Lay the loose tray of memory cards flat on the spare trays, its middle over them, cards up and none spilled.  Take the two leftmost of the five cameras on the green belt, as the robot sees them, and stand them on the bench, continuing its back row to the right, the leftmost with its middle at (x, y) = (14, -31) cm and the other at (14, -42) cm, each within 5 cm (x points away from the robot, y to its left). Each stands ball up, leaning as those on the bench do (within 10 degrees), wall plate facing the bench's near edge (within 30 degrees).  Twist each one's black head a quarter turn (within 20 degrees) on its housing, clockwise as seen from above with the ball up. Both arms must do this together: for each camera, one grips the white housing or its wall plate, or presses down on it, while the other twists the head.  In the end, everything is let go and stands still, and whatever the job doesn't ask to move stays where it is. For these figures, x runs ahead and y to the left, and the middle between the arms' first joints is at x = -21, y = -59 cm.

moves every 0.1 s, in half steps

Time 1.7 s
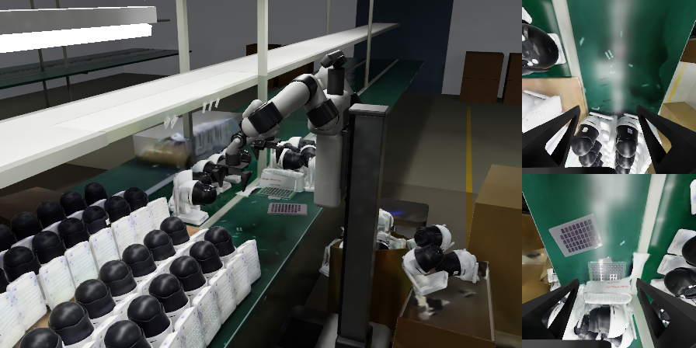C520 R505670748498600500407498537089e576584779 L472669667496600502592505462089e501584594

R499512494500496498460 L526508517506500499476
R499526490499494494460 L555516533510500497476
R498544480497490490461 L594528557517500494488
R499556472495486489481 L616538574523502493500e477556521
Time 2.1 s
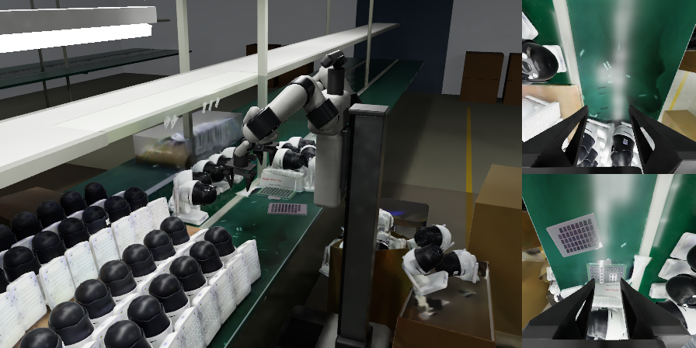C520 R504674748501600501406501534039e573586779 L478671672493600507593509464064e500588594

R500562468495484489500e456528495 L631548584525504489500e474568533
R502560470497486490500e457526493 L619544583525502491500
R497556471497486490500 L610544590525500493500
R491552471497486492500 L619550587525500491500
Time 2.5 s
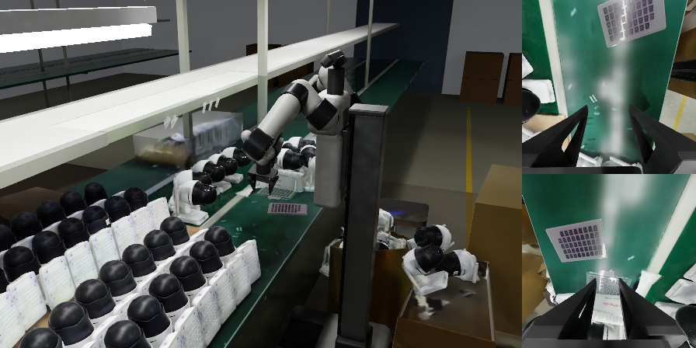C520 R503687742509600499403509524034e565594778 L503682690497596527593512466064e497608603

R499558474497488492500 L622556589525502489500e508620555
R509564471495488489500 L610558588525500491500e517610558
R511562473497488490500 L600556594525500493500
R511560475497490492500 L599554598527500493500
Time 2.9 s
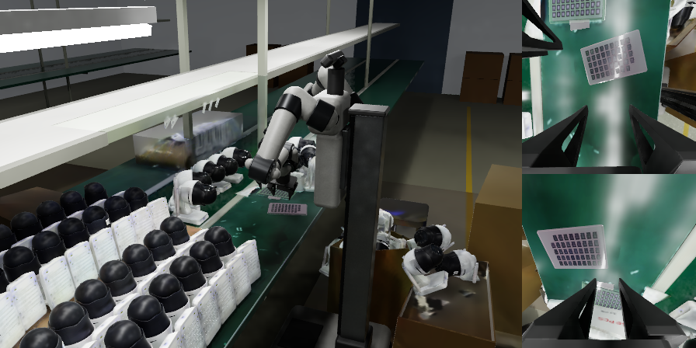C520 R504699738515599498403515517034e559602776 L523694708500591542594515468064e501631613

R513560471497490494500 L600562594525500491500
R517562474497490494500 L593564596527500491500
R519554474497492494500 L579558584523500495500
R515544480499494494500 L568550573519500494500e569566532
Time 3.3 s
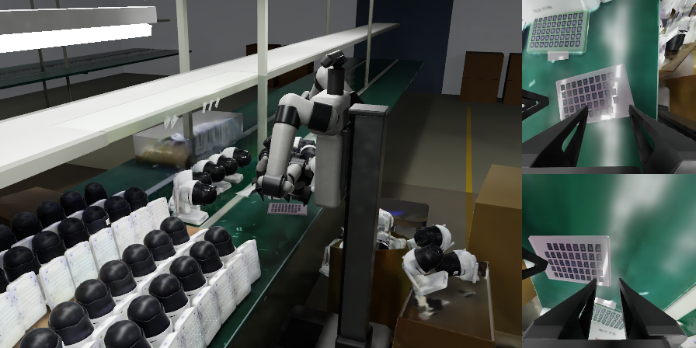C520 R506710734520598498403520512034e556609773 L538708724502583556594517471064e511647623

R510532485498494498500 L548532556515500496500e560550519
R507522489 L542524537509500493500
R507512495 L524508521506502497500
R504506496 L511498511
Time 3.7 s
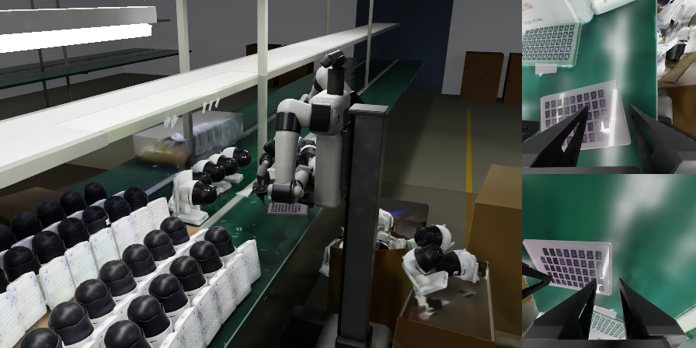C520 R507713732520598497403521510034e555611772 L543713730503580560594517472064e518653626

R502504496 L507494505
R502504496 L506496503
R504504498 L505496505
R504502500 L504496504
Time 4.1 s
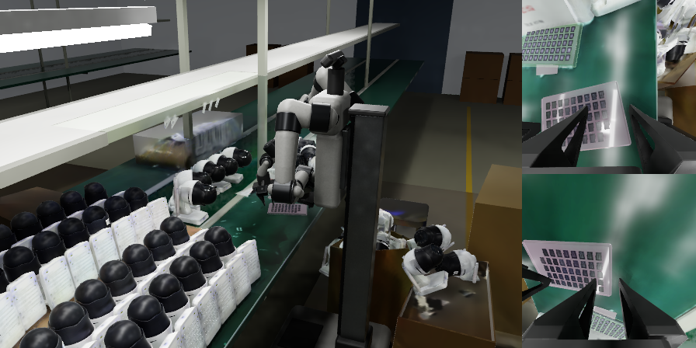C520 R507714732520598497403520510034e555612772 L543712731503579561594517472064e518653626

L504498502
hold
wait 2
R498508500 L506504501500504498500
R498516500 L510510501500506498500
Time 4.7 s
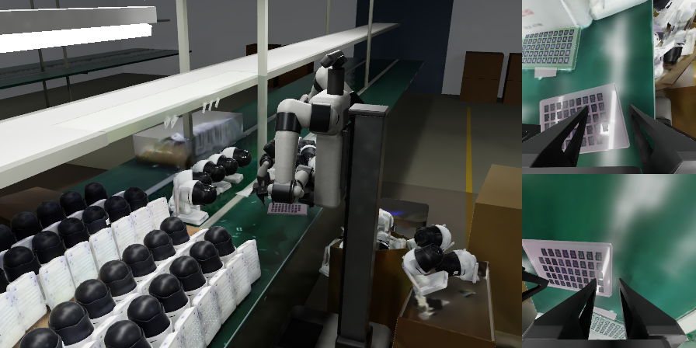C520 R508714732520598498403520509034e555612772 L544712731505579561594516471064e518653626

R502516498 L502514498498502500500
R505512495 L496514498498496502500
R504508496 L492508499500492502500e525512491
R506504497 L488506499500490502500e530514487
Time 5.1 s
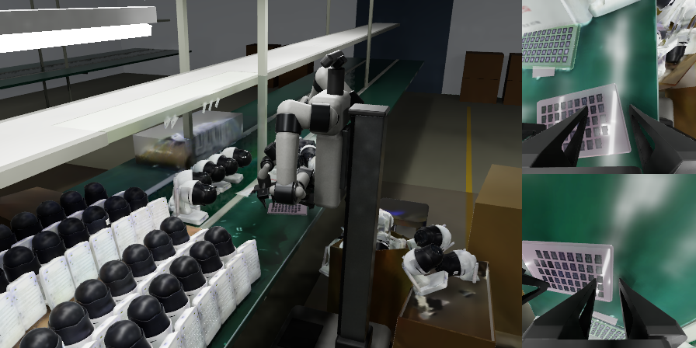C520 R508717732520598498403520510034e555613772 L544714732504579562594517472064e520654626

R506502497 L495504495498492498500
R506502497 L497508490498494498500
R504502496 L495506491
R504500496 L497504492
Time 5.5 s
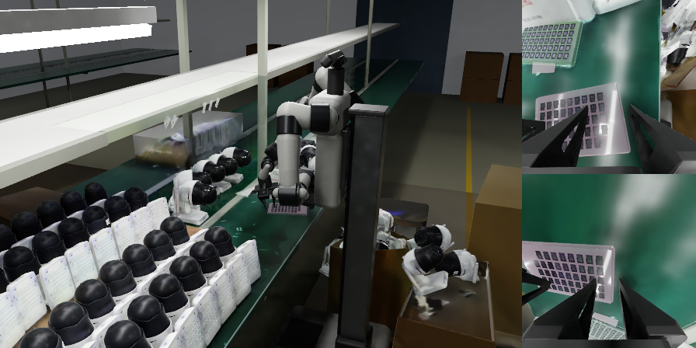C520 R509717732520598498402520509034e555613772 L544715732503579562596516475064e523655625

R504500496 L497502494
R504500496 L496502496
L496502496
L498502496
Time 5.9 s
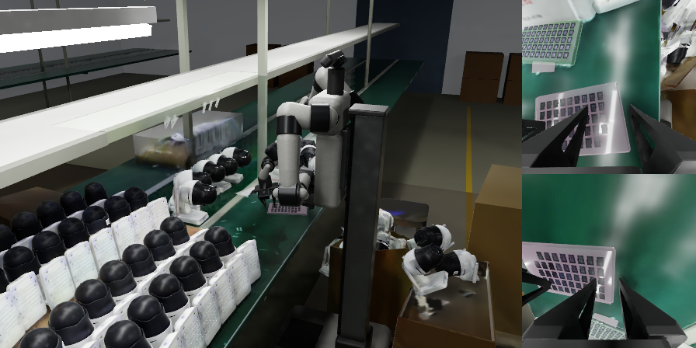C520 R509717731520598497402520509034e555614772 L543715731503579561596516475064e523655625

hold
hold
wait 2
R502502502 L494502499500498500500
R502504502 L490504499500494500500
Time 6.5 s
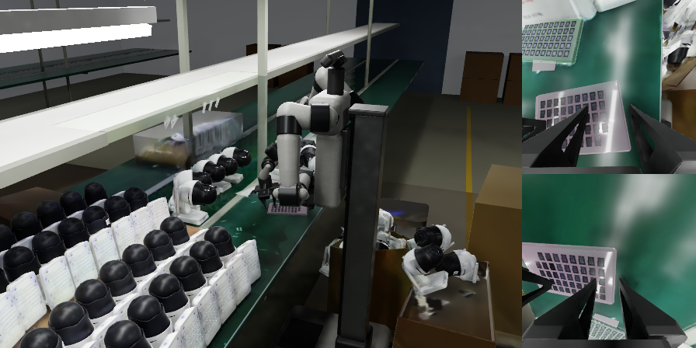C520 R509717731520598497402520509034e555614772 L543715731502579561596516477065e523655624

R510504501 L492504499
R516504500 L498506498
R522504501 L498506498e517506496
R524506499 L498504498e517508494
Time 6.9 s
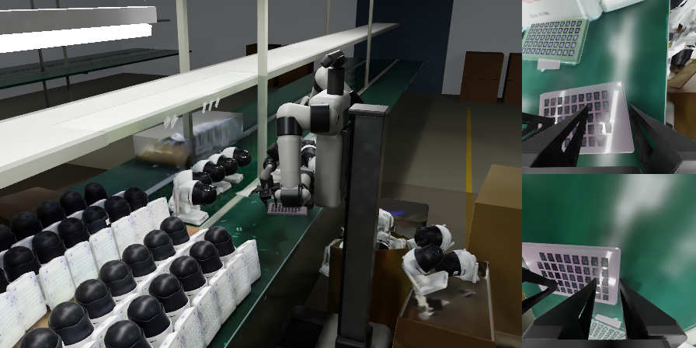C520 R511717731519598497402519509035e557613772 L541715731500578562596517479065e525656624

R524504499 L502506496
R526504499 L506504497
R522502499 L498502496498498500500
R514502500e500500500 L494502497e506502499
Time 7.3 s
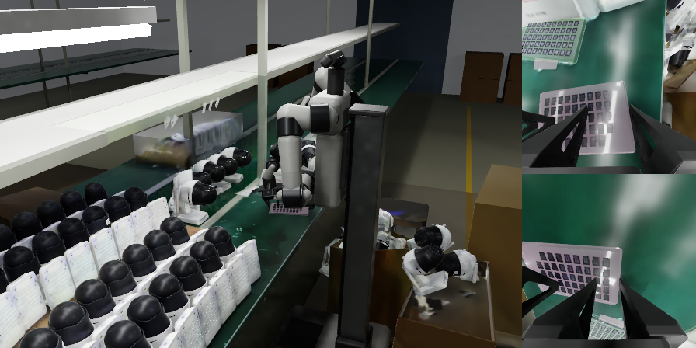C520 R513717731518598498402518509035e558613773 L543715731501578562596516479065e526656623

R512500499 L486500498498492502500
R510494499 L482492496498490502500
R510494499e500496500 L484492498500492502500e502502498
R510490499 L484488502502492502500
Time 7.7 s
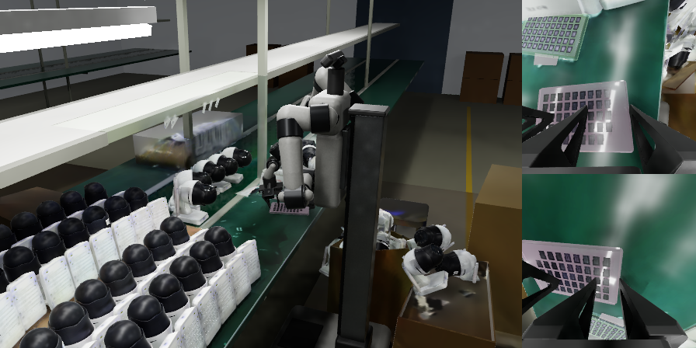C520 R513716731518598498402518509035e558612773 L543715730500579561597513482065e527657623

R508482501 L482480502502494504500
R508476499 L482470502502496504500
R512484499501500494500 L485478504
R510496499 L488490503
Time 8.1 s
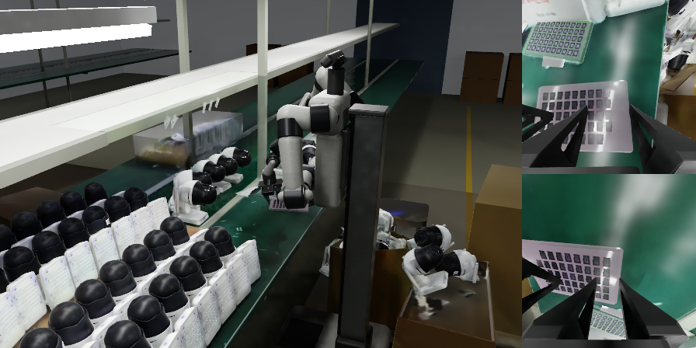C520 R513712731517598498402518509035e558610774 L542711730499579561598513484065e527657623

R512502497 L488496501
R510502497 L486496502
R510502497 L486496502
R508502497 L486496502
R509502495 L486496502
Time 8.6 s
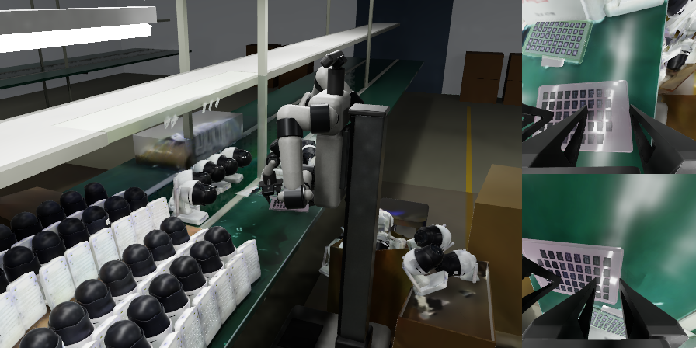C520 R513712732518598499402518509035e558609774 L543711730500579561598513483066e527657623

R509502495 L488496503
R508502497 L488496503
R508502497 L488498503
R508502497 L490498503
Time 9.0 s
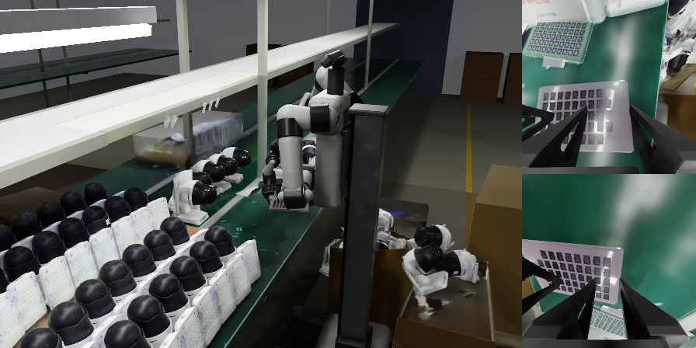C520 R513712731518598498402518509036e558609774 L542711730499579561598514484066e527657623

R508502497 L490498501
R508502497 L490498501
R508502497 L490498501
R508502499 L490498503
R508504499 L490500503
R508502499 L490500503
R508502497 L490498503
R508502497 L490498503
R504498517498504498500 L484494518500502504500
R498494536498506498500 L480490534500504504500
R487496573500512498500 L468492565502510502500
R482502597502518496500 L462494584502514502500
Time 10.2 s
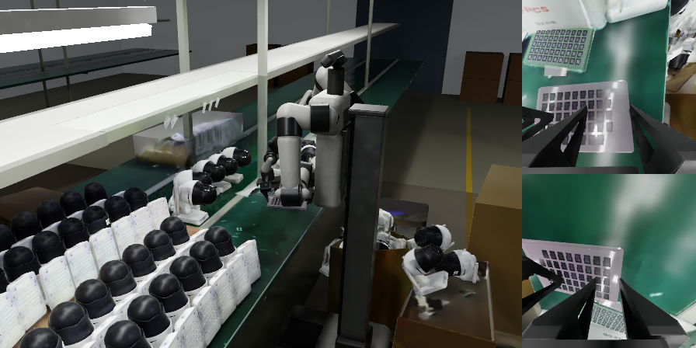C520 R510711740519598497403519514036e560607775 L540711737502580560597514478066e524657630

R474506620502522498500 L453494603502518502500
R475508628500522498500 L454490617504520500500
R477510624500520498500 L456490616504520500500
R483512609498518498500 L461492606504518500500
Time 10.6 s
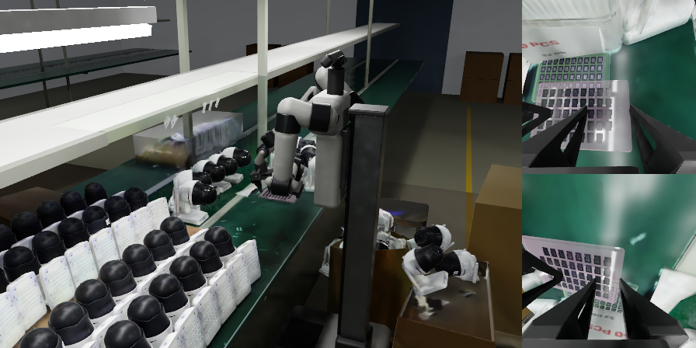C520 R504712762518598496405519527036e562605777 L532712755508580559593515467066e517655645

R490514581498514498500 L470494583502514500500
R495512562498512498500 L474494567502510500500
R498512536496506498500 L480494550502508500500
R499510522496504498500 L482494536
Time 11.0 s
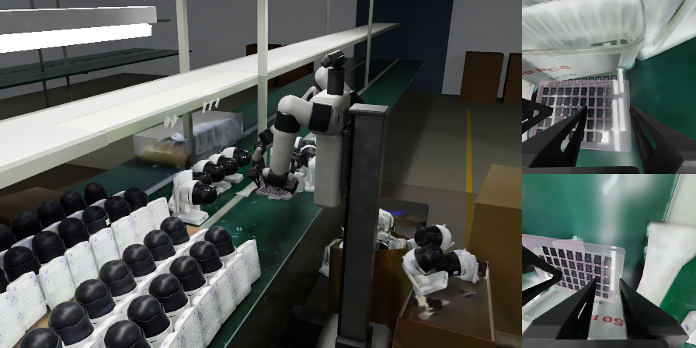C520 R501713778518598494408519535036e562606777 L528712767514580559590514459066e514651657

R502512504 L485494522
R507514495 L488496515
R507512491 L491496509
R509510493 L491494509
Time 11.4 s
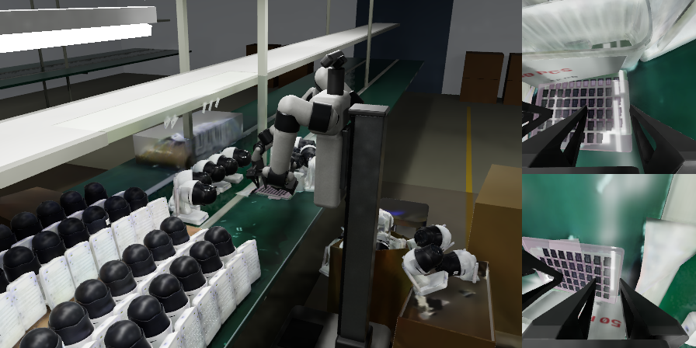C520 R500713778518598493409519536036e561607777 L528713768514580558590514459066e514651658

R509508495 L491494509
R508508497 L491494509
R508508497 L491494509
R508508497 L491494509
R508508497 L491494509
R508508497 L491494509
R508508497 L491494509
R508508497 L491494509
R508508497 L491494509
R508508497 L491494509
R508508497 L491494509
R498508502 L495492509502504500523
R487508505 L499492508502508500523
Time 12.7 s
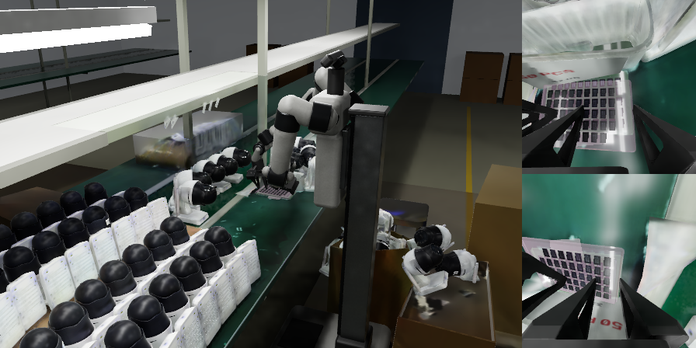C520 R501714778520598492409522536036e560607776 L527712769514579559589515458083e514650658

R477500509 L507492505500512500512
R467490508 L518496500500514498500
R473476505501498506500 L518474488498512496500
R475462503503498506500 L511454471498506496500
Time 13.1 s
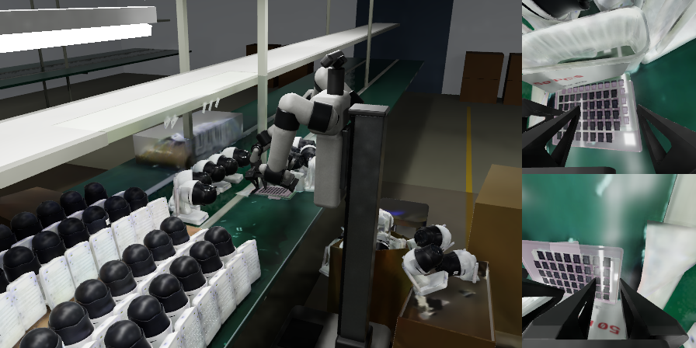C520 R500714777522597490409524535036e559608776 L525706769515578560587519454089e510648656

R476440499503498506500 L487438436505500505500
R476426501505500505500 L468444399512498514500
R477434505505502507500 L445472385521490531500
R475446507505502509500 L441494388525484543500
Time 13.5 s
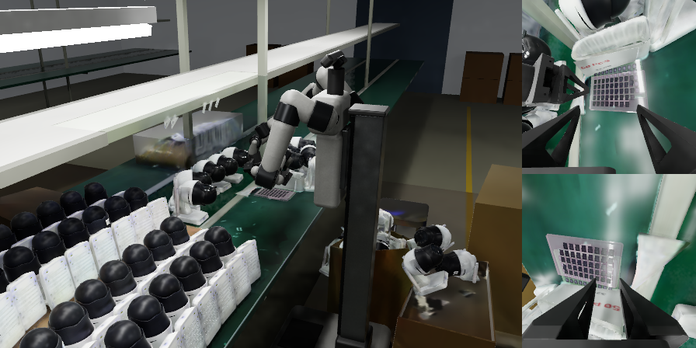C520 R498703774521597491409523535036e561602777 L512692754494569573583543466089e504644637

R482468512505500507500 L440502392525482547500
R484484512 L442502394523480547500
R485490510 L435504388507474545500
R483490510 L438508380491468539500
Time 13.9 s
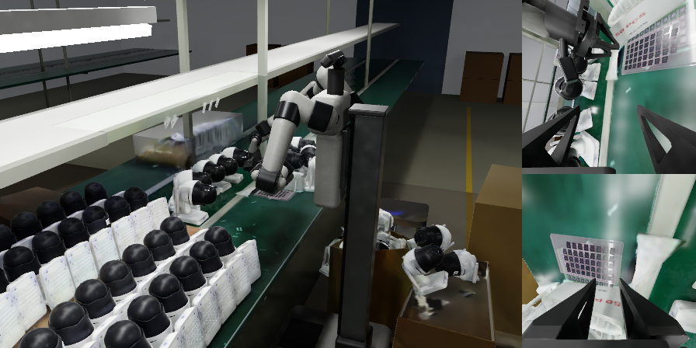C520 R498702774521597491409523535036e561600777 L494688733456549576563577487089e506641619

R482488512504500504500 L441506382487462541500e543512443
R482488512504500504500 L447508385485460543500e556526450
R485490508 L455520386486458537500
R489494507 L450518391488458537500
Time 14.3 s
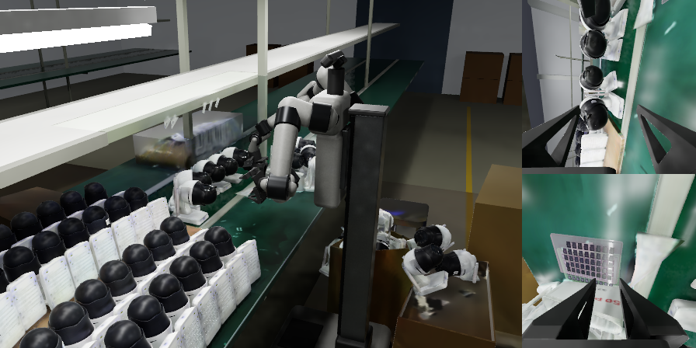C520 R498701775521597491409523535036e561600777 L478684710421530554534594497089e514644610

R491496507 L432514397487456539500
R494496503 L433524399486456537500
R496498504 L435534450490476517500
L435536502496492498500
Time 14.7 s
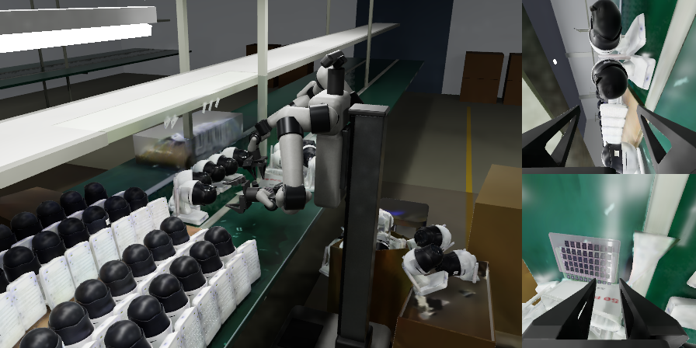C520 R497701775521598492409522535036e561600777 L462684693405511530509599494089e525651608

L446526528501500490500e511524529
L457520525501500492500e519526526
L498534516499502488500
L523544513500504484500
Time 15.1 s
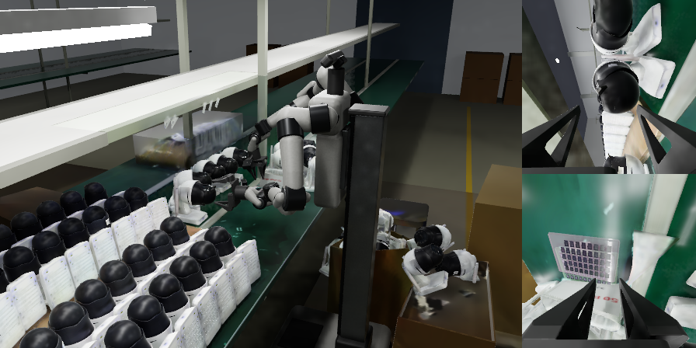C520 R497701776520598492409522535036e561600777 L451683697405508530507600496089e525654613

L517532506499502488500
L515530506499502488500
L517530506499502488500
L517530506499502488500
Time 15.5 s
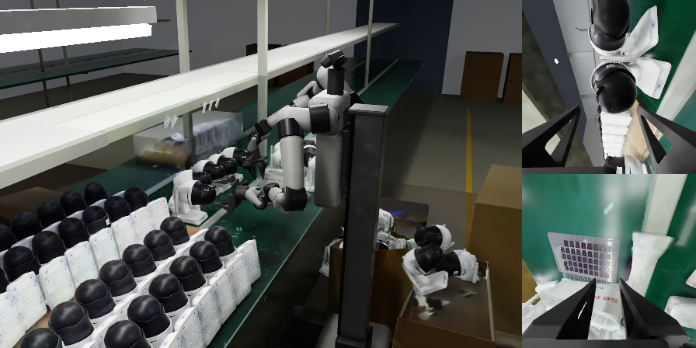C520 R497701776520598492409522535036e561600777 L452685697405510530509600496089e525655613

L512524503499500490500
L507514505
L504506502
L502504500
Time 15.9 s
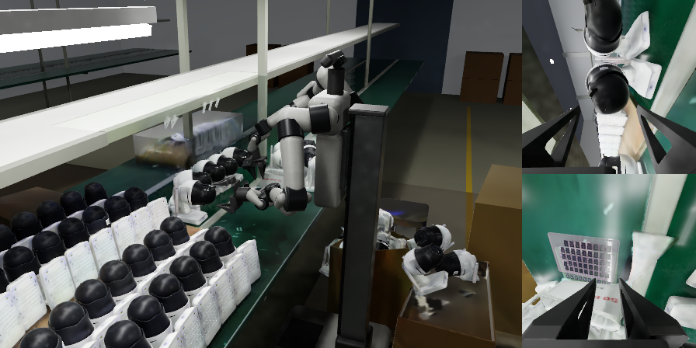C520 R497701776520598492409522535036e561600777 L453687698406513530512599495089e526655613

L502504500
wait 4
L481500510500506500500
L463500520500510500500
L450496518500506502500
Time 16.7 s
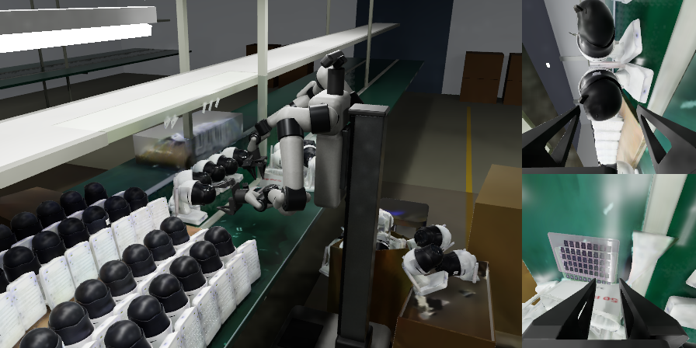C520 R497701776520598492409522535036e561600777 L450690700407516534515599494089e525655614

L444486517e503516527
L460492515e515520524
L479498510
L497506508
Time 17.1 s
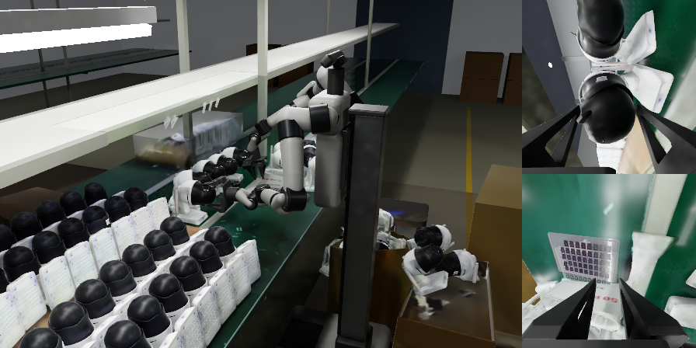C520 R497701776520598492409522535036e561600777 L443689703407514534513599495089e525657618

L496498502
L496494502
L496494500
L496494500
L496494500
L496494500
L496494500
L498496500
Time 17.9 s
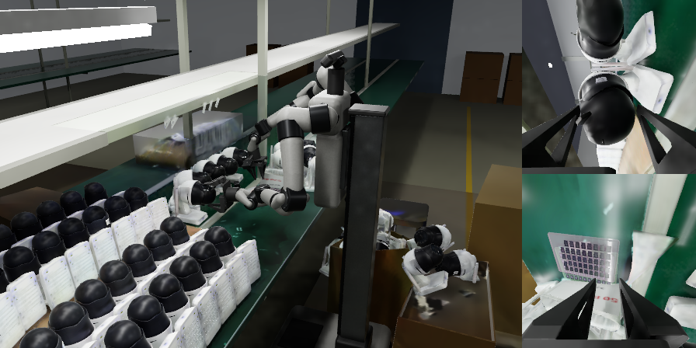C520 R497701776520598492409522535036e561600777 L443689703407514534513599495089e525657618

hold
hold
L498500500500500502460
L500500500500500500460
L500502500500500500460
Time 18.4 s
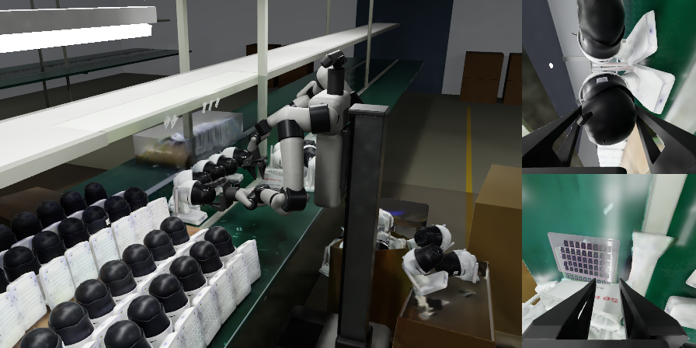C520 R497701776520598492409522535036e561600777 L443688703407514535512599495079e525657618

L500502500500500500460
L500500500500500500460
hold
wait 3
R500500500500500500513 L508480497498500496490
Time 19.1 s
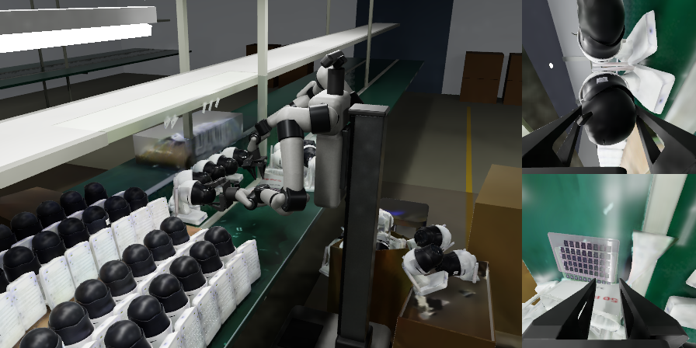C520 R497701776520598492409522535038e561600777 L443688703407514534513599495079e524656617

R502500500500500500513 L515460494497500494490
R500500498500500500508 L538434484492502481490
L549410474489502475490
R497496473492502503500 L546402471486504466490
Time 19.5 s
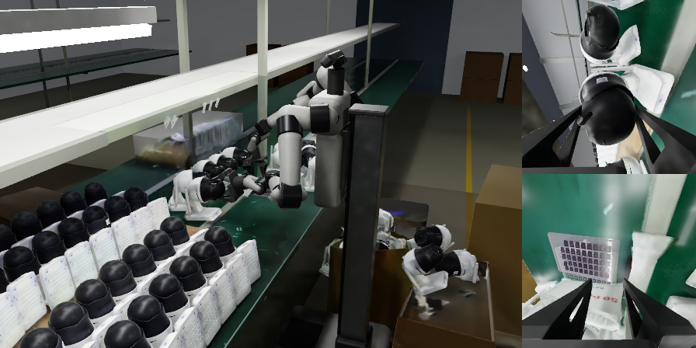C520 R496701775520598491409522535048e561600777 L454680700414537534535593488079e519648608

R492490447485502506500 L536412470481506459490
R486484412475504509500 L508424465479508457490
R486482396471508511500 L486430462478508461490
R487484388469510510500 L470442446477508459490
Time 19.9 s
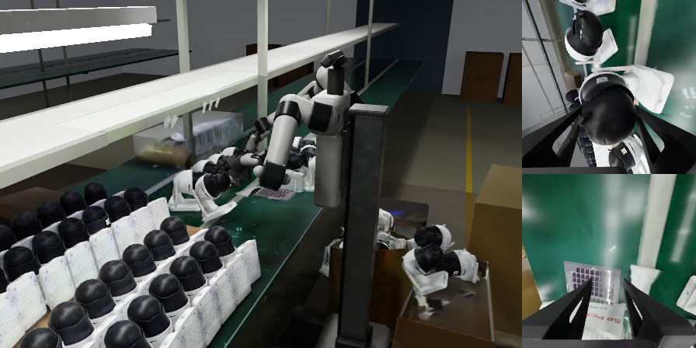C520 R493697760513596477408521534048e562600778 L459671694432567530561574473079e507630600

R489486386469510510500 L469450438477508457490
R489488388469510510500 L460450427478506461490
R489488388469510508500 L450446428480502463490
R487492386469510508500 L461478421477498457490
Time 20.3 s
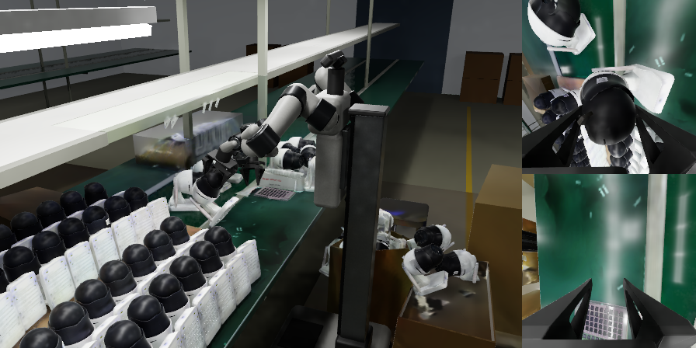C520 R489693737503589456409521535048e563604778 L453664680462590520581543461078e500601593

R484494379467508510500 L478512413476494451490
R485496373467508510500 L477532407476492449490e498454502
R487498374467508510500 L468532410475494453490e490470513
R485496371466508512500 L462536417475494455490
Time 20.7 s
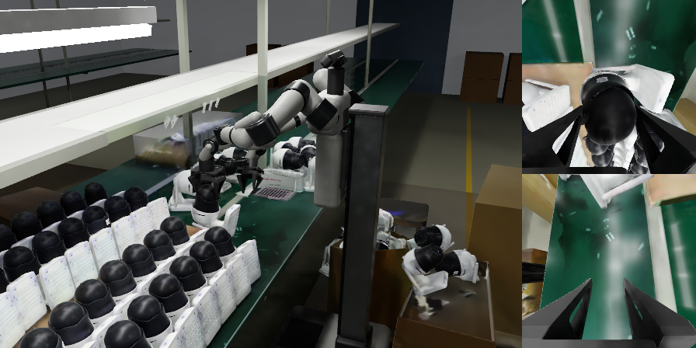C520 R485692714493578438410522537048e562614776 L450672660499600501592501462078e500592593

R483496373466508512500 L469546436480496451490
R485496373465506510500 L472552460485500458490
R483494373464506512500 L472552479488500466490
R483496375464508512500 L488536501494502481490e475518541
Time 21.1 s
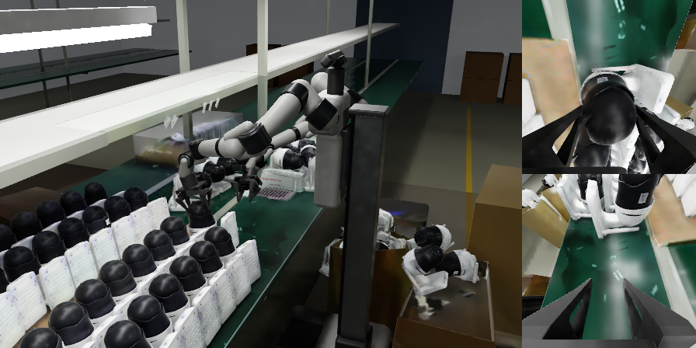C520 R482691690483561422409522536048e560627770 L444683648530595488589468467078e494601600

R482498377465508510500 L499518512501502494490e485494526
R482496377465508510500 L494498515
R480494379466508512500 L485496508
R486494402473508511500 L493500505
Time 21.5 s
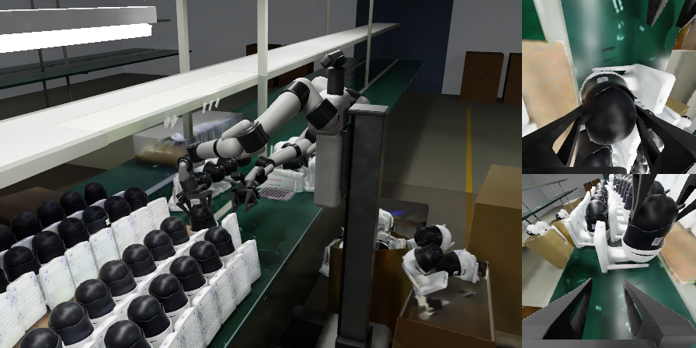C520 R477691663474537411410523536048e559643757 L444686648534593487587464466078e492600603

R491496424477506507500 L493500505e495484511
R497498459487502505500 L493500505e495484509
R500500486 L493496507
L495496507
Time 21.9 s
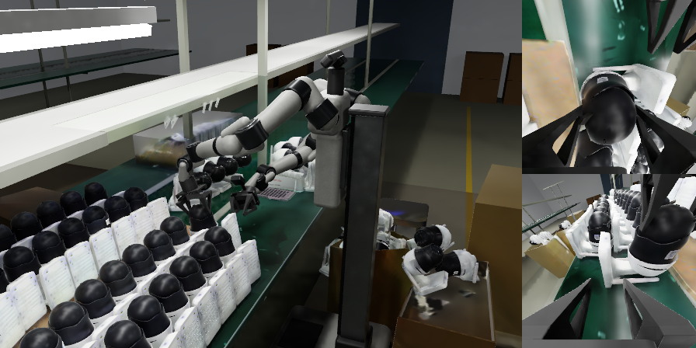C520 R477691656472530409410524536048e559649751 L444686648533593487587464466078e491598604

L497498508
L495498505
L495498505
L497498506
L497498506
L498498504
hold
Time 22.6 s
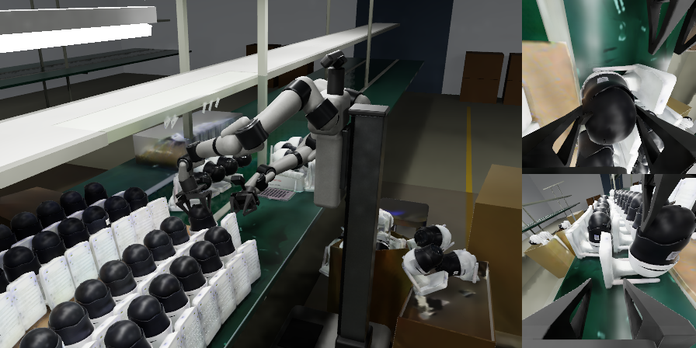C520 R477691656472530409410524536048e559649750 L444687649533594488587465466078e491598604

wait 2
R493512475
R486524450
R484518434
R482512431
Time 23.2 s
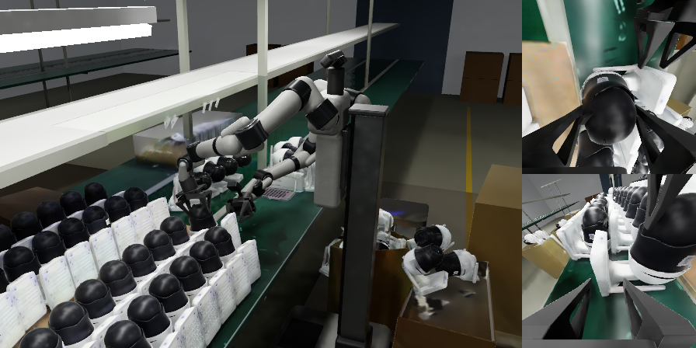C520 R473695649471530409410523537048e555652744 L444686649533594488587465466078e491598604

R490508446
R497504461
R500502480
R503500490
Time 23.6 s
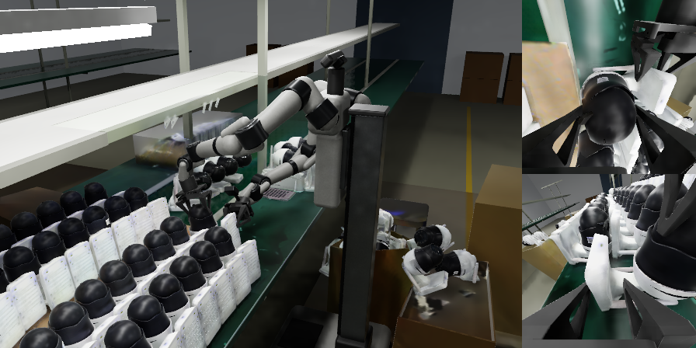C520 R471696643471530409410523536048e553653739 L444686649533594488587465466078e491598604

R505500495
R505500495
R505500495
R505500495
R504500496
hold
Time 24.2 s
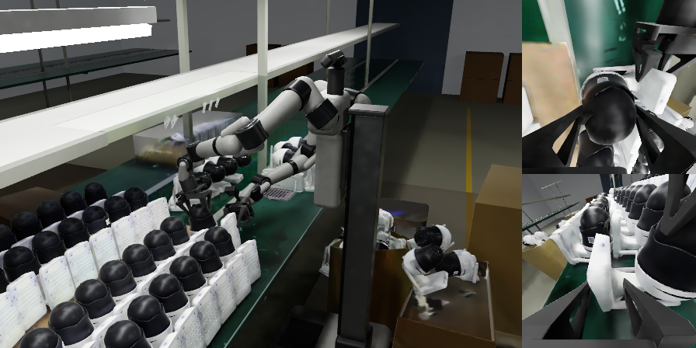C520 R472696642471530409410523536048e553654738 L444686649533594488587465466078e491598604

hold
hold
R500500500500498498460
R500500500500498498460
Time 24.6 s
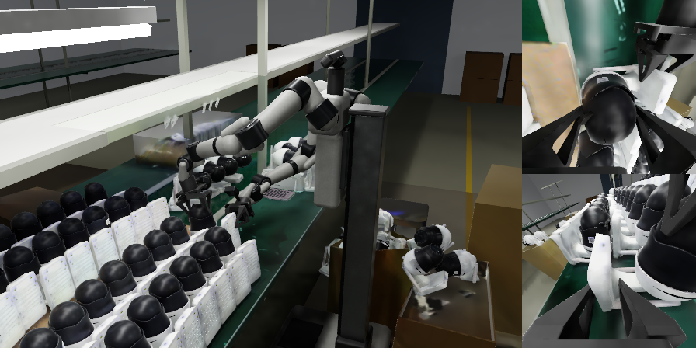C520 R472696642471530409410523536034e553654738 L444686649533594488587465466078e491598604

R500500500500500500466
R498502502500500500477
R496502504500500500477
R498502504502500498477
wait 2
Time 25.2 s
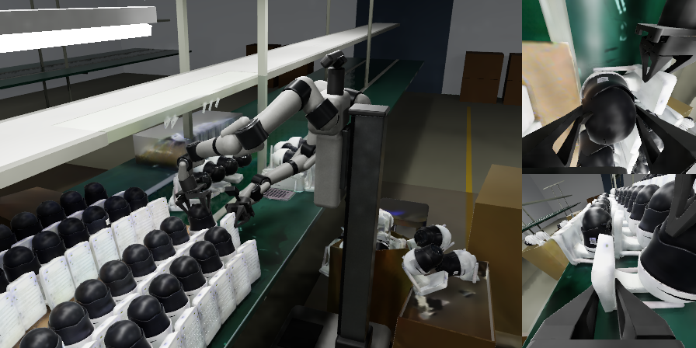C520 R472696642472529409409524535023e553654738 L443686649532594488588466466078e491598604

hold
hold
L500502498504520498490
L500502498509540495490
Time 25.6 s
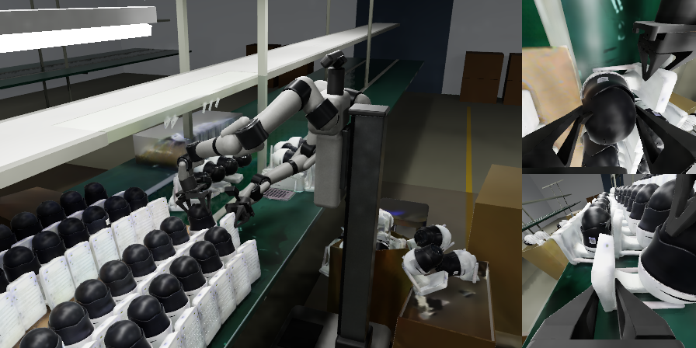C520 R472696642472530409410524535023e553653738 L443686650531594487583466456078e491598604

L501502494515562492490
L499502492519576492490
L499502492519582492490e492496513
L497502492519584490490e487498525
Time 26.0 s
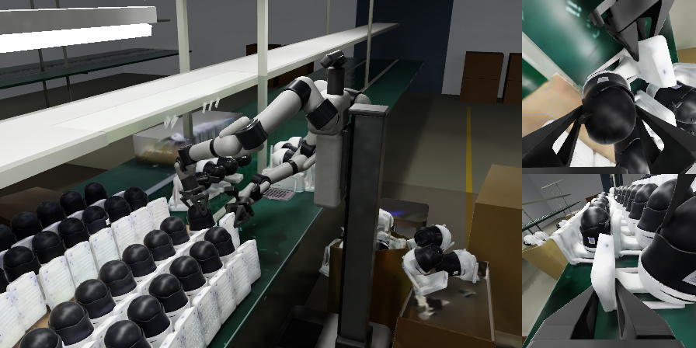C520 R471696642472530409410524536023e552653738 L443686649529594484544472414078e491599605

L495500493519586492490
L495504495519586492490
L494504497519580494490
L494504497519574494490e478516550
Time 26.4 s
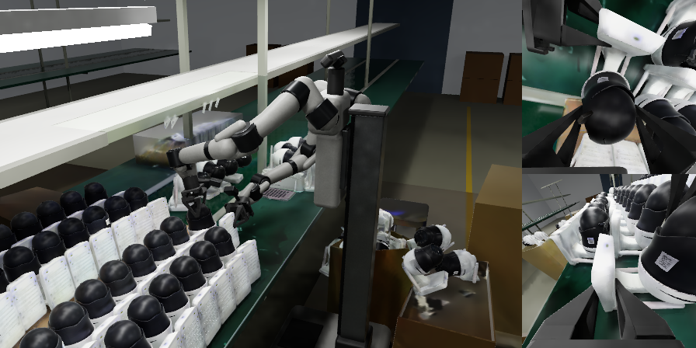C520 R471696642471530409410524536023e552653738 L443686649523596482483486402078e487603612

L496504496513556493490e480508546
L496504498507540495490
L498504502504522498490
R502498496 L498504500
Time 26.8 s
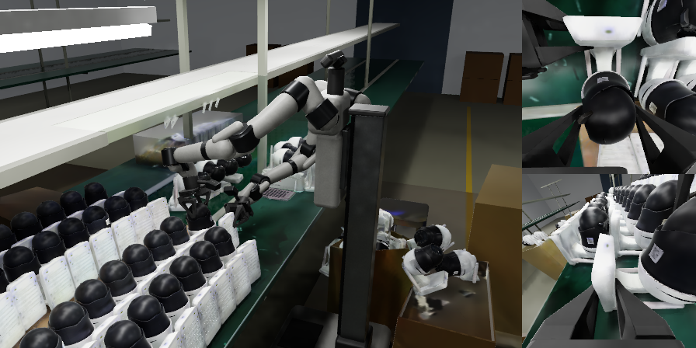C520 R471696643471530409410523536023e552653738 L443686648521596482459492409078e485605618

R502498496 L498504496
L498504496
R502498496 L498504498
R502498496 L500504498
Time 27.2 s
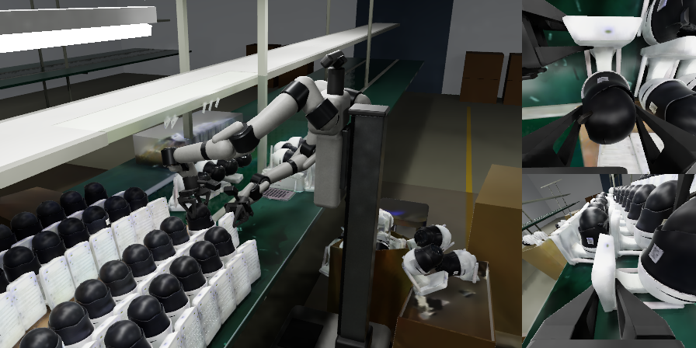C520 R471696643471530409410523536023e552653738 L443686649521596482458492409078e485605618

L500504498
L500504498
L498504498
L498504498
hold
R504500498 L500504498
R504500498 L500504498
R504500498498500500540 L500502498498498500514
R504500500498500500540 L498500498498498500512
R511492529500500500540 L494472503498498500511
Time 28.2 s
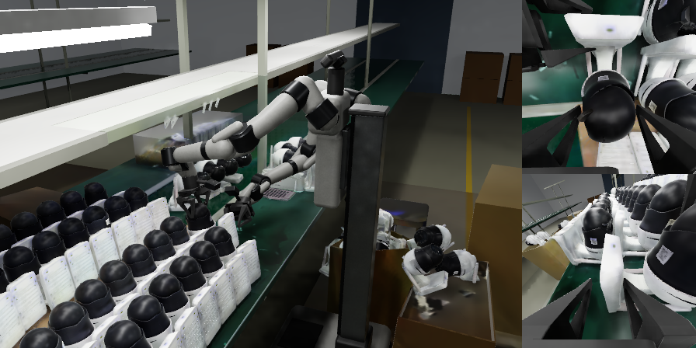C520 R473695642473529408409524534056e553653740 L442685649521596482460492409087e485603618

R511484564502504500540 L489444509
R516482603505504505526 L487412511502486504500
R517482627511506509513 L492398503501472508500
R503484641525510527500 L504424480501454512500e535402446
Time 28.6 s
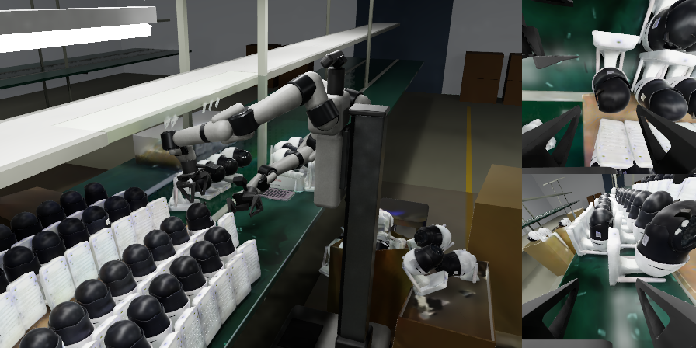C520 R479692660471532410409518536088e561647753 L441670652521597485473491404088e486590616

R494486638537514541500 L510454463498442514500e549418429
R488486621541514547500 L519474462501438512500
R487490611543514547500 L527484461501436510500
R488492599543514547500 L531490459501436510500
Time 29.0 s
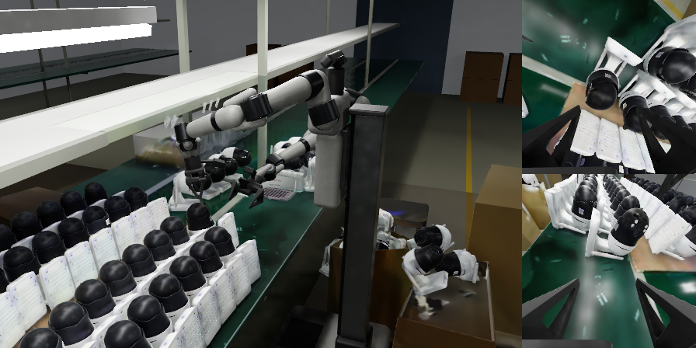C520 R477690681453543423412482544089e568637765 L444666647517598492511490401088e495578604

R484490597541516547500 L529486461503438512500
R478490602541518547500 L531488463503438512500
R477490606539518547500 L535492460501436510500
R477490606539518547500 L537494460503436510500
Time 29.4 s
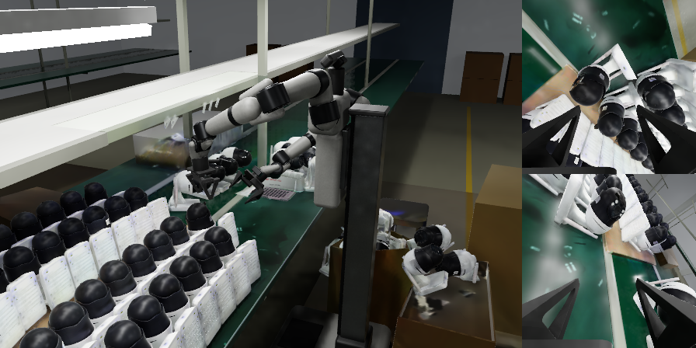C520 R474689703428543445432438540089e573630771 L450664640508600498559494419088e509569594

R475492606541518547500 L537494460503436512500
R474496604543518545500 L541496457503436512500
R471498605543518545500 L544498455503438512500
R466496603543516547500e520532486 L539498460501450508500
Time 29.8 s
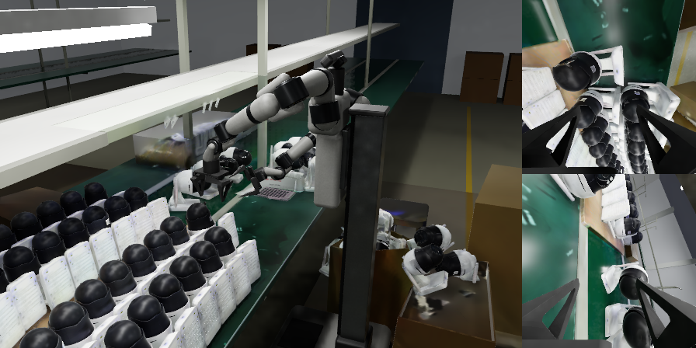C520 R469688722411529464461411522089e576630771 L457664632498600500587501451088e520564588

R462494602543516547500e518546480 L532500470502462504500
R448500597537514543500 L518500486504480502500
R431502587534510538500 L513502493502494500500
R413494552517506524500 L508502497
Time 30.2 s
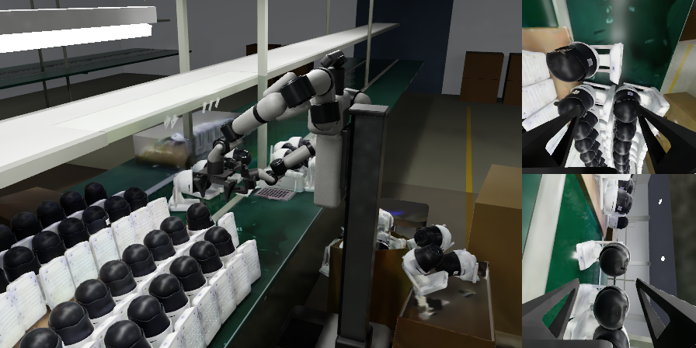C520 R458690743403513478488401498089e576641765 L459663629496600500592504462088e524563587

R410494507501504510500e453560442 L508504499
R428494475495498505500e458548449 L508504497
R445488485497502506500 L508504497
R474496495 L506502499
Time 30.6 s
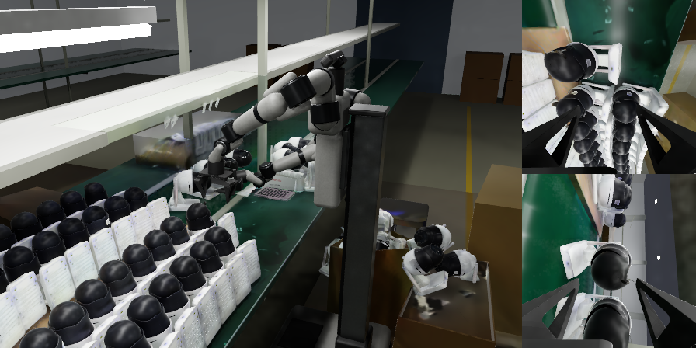C520 R446690740403510478490400499089e569649757 L460663629496600500592504462088e524563587

R489494505
R493492507
R495492507
R495490507
R493490507
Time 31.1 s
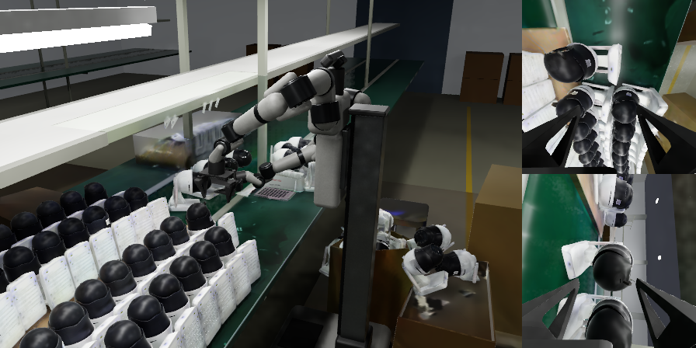C520 R446690740403510478490401499089e568649756 L460664629496600501592504462088e525563587

R495492507
R496494504
hold
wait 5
R476496501
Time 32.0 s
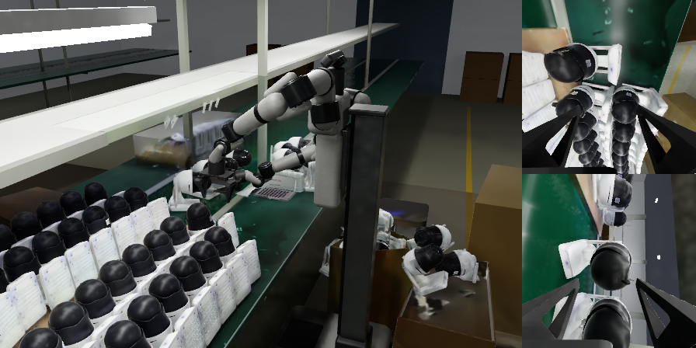C520 R445690740403510478490400498089e567649756 L460664629496600501593504462088e525563587

R452494500
R442488495
R447490488e458516463
R465500488e474522463
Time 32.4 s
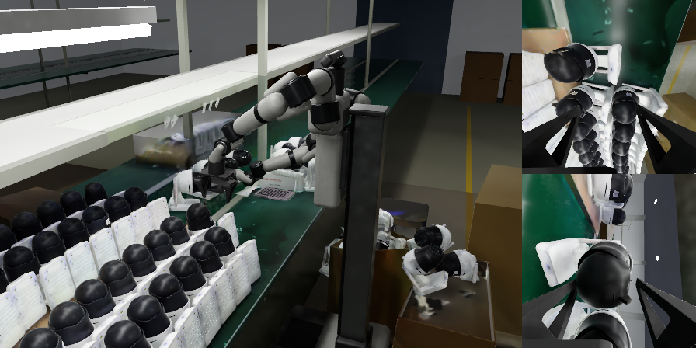C520 R434688741403508479492400497089e559650752 L460664629496600501593504462088e525563587

R477504487
R491508487
R497502492
R502504496
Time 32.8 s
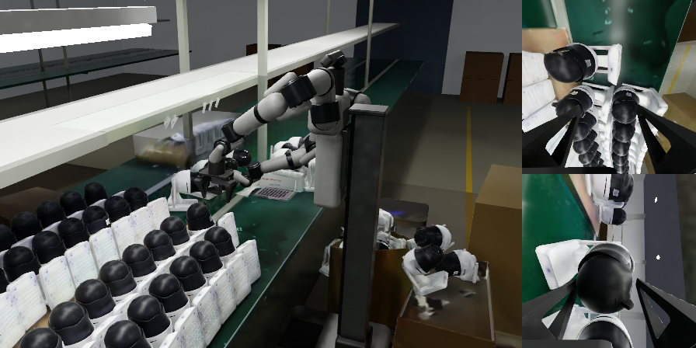C520 R432689739403509479491400498089e557652749 L460664629496600501593504462088e525563587

R502504496
R502504496
R502502496
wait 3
R500500500500500500460
R500500500500500500460
R500498500500500500460
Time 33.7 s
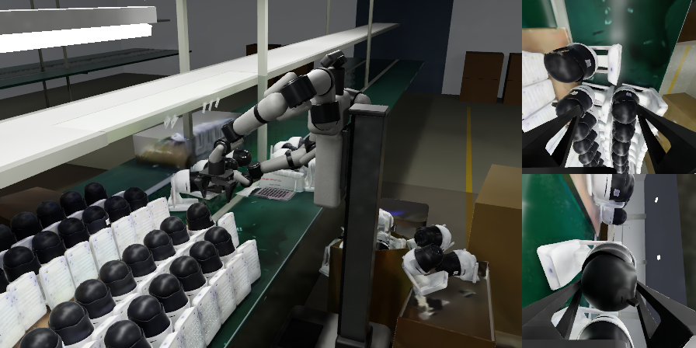C520 R432689739403509479491400498075e557652749 L460664629496600501593504462088e525563587

R500498500500500500460
R500498500500500502460
hold
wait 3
R508480503500500496490
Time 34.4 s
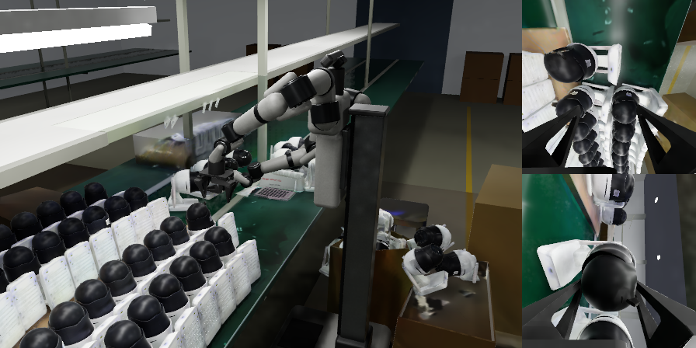C520 R433689739403510478490400498075e558651750 L460664629496600501593504462088e525563587

R516462502501500492490
R539438511504500482490
R556424519505500472490
R577424517507500461490
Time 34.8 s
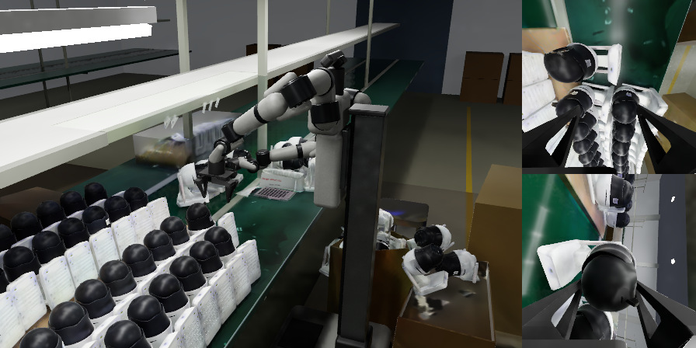C520 R442678739406527477473404496075e571647759 L460664629496600501593504462088e525563587

R586436518508502451490
R582448490506508448490
R571458460506514448490
R560462422502518452490
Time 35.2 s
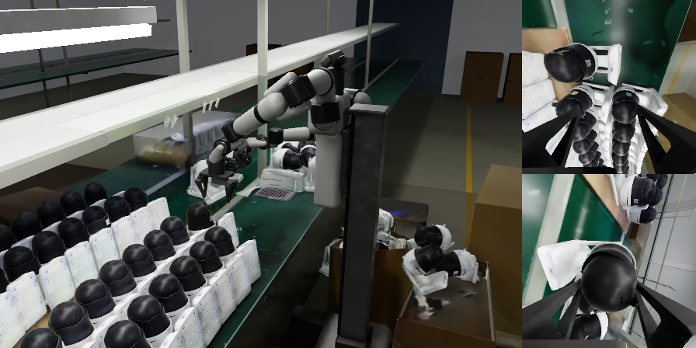C520 R458669735423562487438422496075e580636769 L460664629496600501593504462088e525563587

R554468406500518452490
R531460407499520456490
R511452405501520460490e376486479
R487456408499520462490e342464471
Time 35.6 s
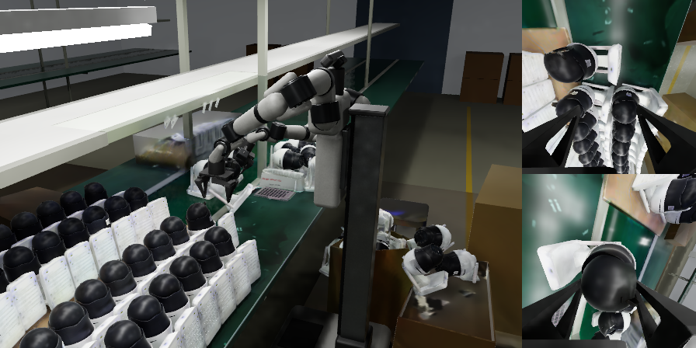C520 R468668715451587495413452508075e564636765 L460664629496600501593504462088e525563587

R472466414499520460490
R458482412495524461490
R456494396488522462490
R459512386485522460490e364424411
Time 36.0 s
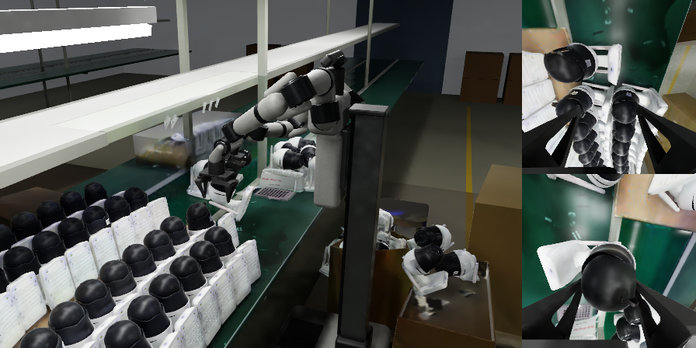C520 R463670698482598496405484526075e535627752 L460664629496600501593504462088e525563587

R461520391485522458490
R460528399483516458490
R465536401479512453490
R472544428483504458490
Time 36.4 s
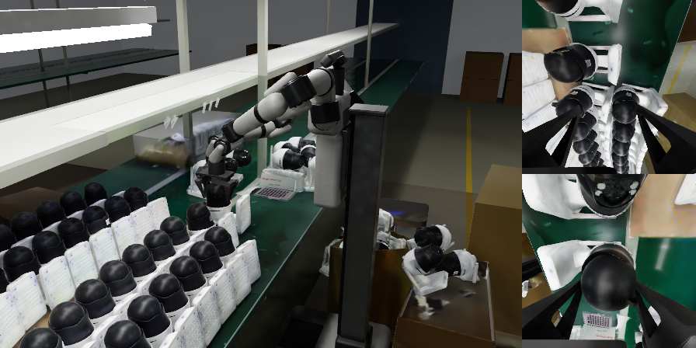C520 R455680682513598488409517537075e518620732 L460664629496600501593504462088e525563587

R476544445482498466490
R490528465488498480490
R501514478493500493490e488478482
R502504482e491472495
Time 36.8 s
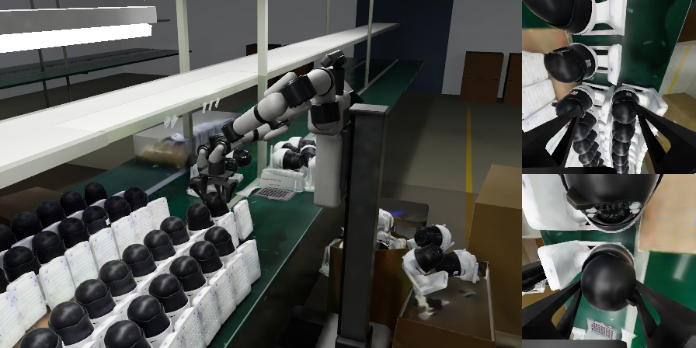C520 R453686677525595480412530536075e515619722 L460664629496600501593504462088e525563587

R496496496
R498500498
R501500494
R501500494e494484497
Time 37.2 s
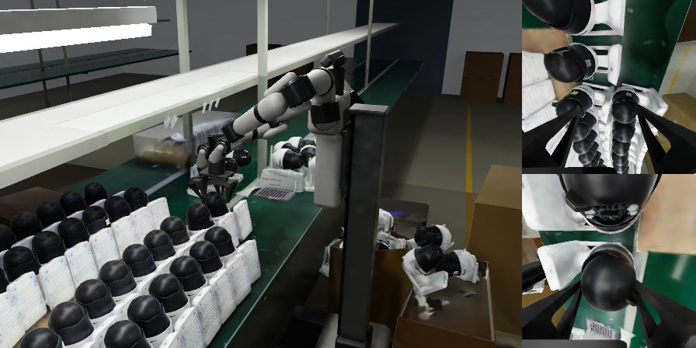C520 R453686677524595481412530536075e514616722 L460664629496600501593504462088e525563587

R500500496e496484498
hold
R502500496
R502500496
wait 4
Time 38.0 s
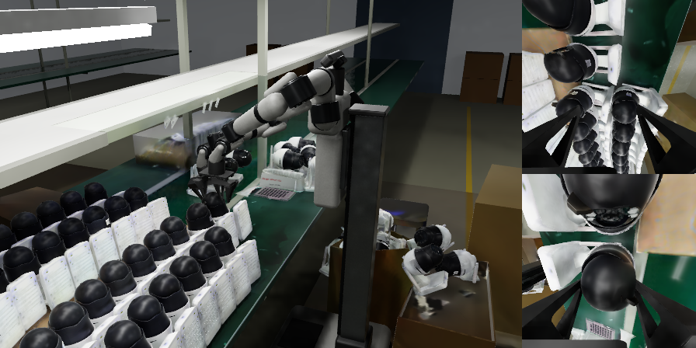C520 R453686676524595481411530535075e514615722 L460664629496600501593504462088e525563587

hold
R500498500502500500516
R500496500502500500516
R491468507500500500514
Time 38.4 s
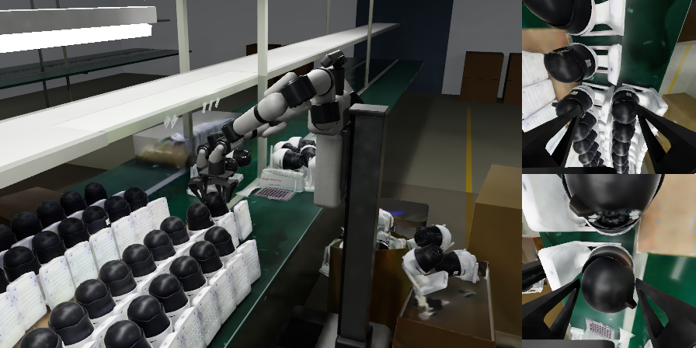C520 R453686676524595481411530535086e514615722 L460664629496600501593504462088e525563587

R480438514
R511432540487500507500e514464588
R551440564472502513500e550492657
R586478607464506518500
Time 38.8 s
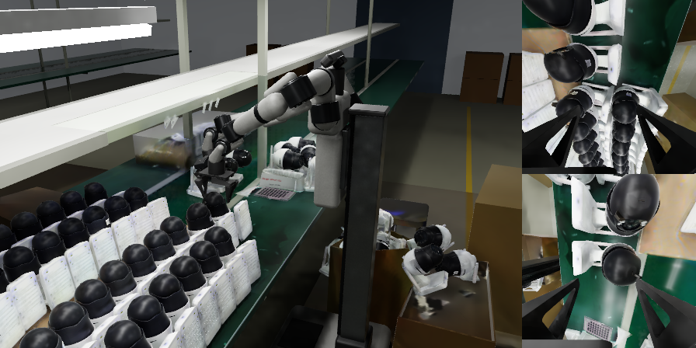C520 R458671680518593468407527526088e520612739 L460664629496600501593504462088e524563587

R603506615453510519500
R605522569443510521500 L483502526498500496500
R594532525441512521500 L467502555497500492500
R578548491440516517500 L452504601495502487500
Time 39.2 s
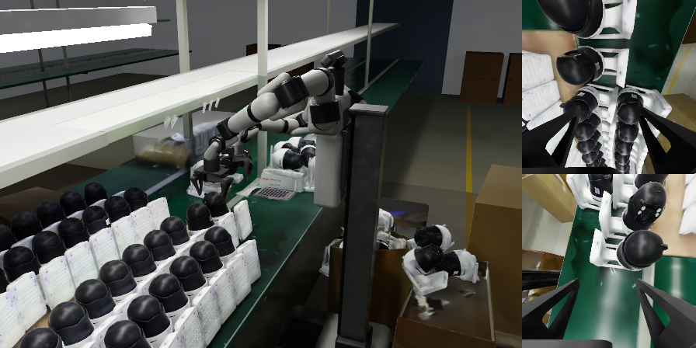C520 R475672689499574433404519522088e552632763 L455663635498600500593502464088e517565591

R567560482440522515500 L455514628492502479500
R555580480443530509500 L469522645491504475500
R551590474443532507500 L482522651491504473500
R535576478453528505500 L498534649491504471500
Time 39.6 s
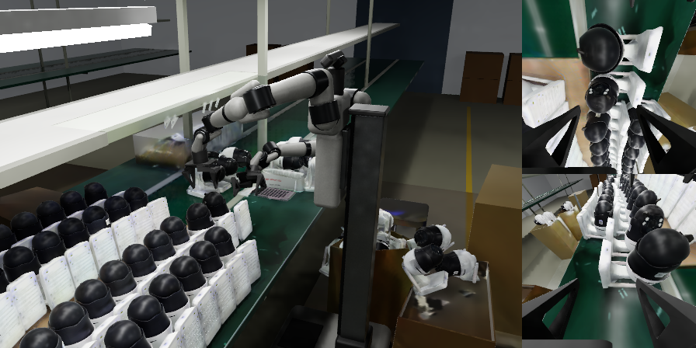C520 R484685684478539411407520531088e578650757 L447665662513599493593485465088e496574607

R524564487466522498500e559534459 L503542647491504471500
R506528497484512500500e522512482 L515560590494504481500
R495504505498506502500 L522572537499504492500
R491494507 L515550496
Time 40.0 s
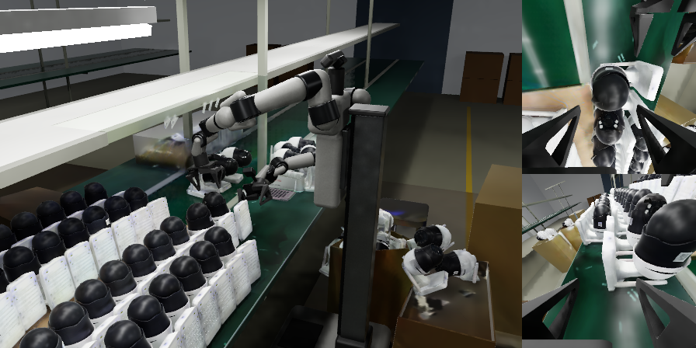C520 R487692682473530409410525535088e584653752 L449674679524597491589474463088e486583621

R493496507 L503524490
R495498507 L496502500
R495498507 L492498503
R497498506 L494498503
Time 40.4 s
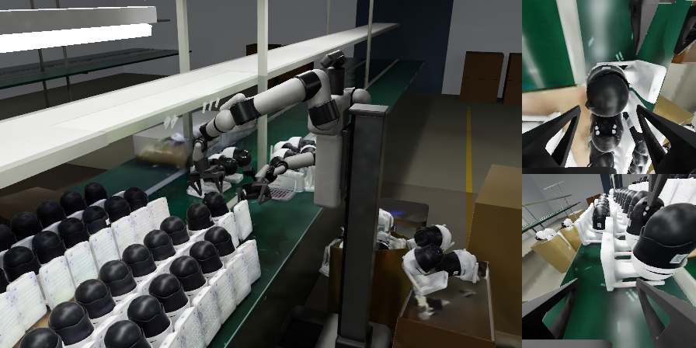C520 R487691682472530409410524536088e584653753 L451678677526596490589472464088e486585621

L494498501
L494500501
L496498502
hold
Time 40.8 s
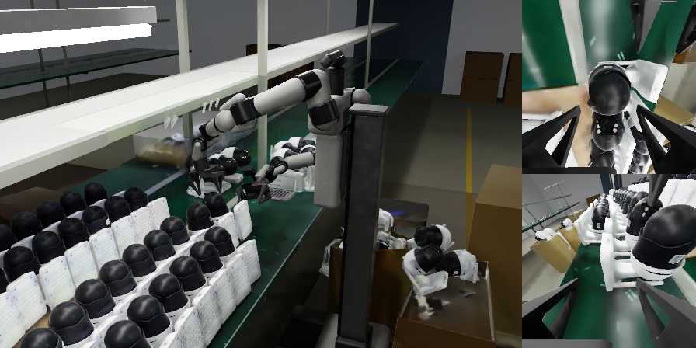C520 R486691682471530409410524536088e584653752 L450677677525596490589473464088e486585621

hold
hold
R492512481500502500460 L507518505500502500500
R487524460500504500460 L517536508500506500500
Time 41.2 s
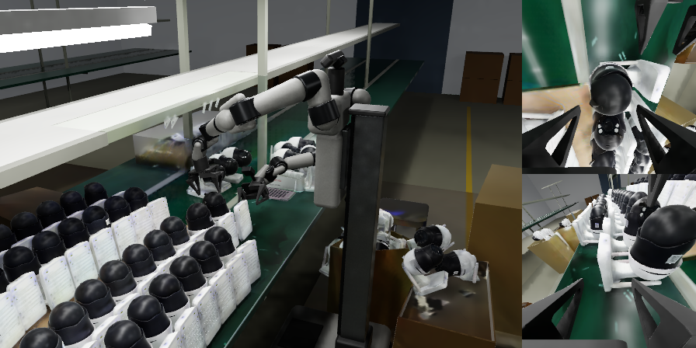C520 R485692682470531410410523538064e584654751 L450678678524597490590475464088e486585622

R485526442498502500475 L520544504
R484520434498500500495 L525550495
R486514450 L517540492
R492508463 L513530495
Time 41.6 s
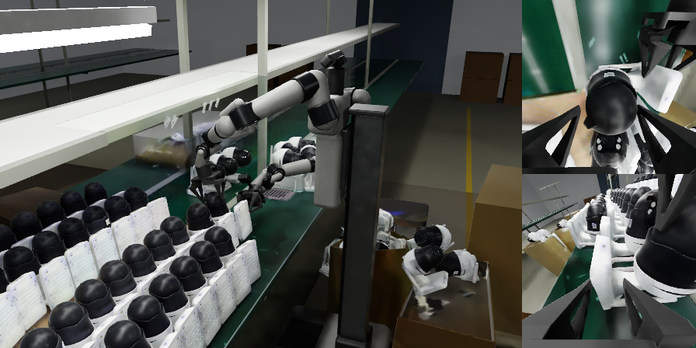C520 R482695672469530410411523539048e580658745 L452685677524597490589474463088e486589622

R498508484 L508518499
R503508490 L508510499
R505506493 L506508497
R505506493 L506506497
R505504493 L504506496
R505504493 L506508497
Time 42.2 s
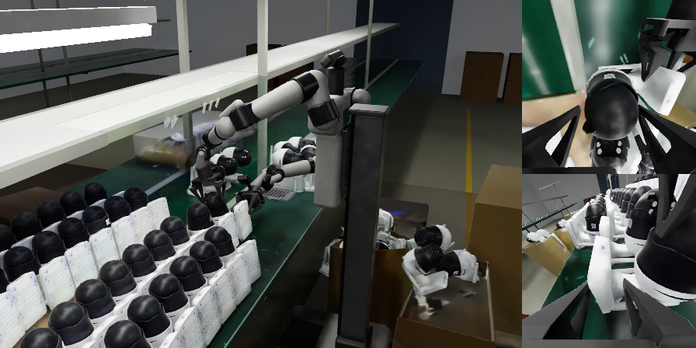C520 R481696670469530410411523539048e579658744 L453686677524597490589474462088e485590622

R503504494 L504506496
R502504498 L504504498
hold
R502502498500500500460 L500500500500500500460
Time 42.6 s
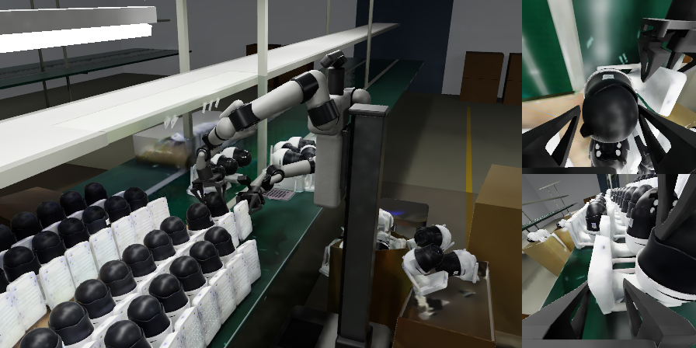C520 R481696670469530410411523539048e579659744 L453687677524596490589474462088e485590622

R500500498500500500460 L500500500500500500460
R502500498500498500466 L498500500500500502460
R500502502500500498478 L500500500500500500460
R502502502500500498478 L500500500500500500460
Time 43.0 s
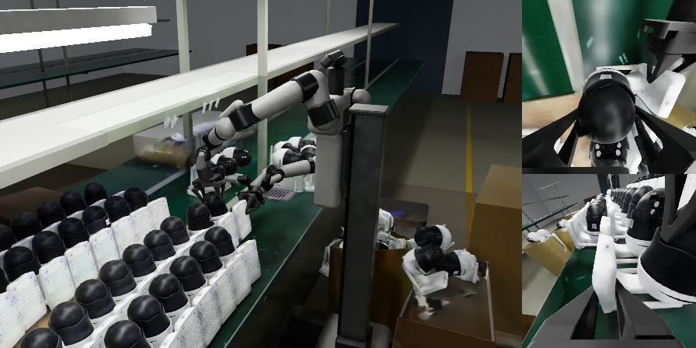C520 R481696670469530410411523538022e579659744 L453687677524596490589474462076e485590622

R502502502500500498478
hold
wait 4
L500500500504518498490
L500500500509538495490
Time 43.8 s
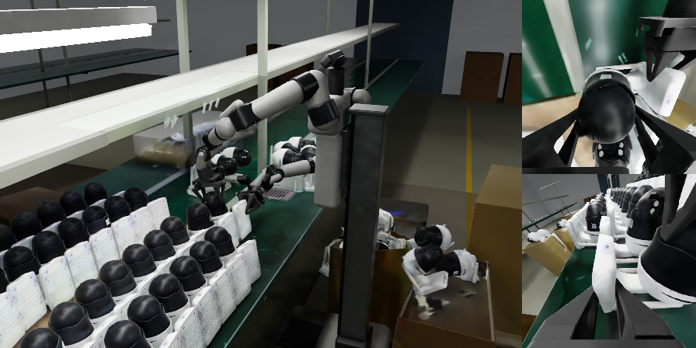C520 R481696670469530410411523538022e579659744 L453687677524597490587474458076e486590622

L500500498515562494490
L500500496519578492490
L500500496519584490490
L501502494518586488490
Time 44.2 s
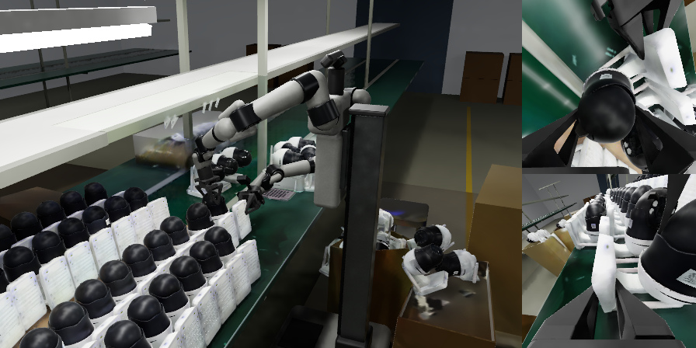C520 R481696670469530410411524539022e579659744 L453687677523597490544480412076e486590620

L500504496519586490490
L500504498519586490490
L502504496517582492490
L502504496515576492490
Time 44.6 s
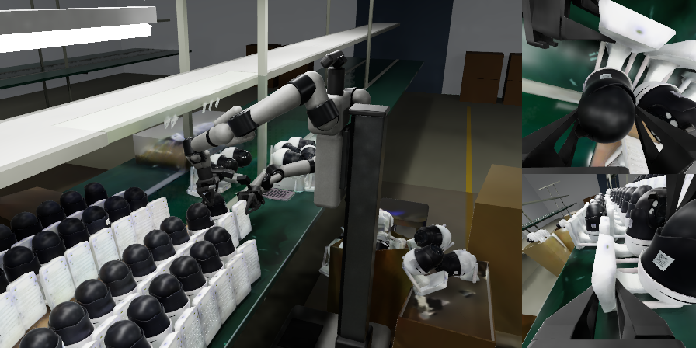C520 R481696670469530410411524539022e579659744 L452687677523597490484493402076e484595624

L500502498511558493490
L502504500509544495490
L500502500504524498490
L502504498500506500490
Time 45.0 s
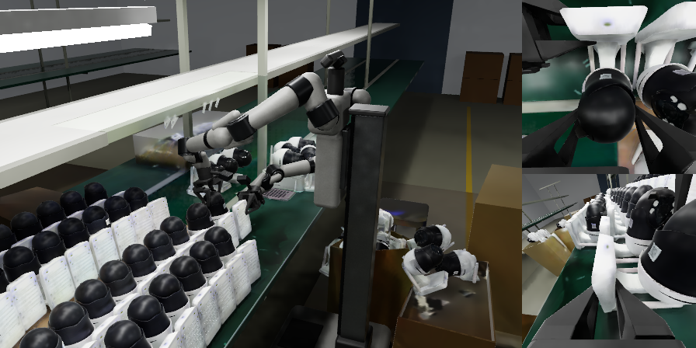C520 R481696670469530410411524539022e579659744 L452687677522597489459499409076e483599628

hold
hold
R500500502500500502532 L500500498498500500514
R500500502500500500532 L500498500498500500514
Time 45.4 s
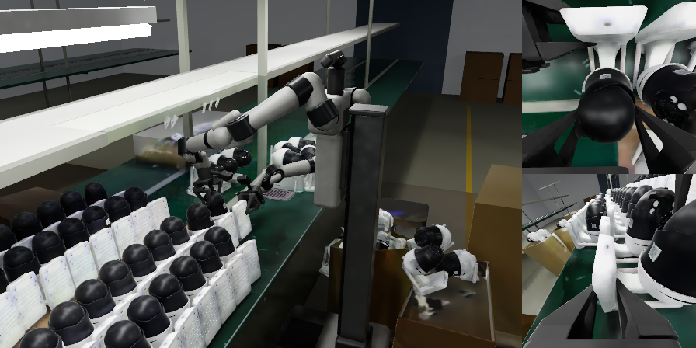C520 R481696670469530410411523538036e579658744 L453687677523597489459499409081e483598628

R508494521500500500527 L496480502498500500513
R512482538498500502507 L489460507
R519476563 L479440506
R522470571 L477426509
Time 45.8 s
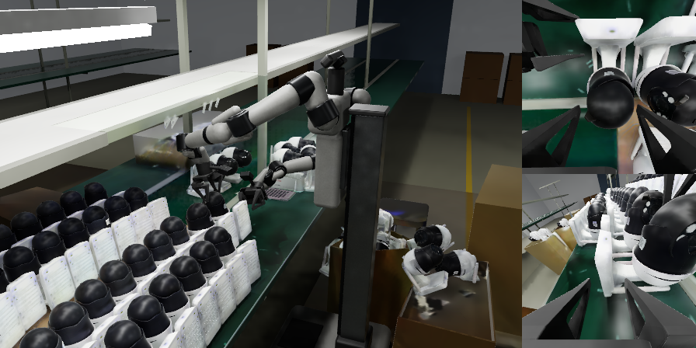C520 R485694679469531410411524539052e583656749 L452680678524596489460500408088e483595629

R521476559 L479438508
R515482542 L483452506
R510486515 L492476501
R502488504 L496490500
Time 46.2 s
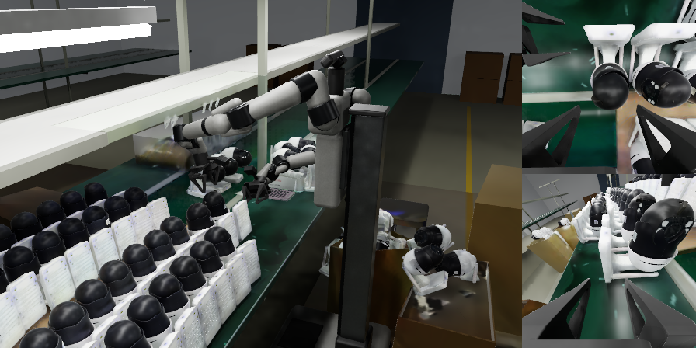C520 R488692687469531410411524539052e587652754 L450673679524597490460500408088e483590630

R498488498 L496494498
R496490498 L496496498
R496490498 L498494500
R496490498 L498494502
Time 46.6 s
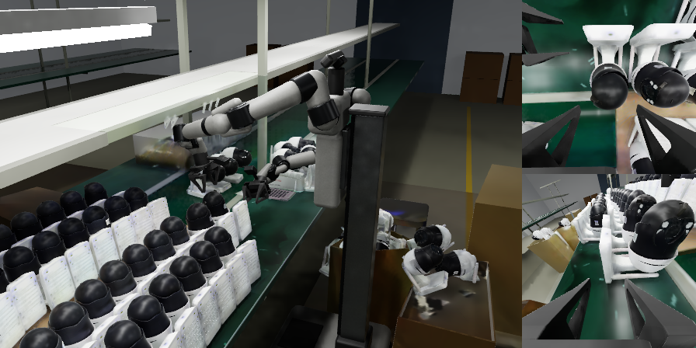C520 R488692687469531410411524538052e587652754 L450673679523597489460499408088e483590630

R496492500 L498496502
R498494500
hold
hold
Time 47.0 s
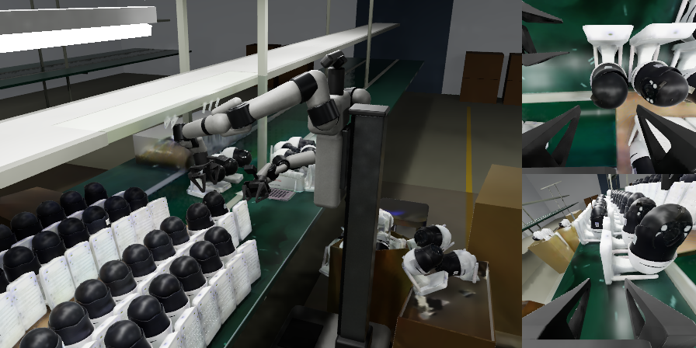C520 R487691687469530410411523538052e587652754 L449673679523597489460499409088e483590631

hold
hold
hold
hold
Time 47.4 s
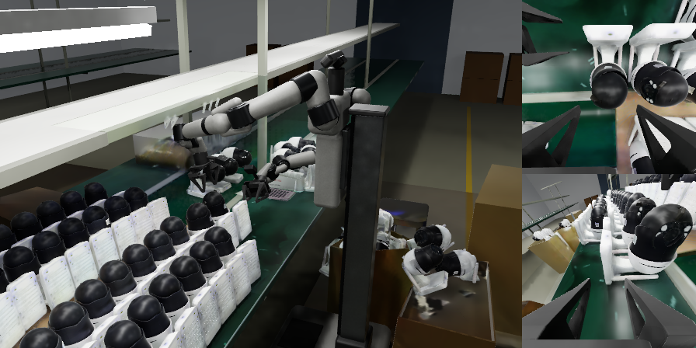C520 R487691687469530410411523538052e587652754 L449673679523597489460499409088e483590631

hold
hold
hold
hold
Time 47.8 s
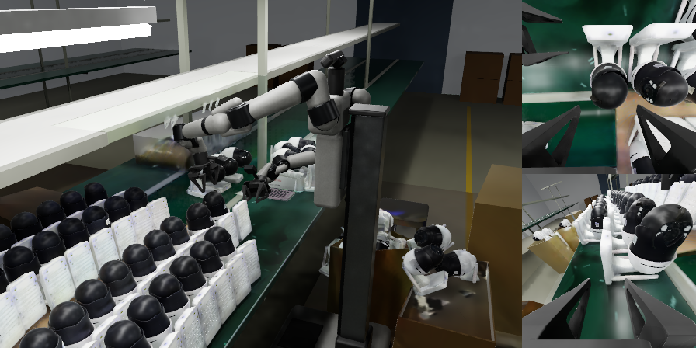C520 R487691687469530410411523538052e587652754 L449673679523597489460499409088e483590631

hold
hold
hold
hold
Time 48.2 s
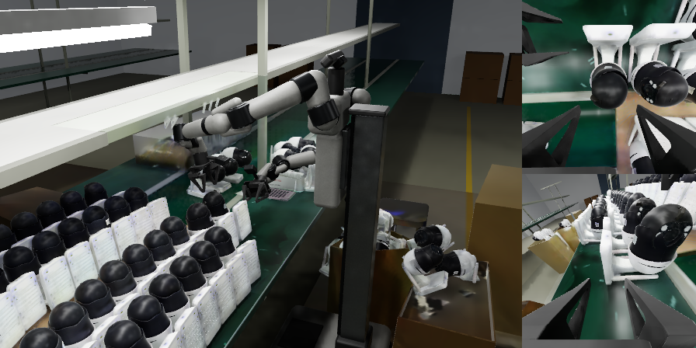C520 R487691687469530410411523538052e587652754 L449673679523597489460499409088e483590631

done
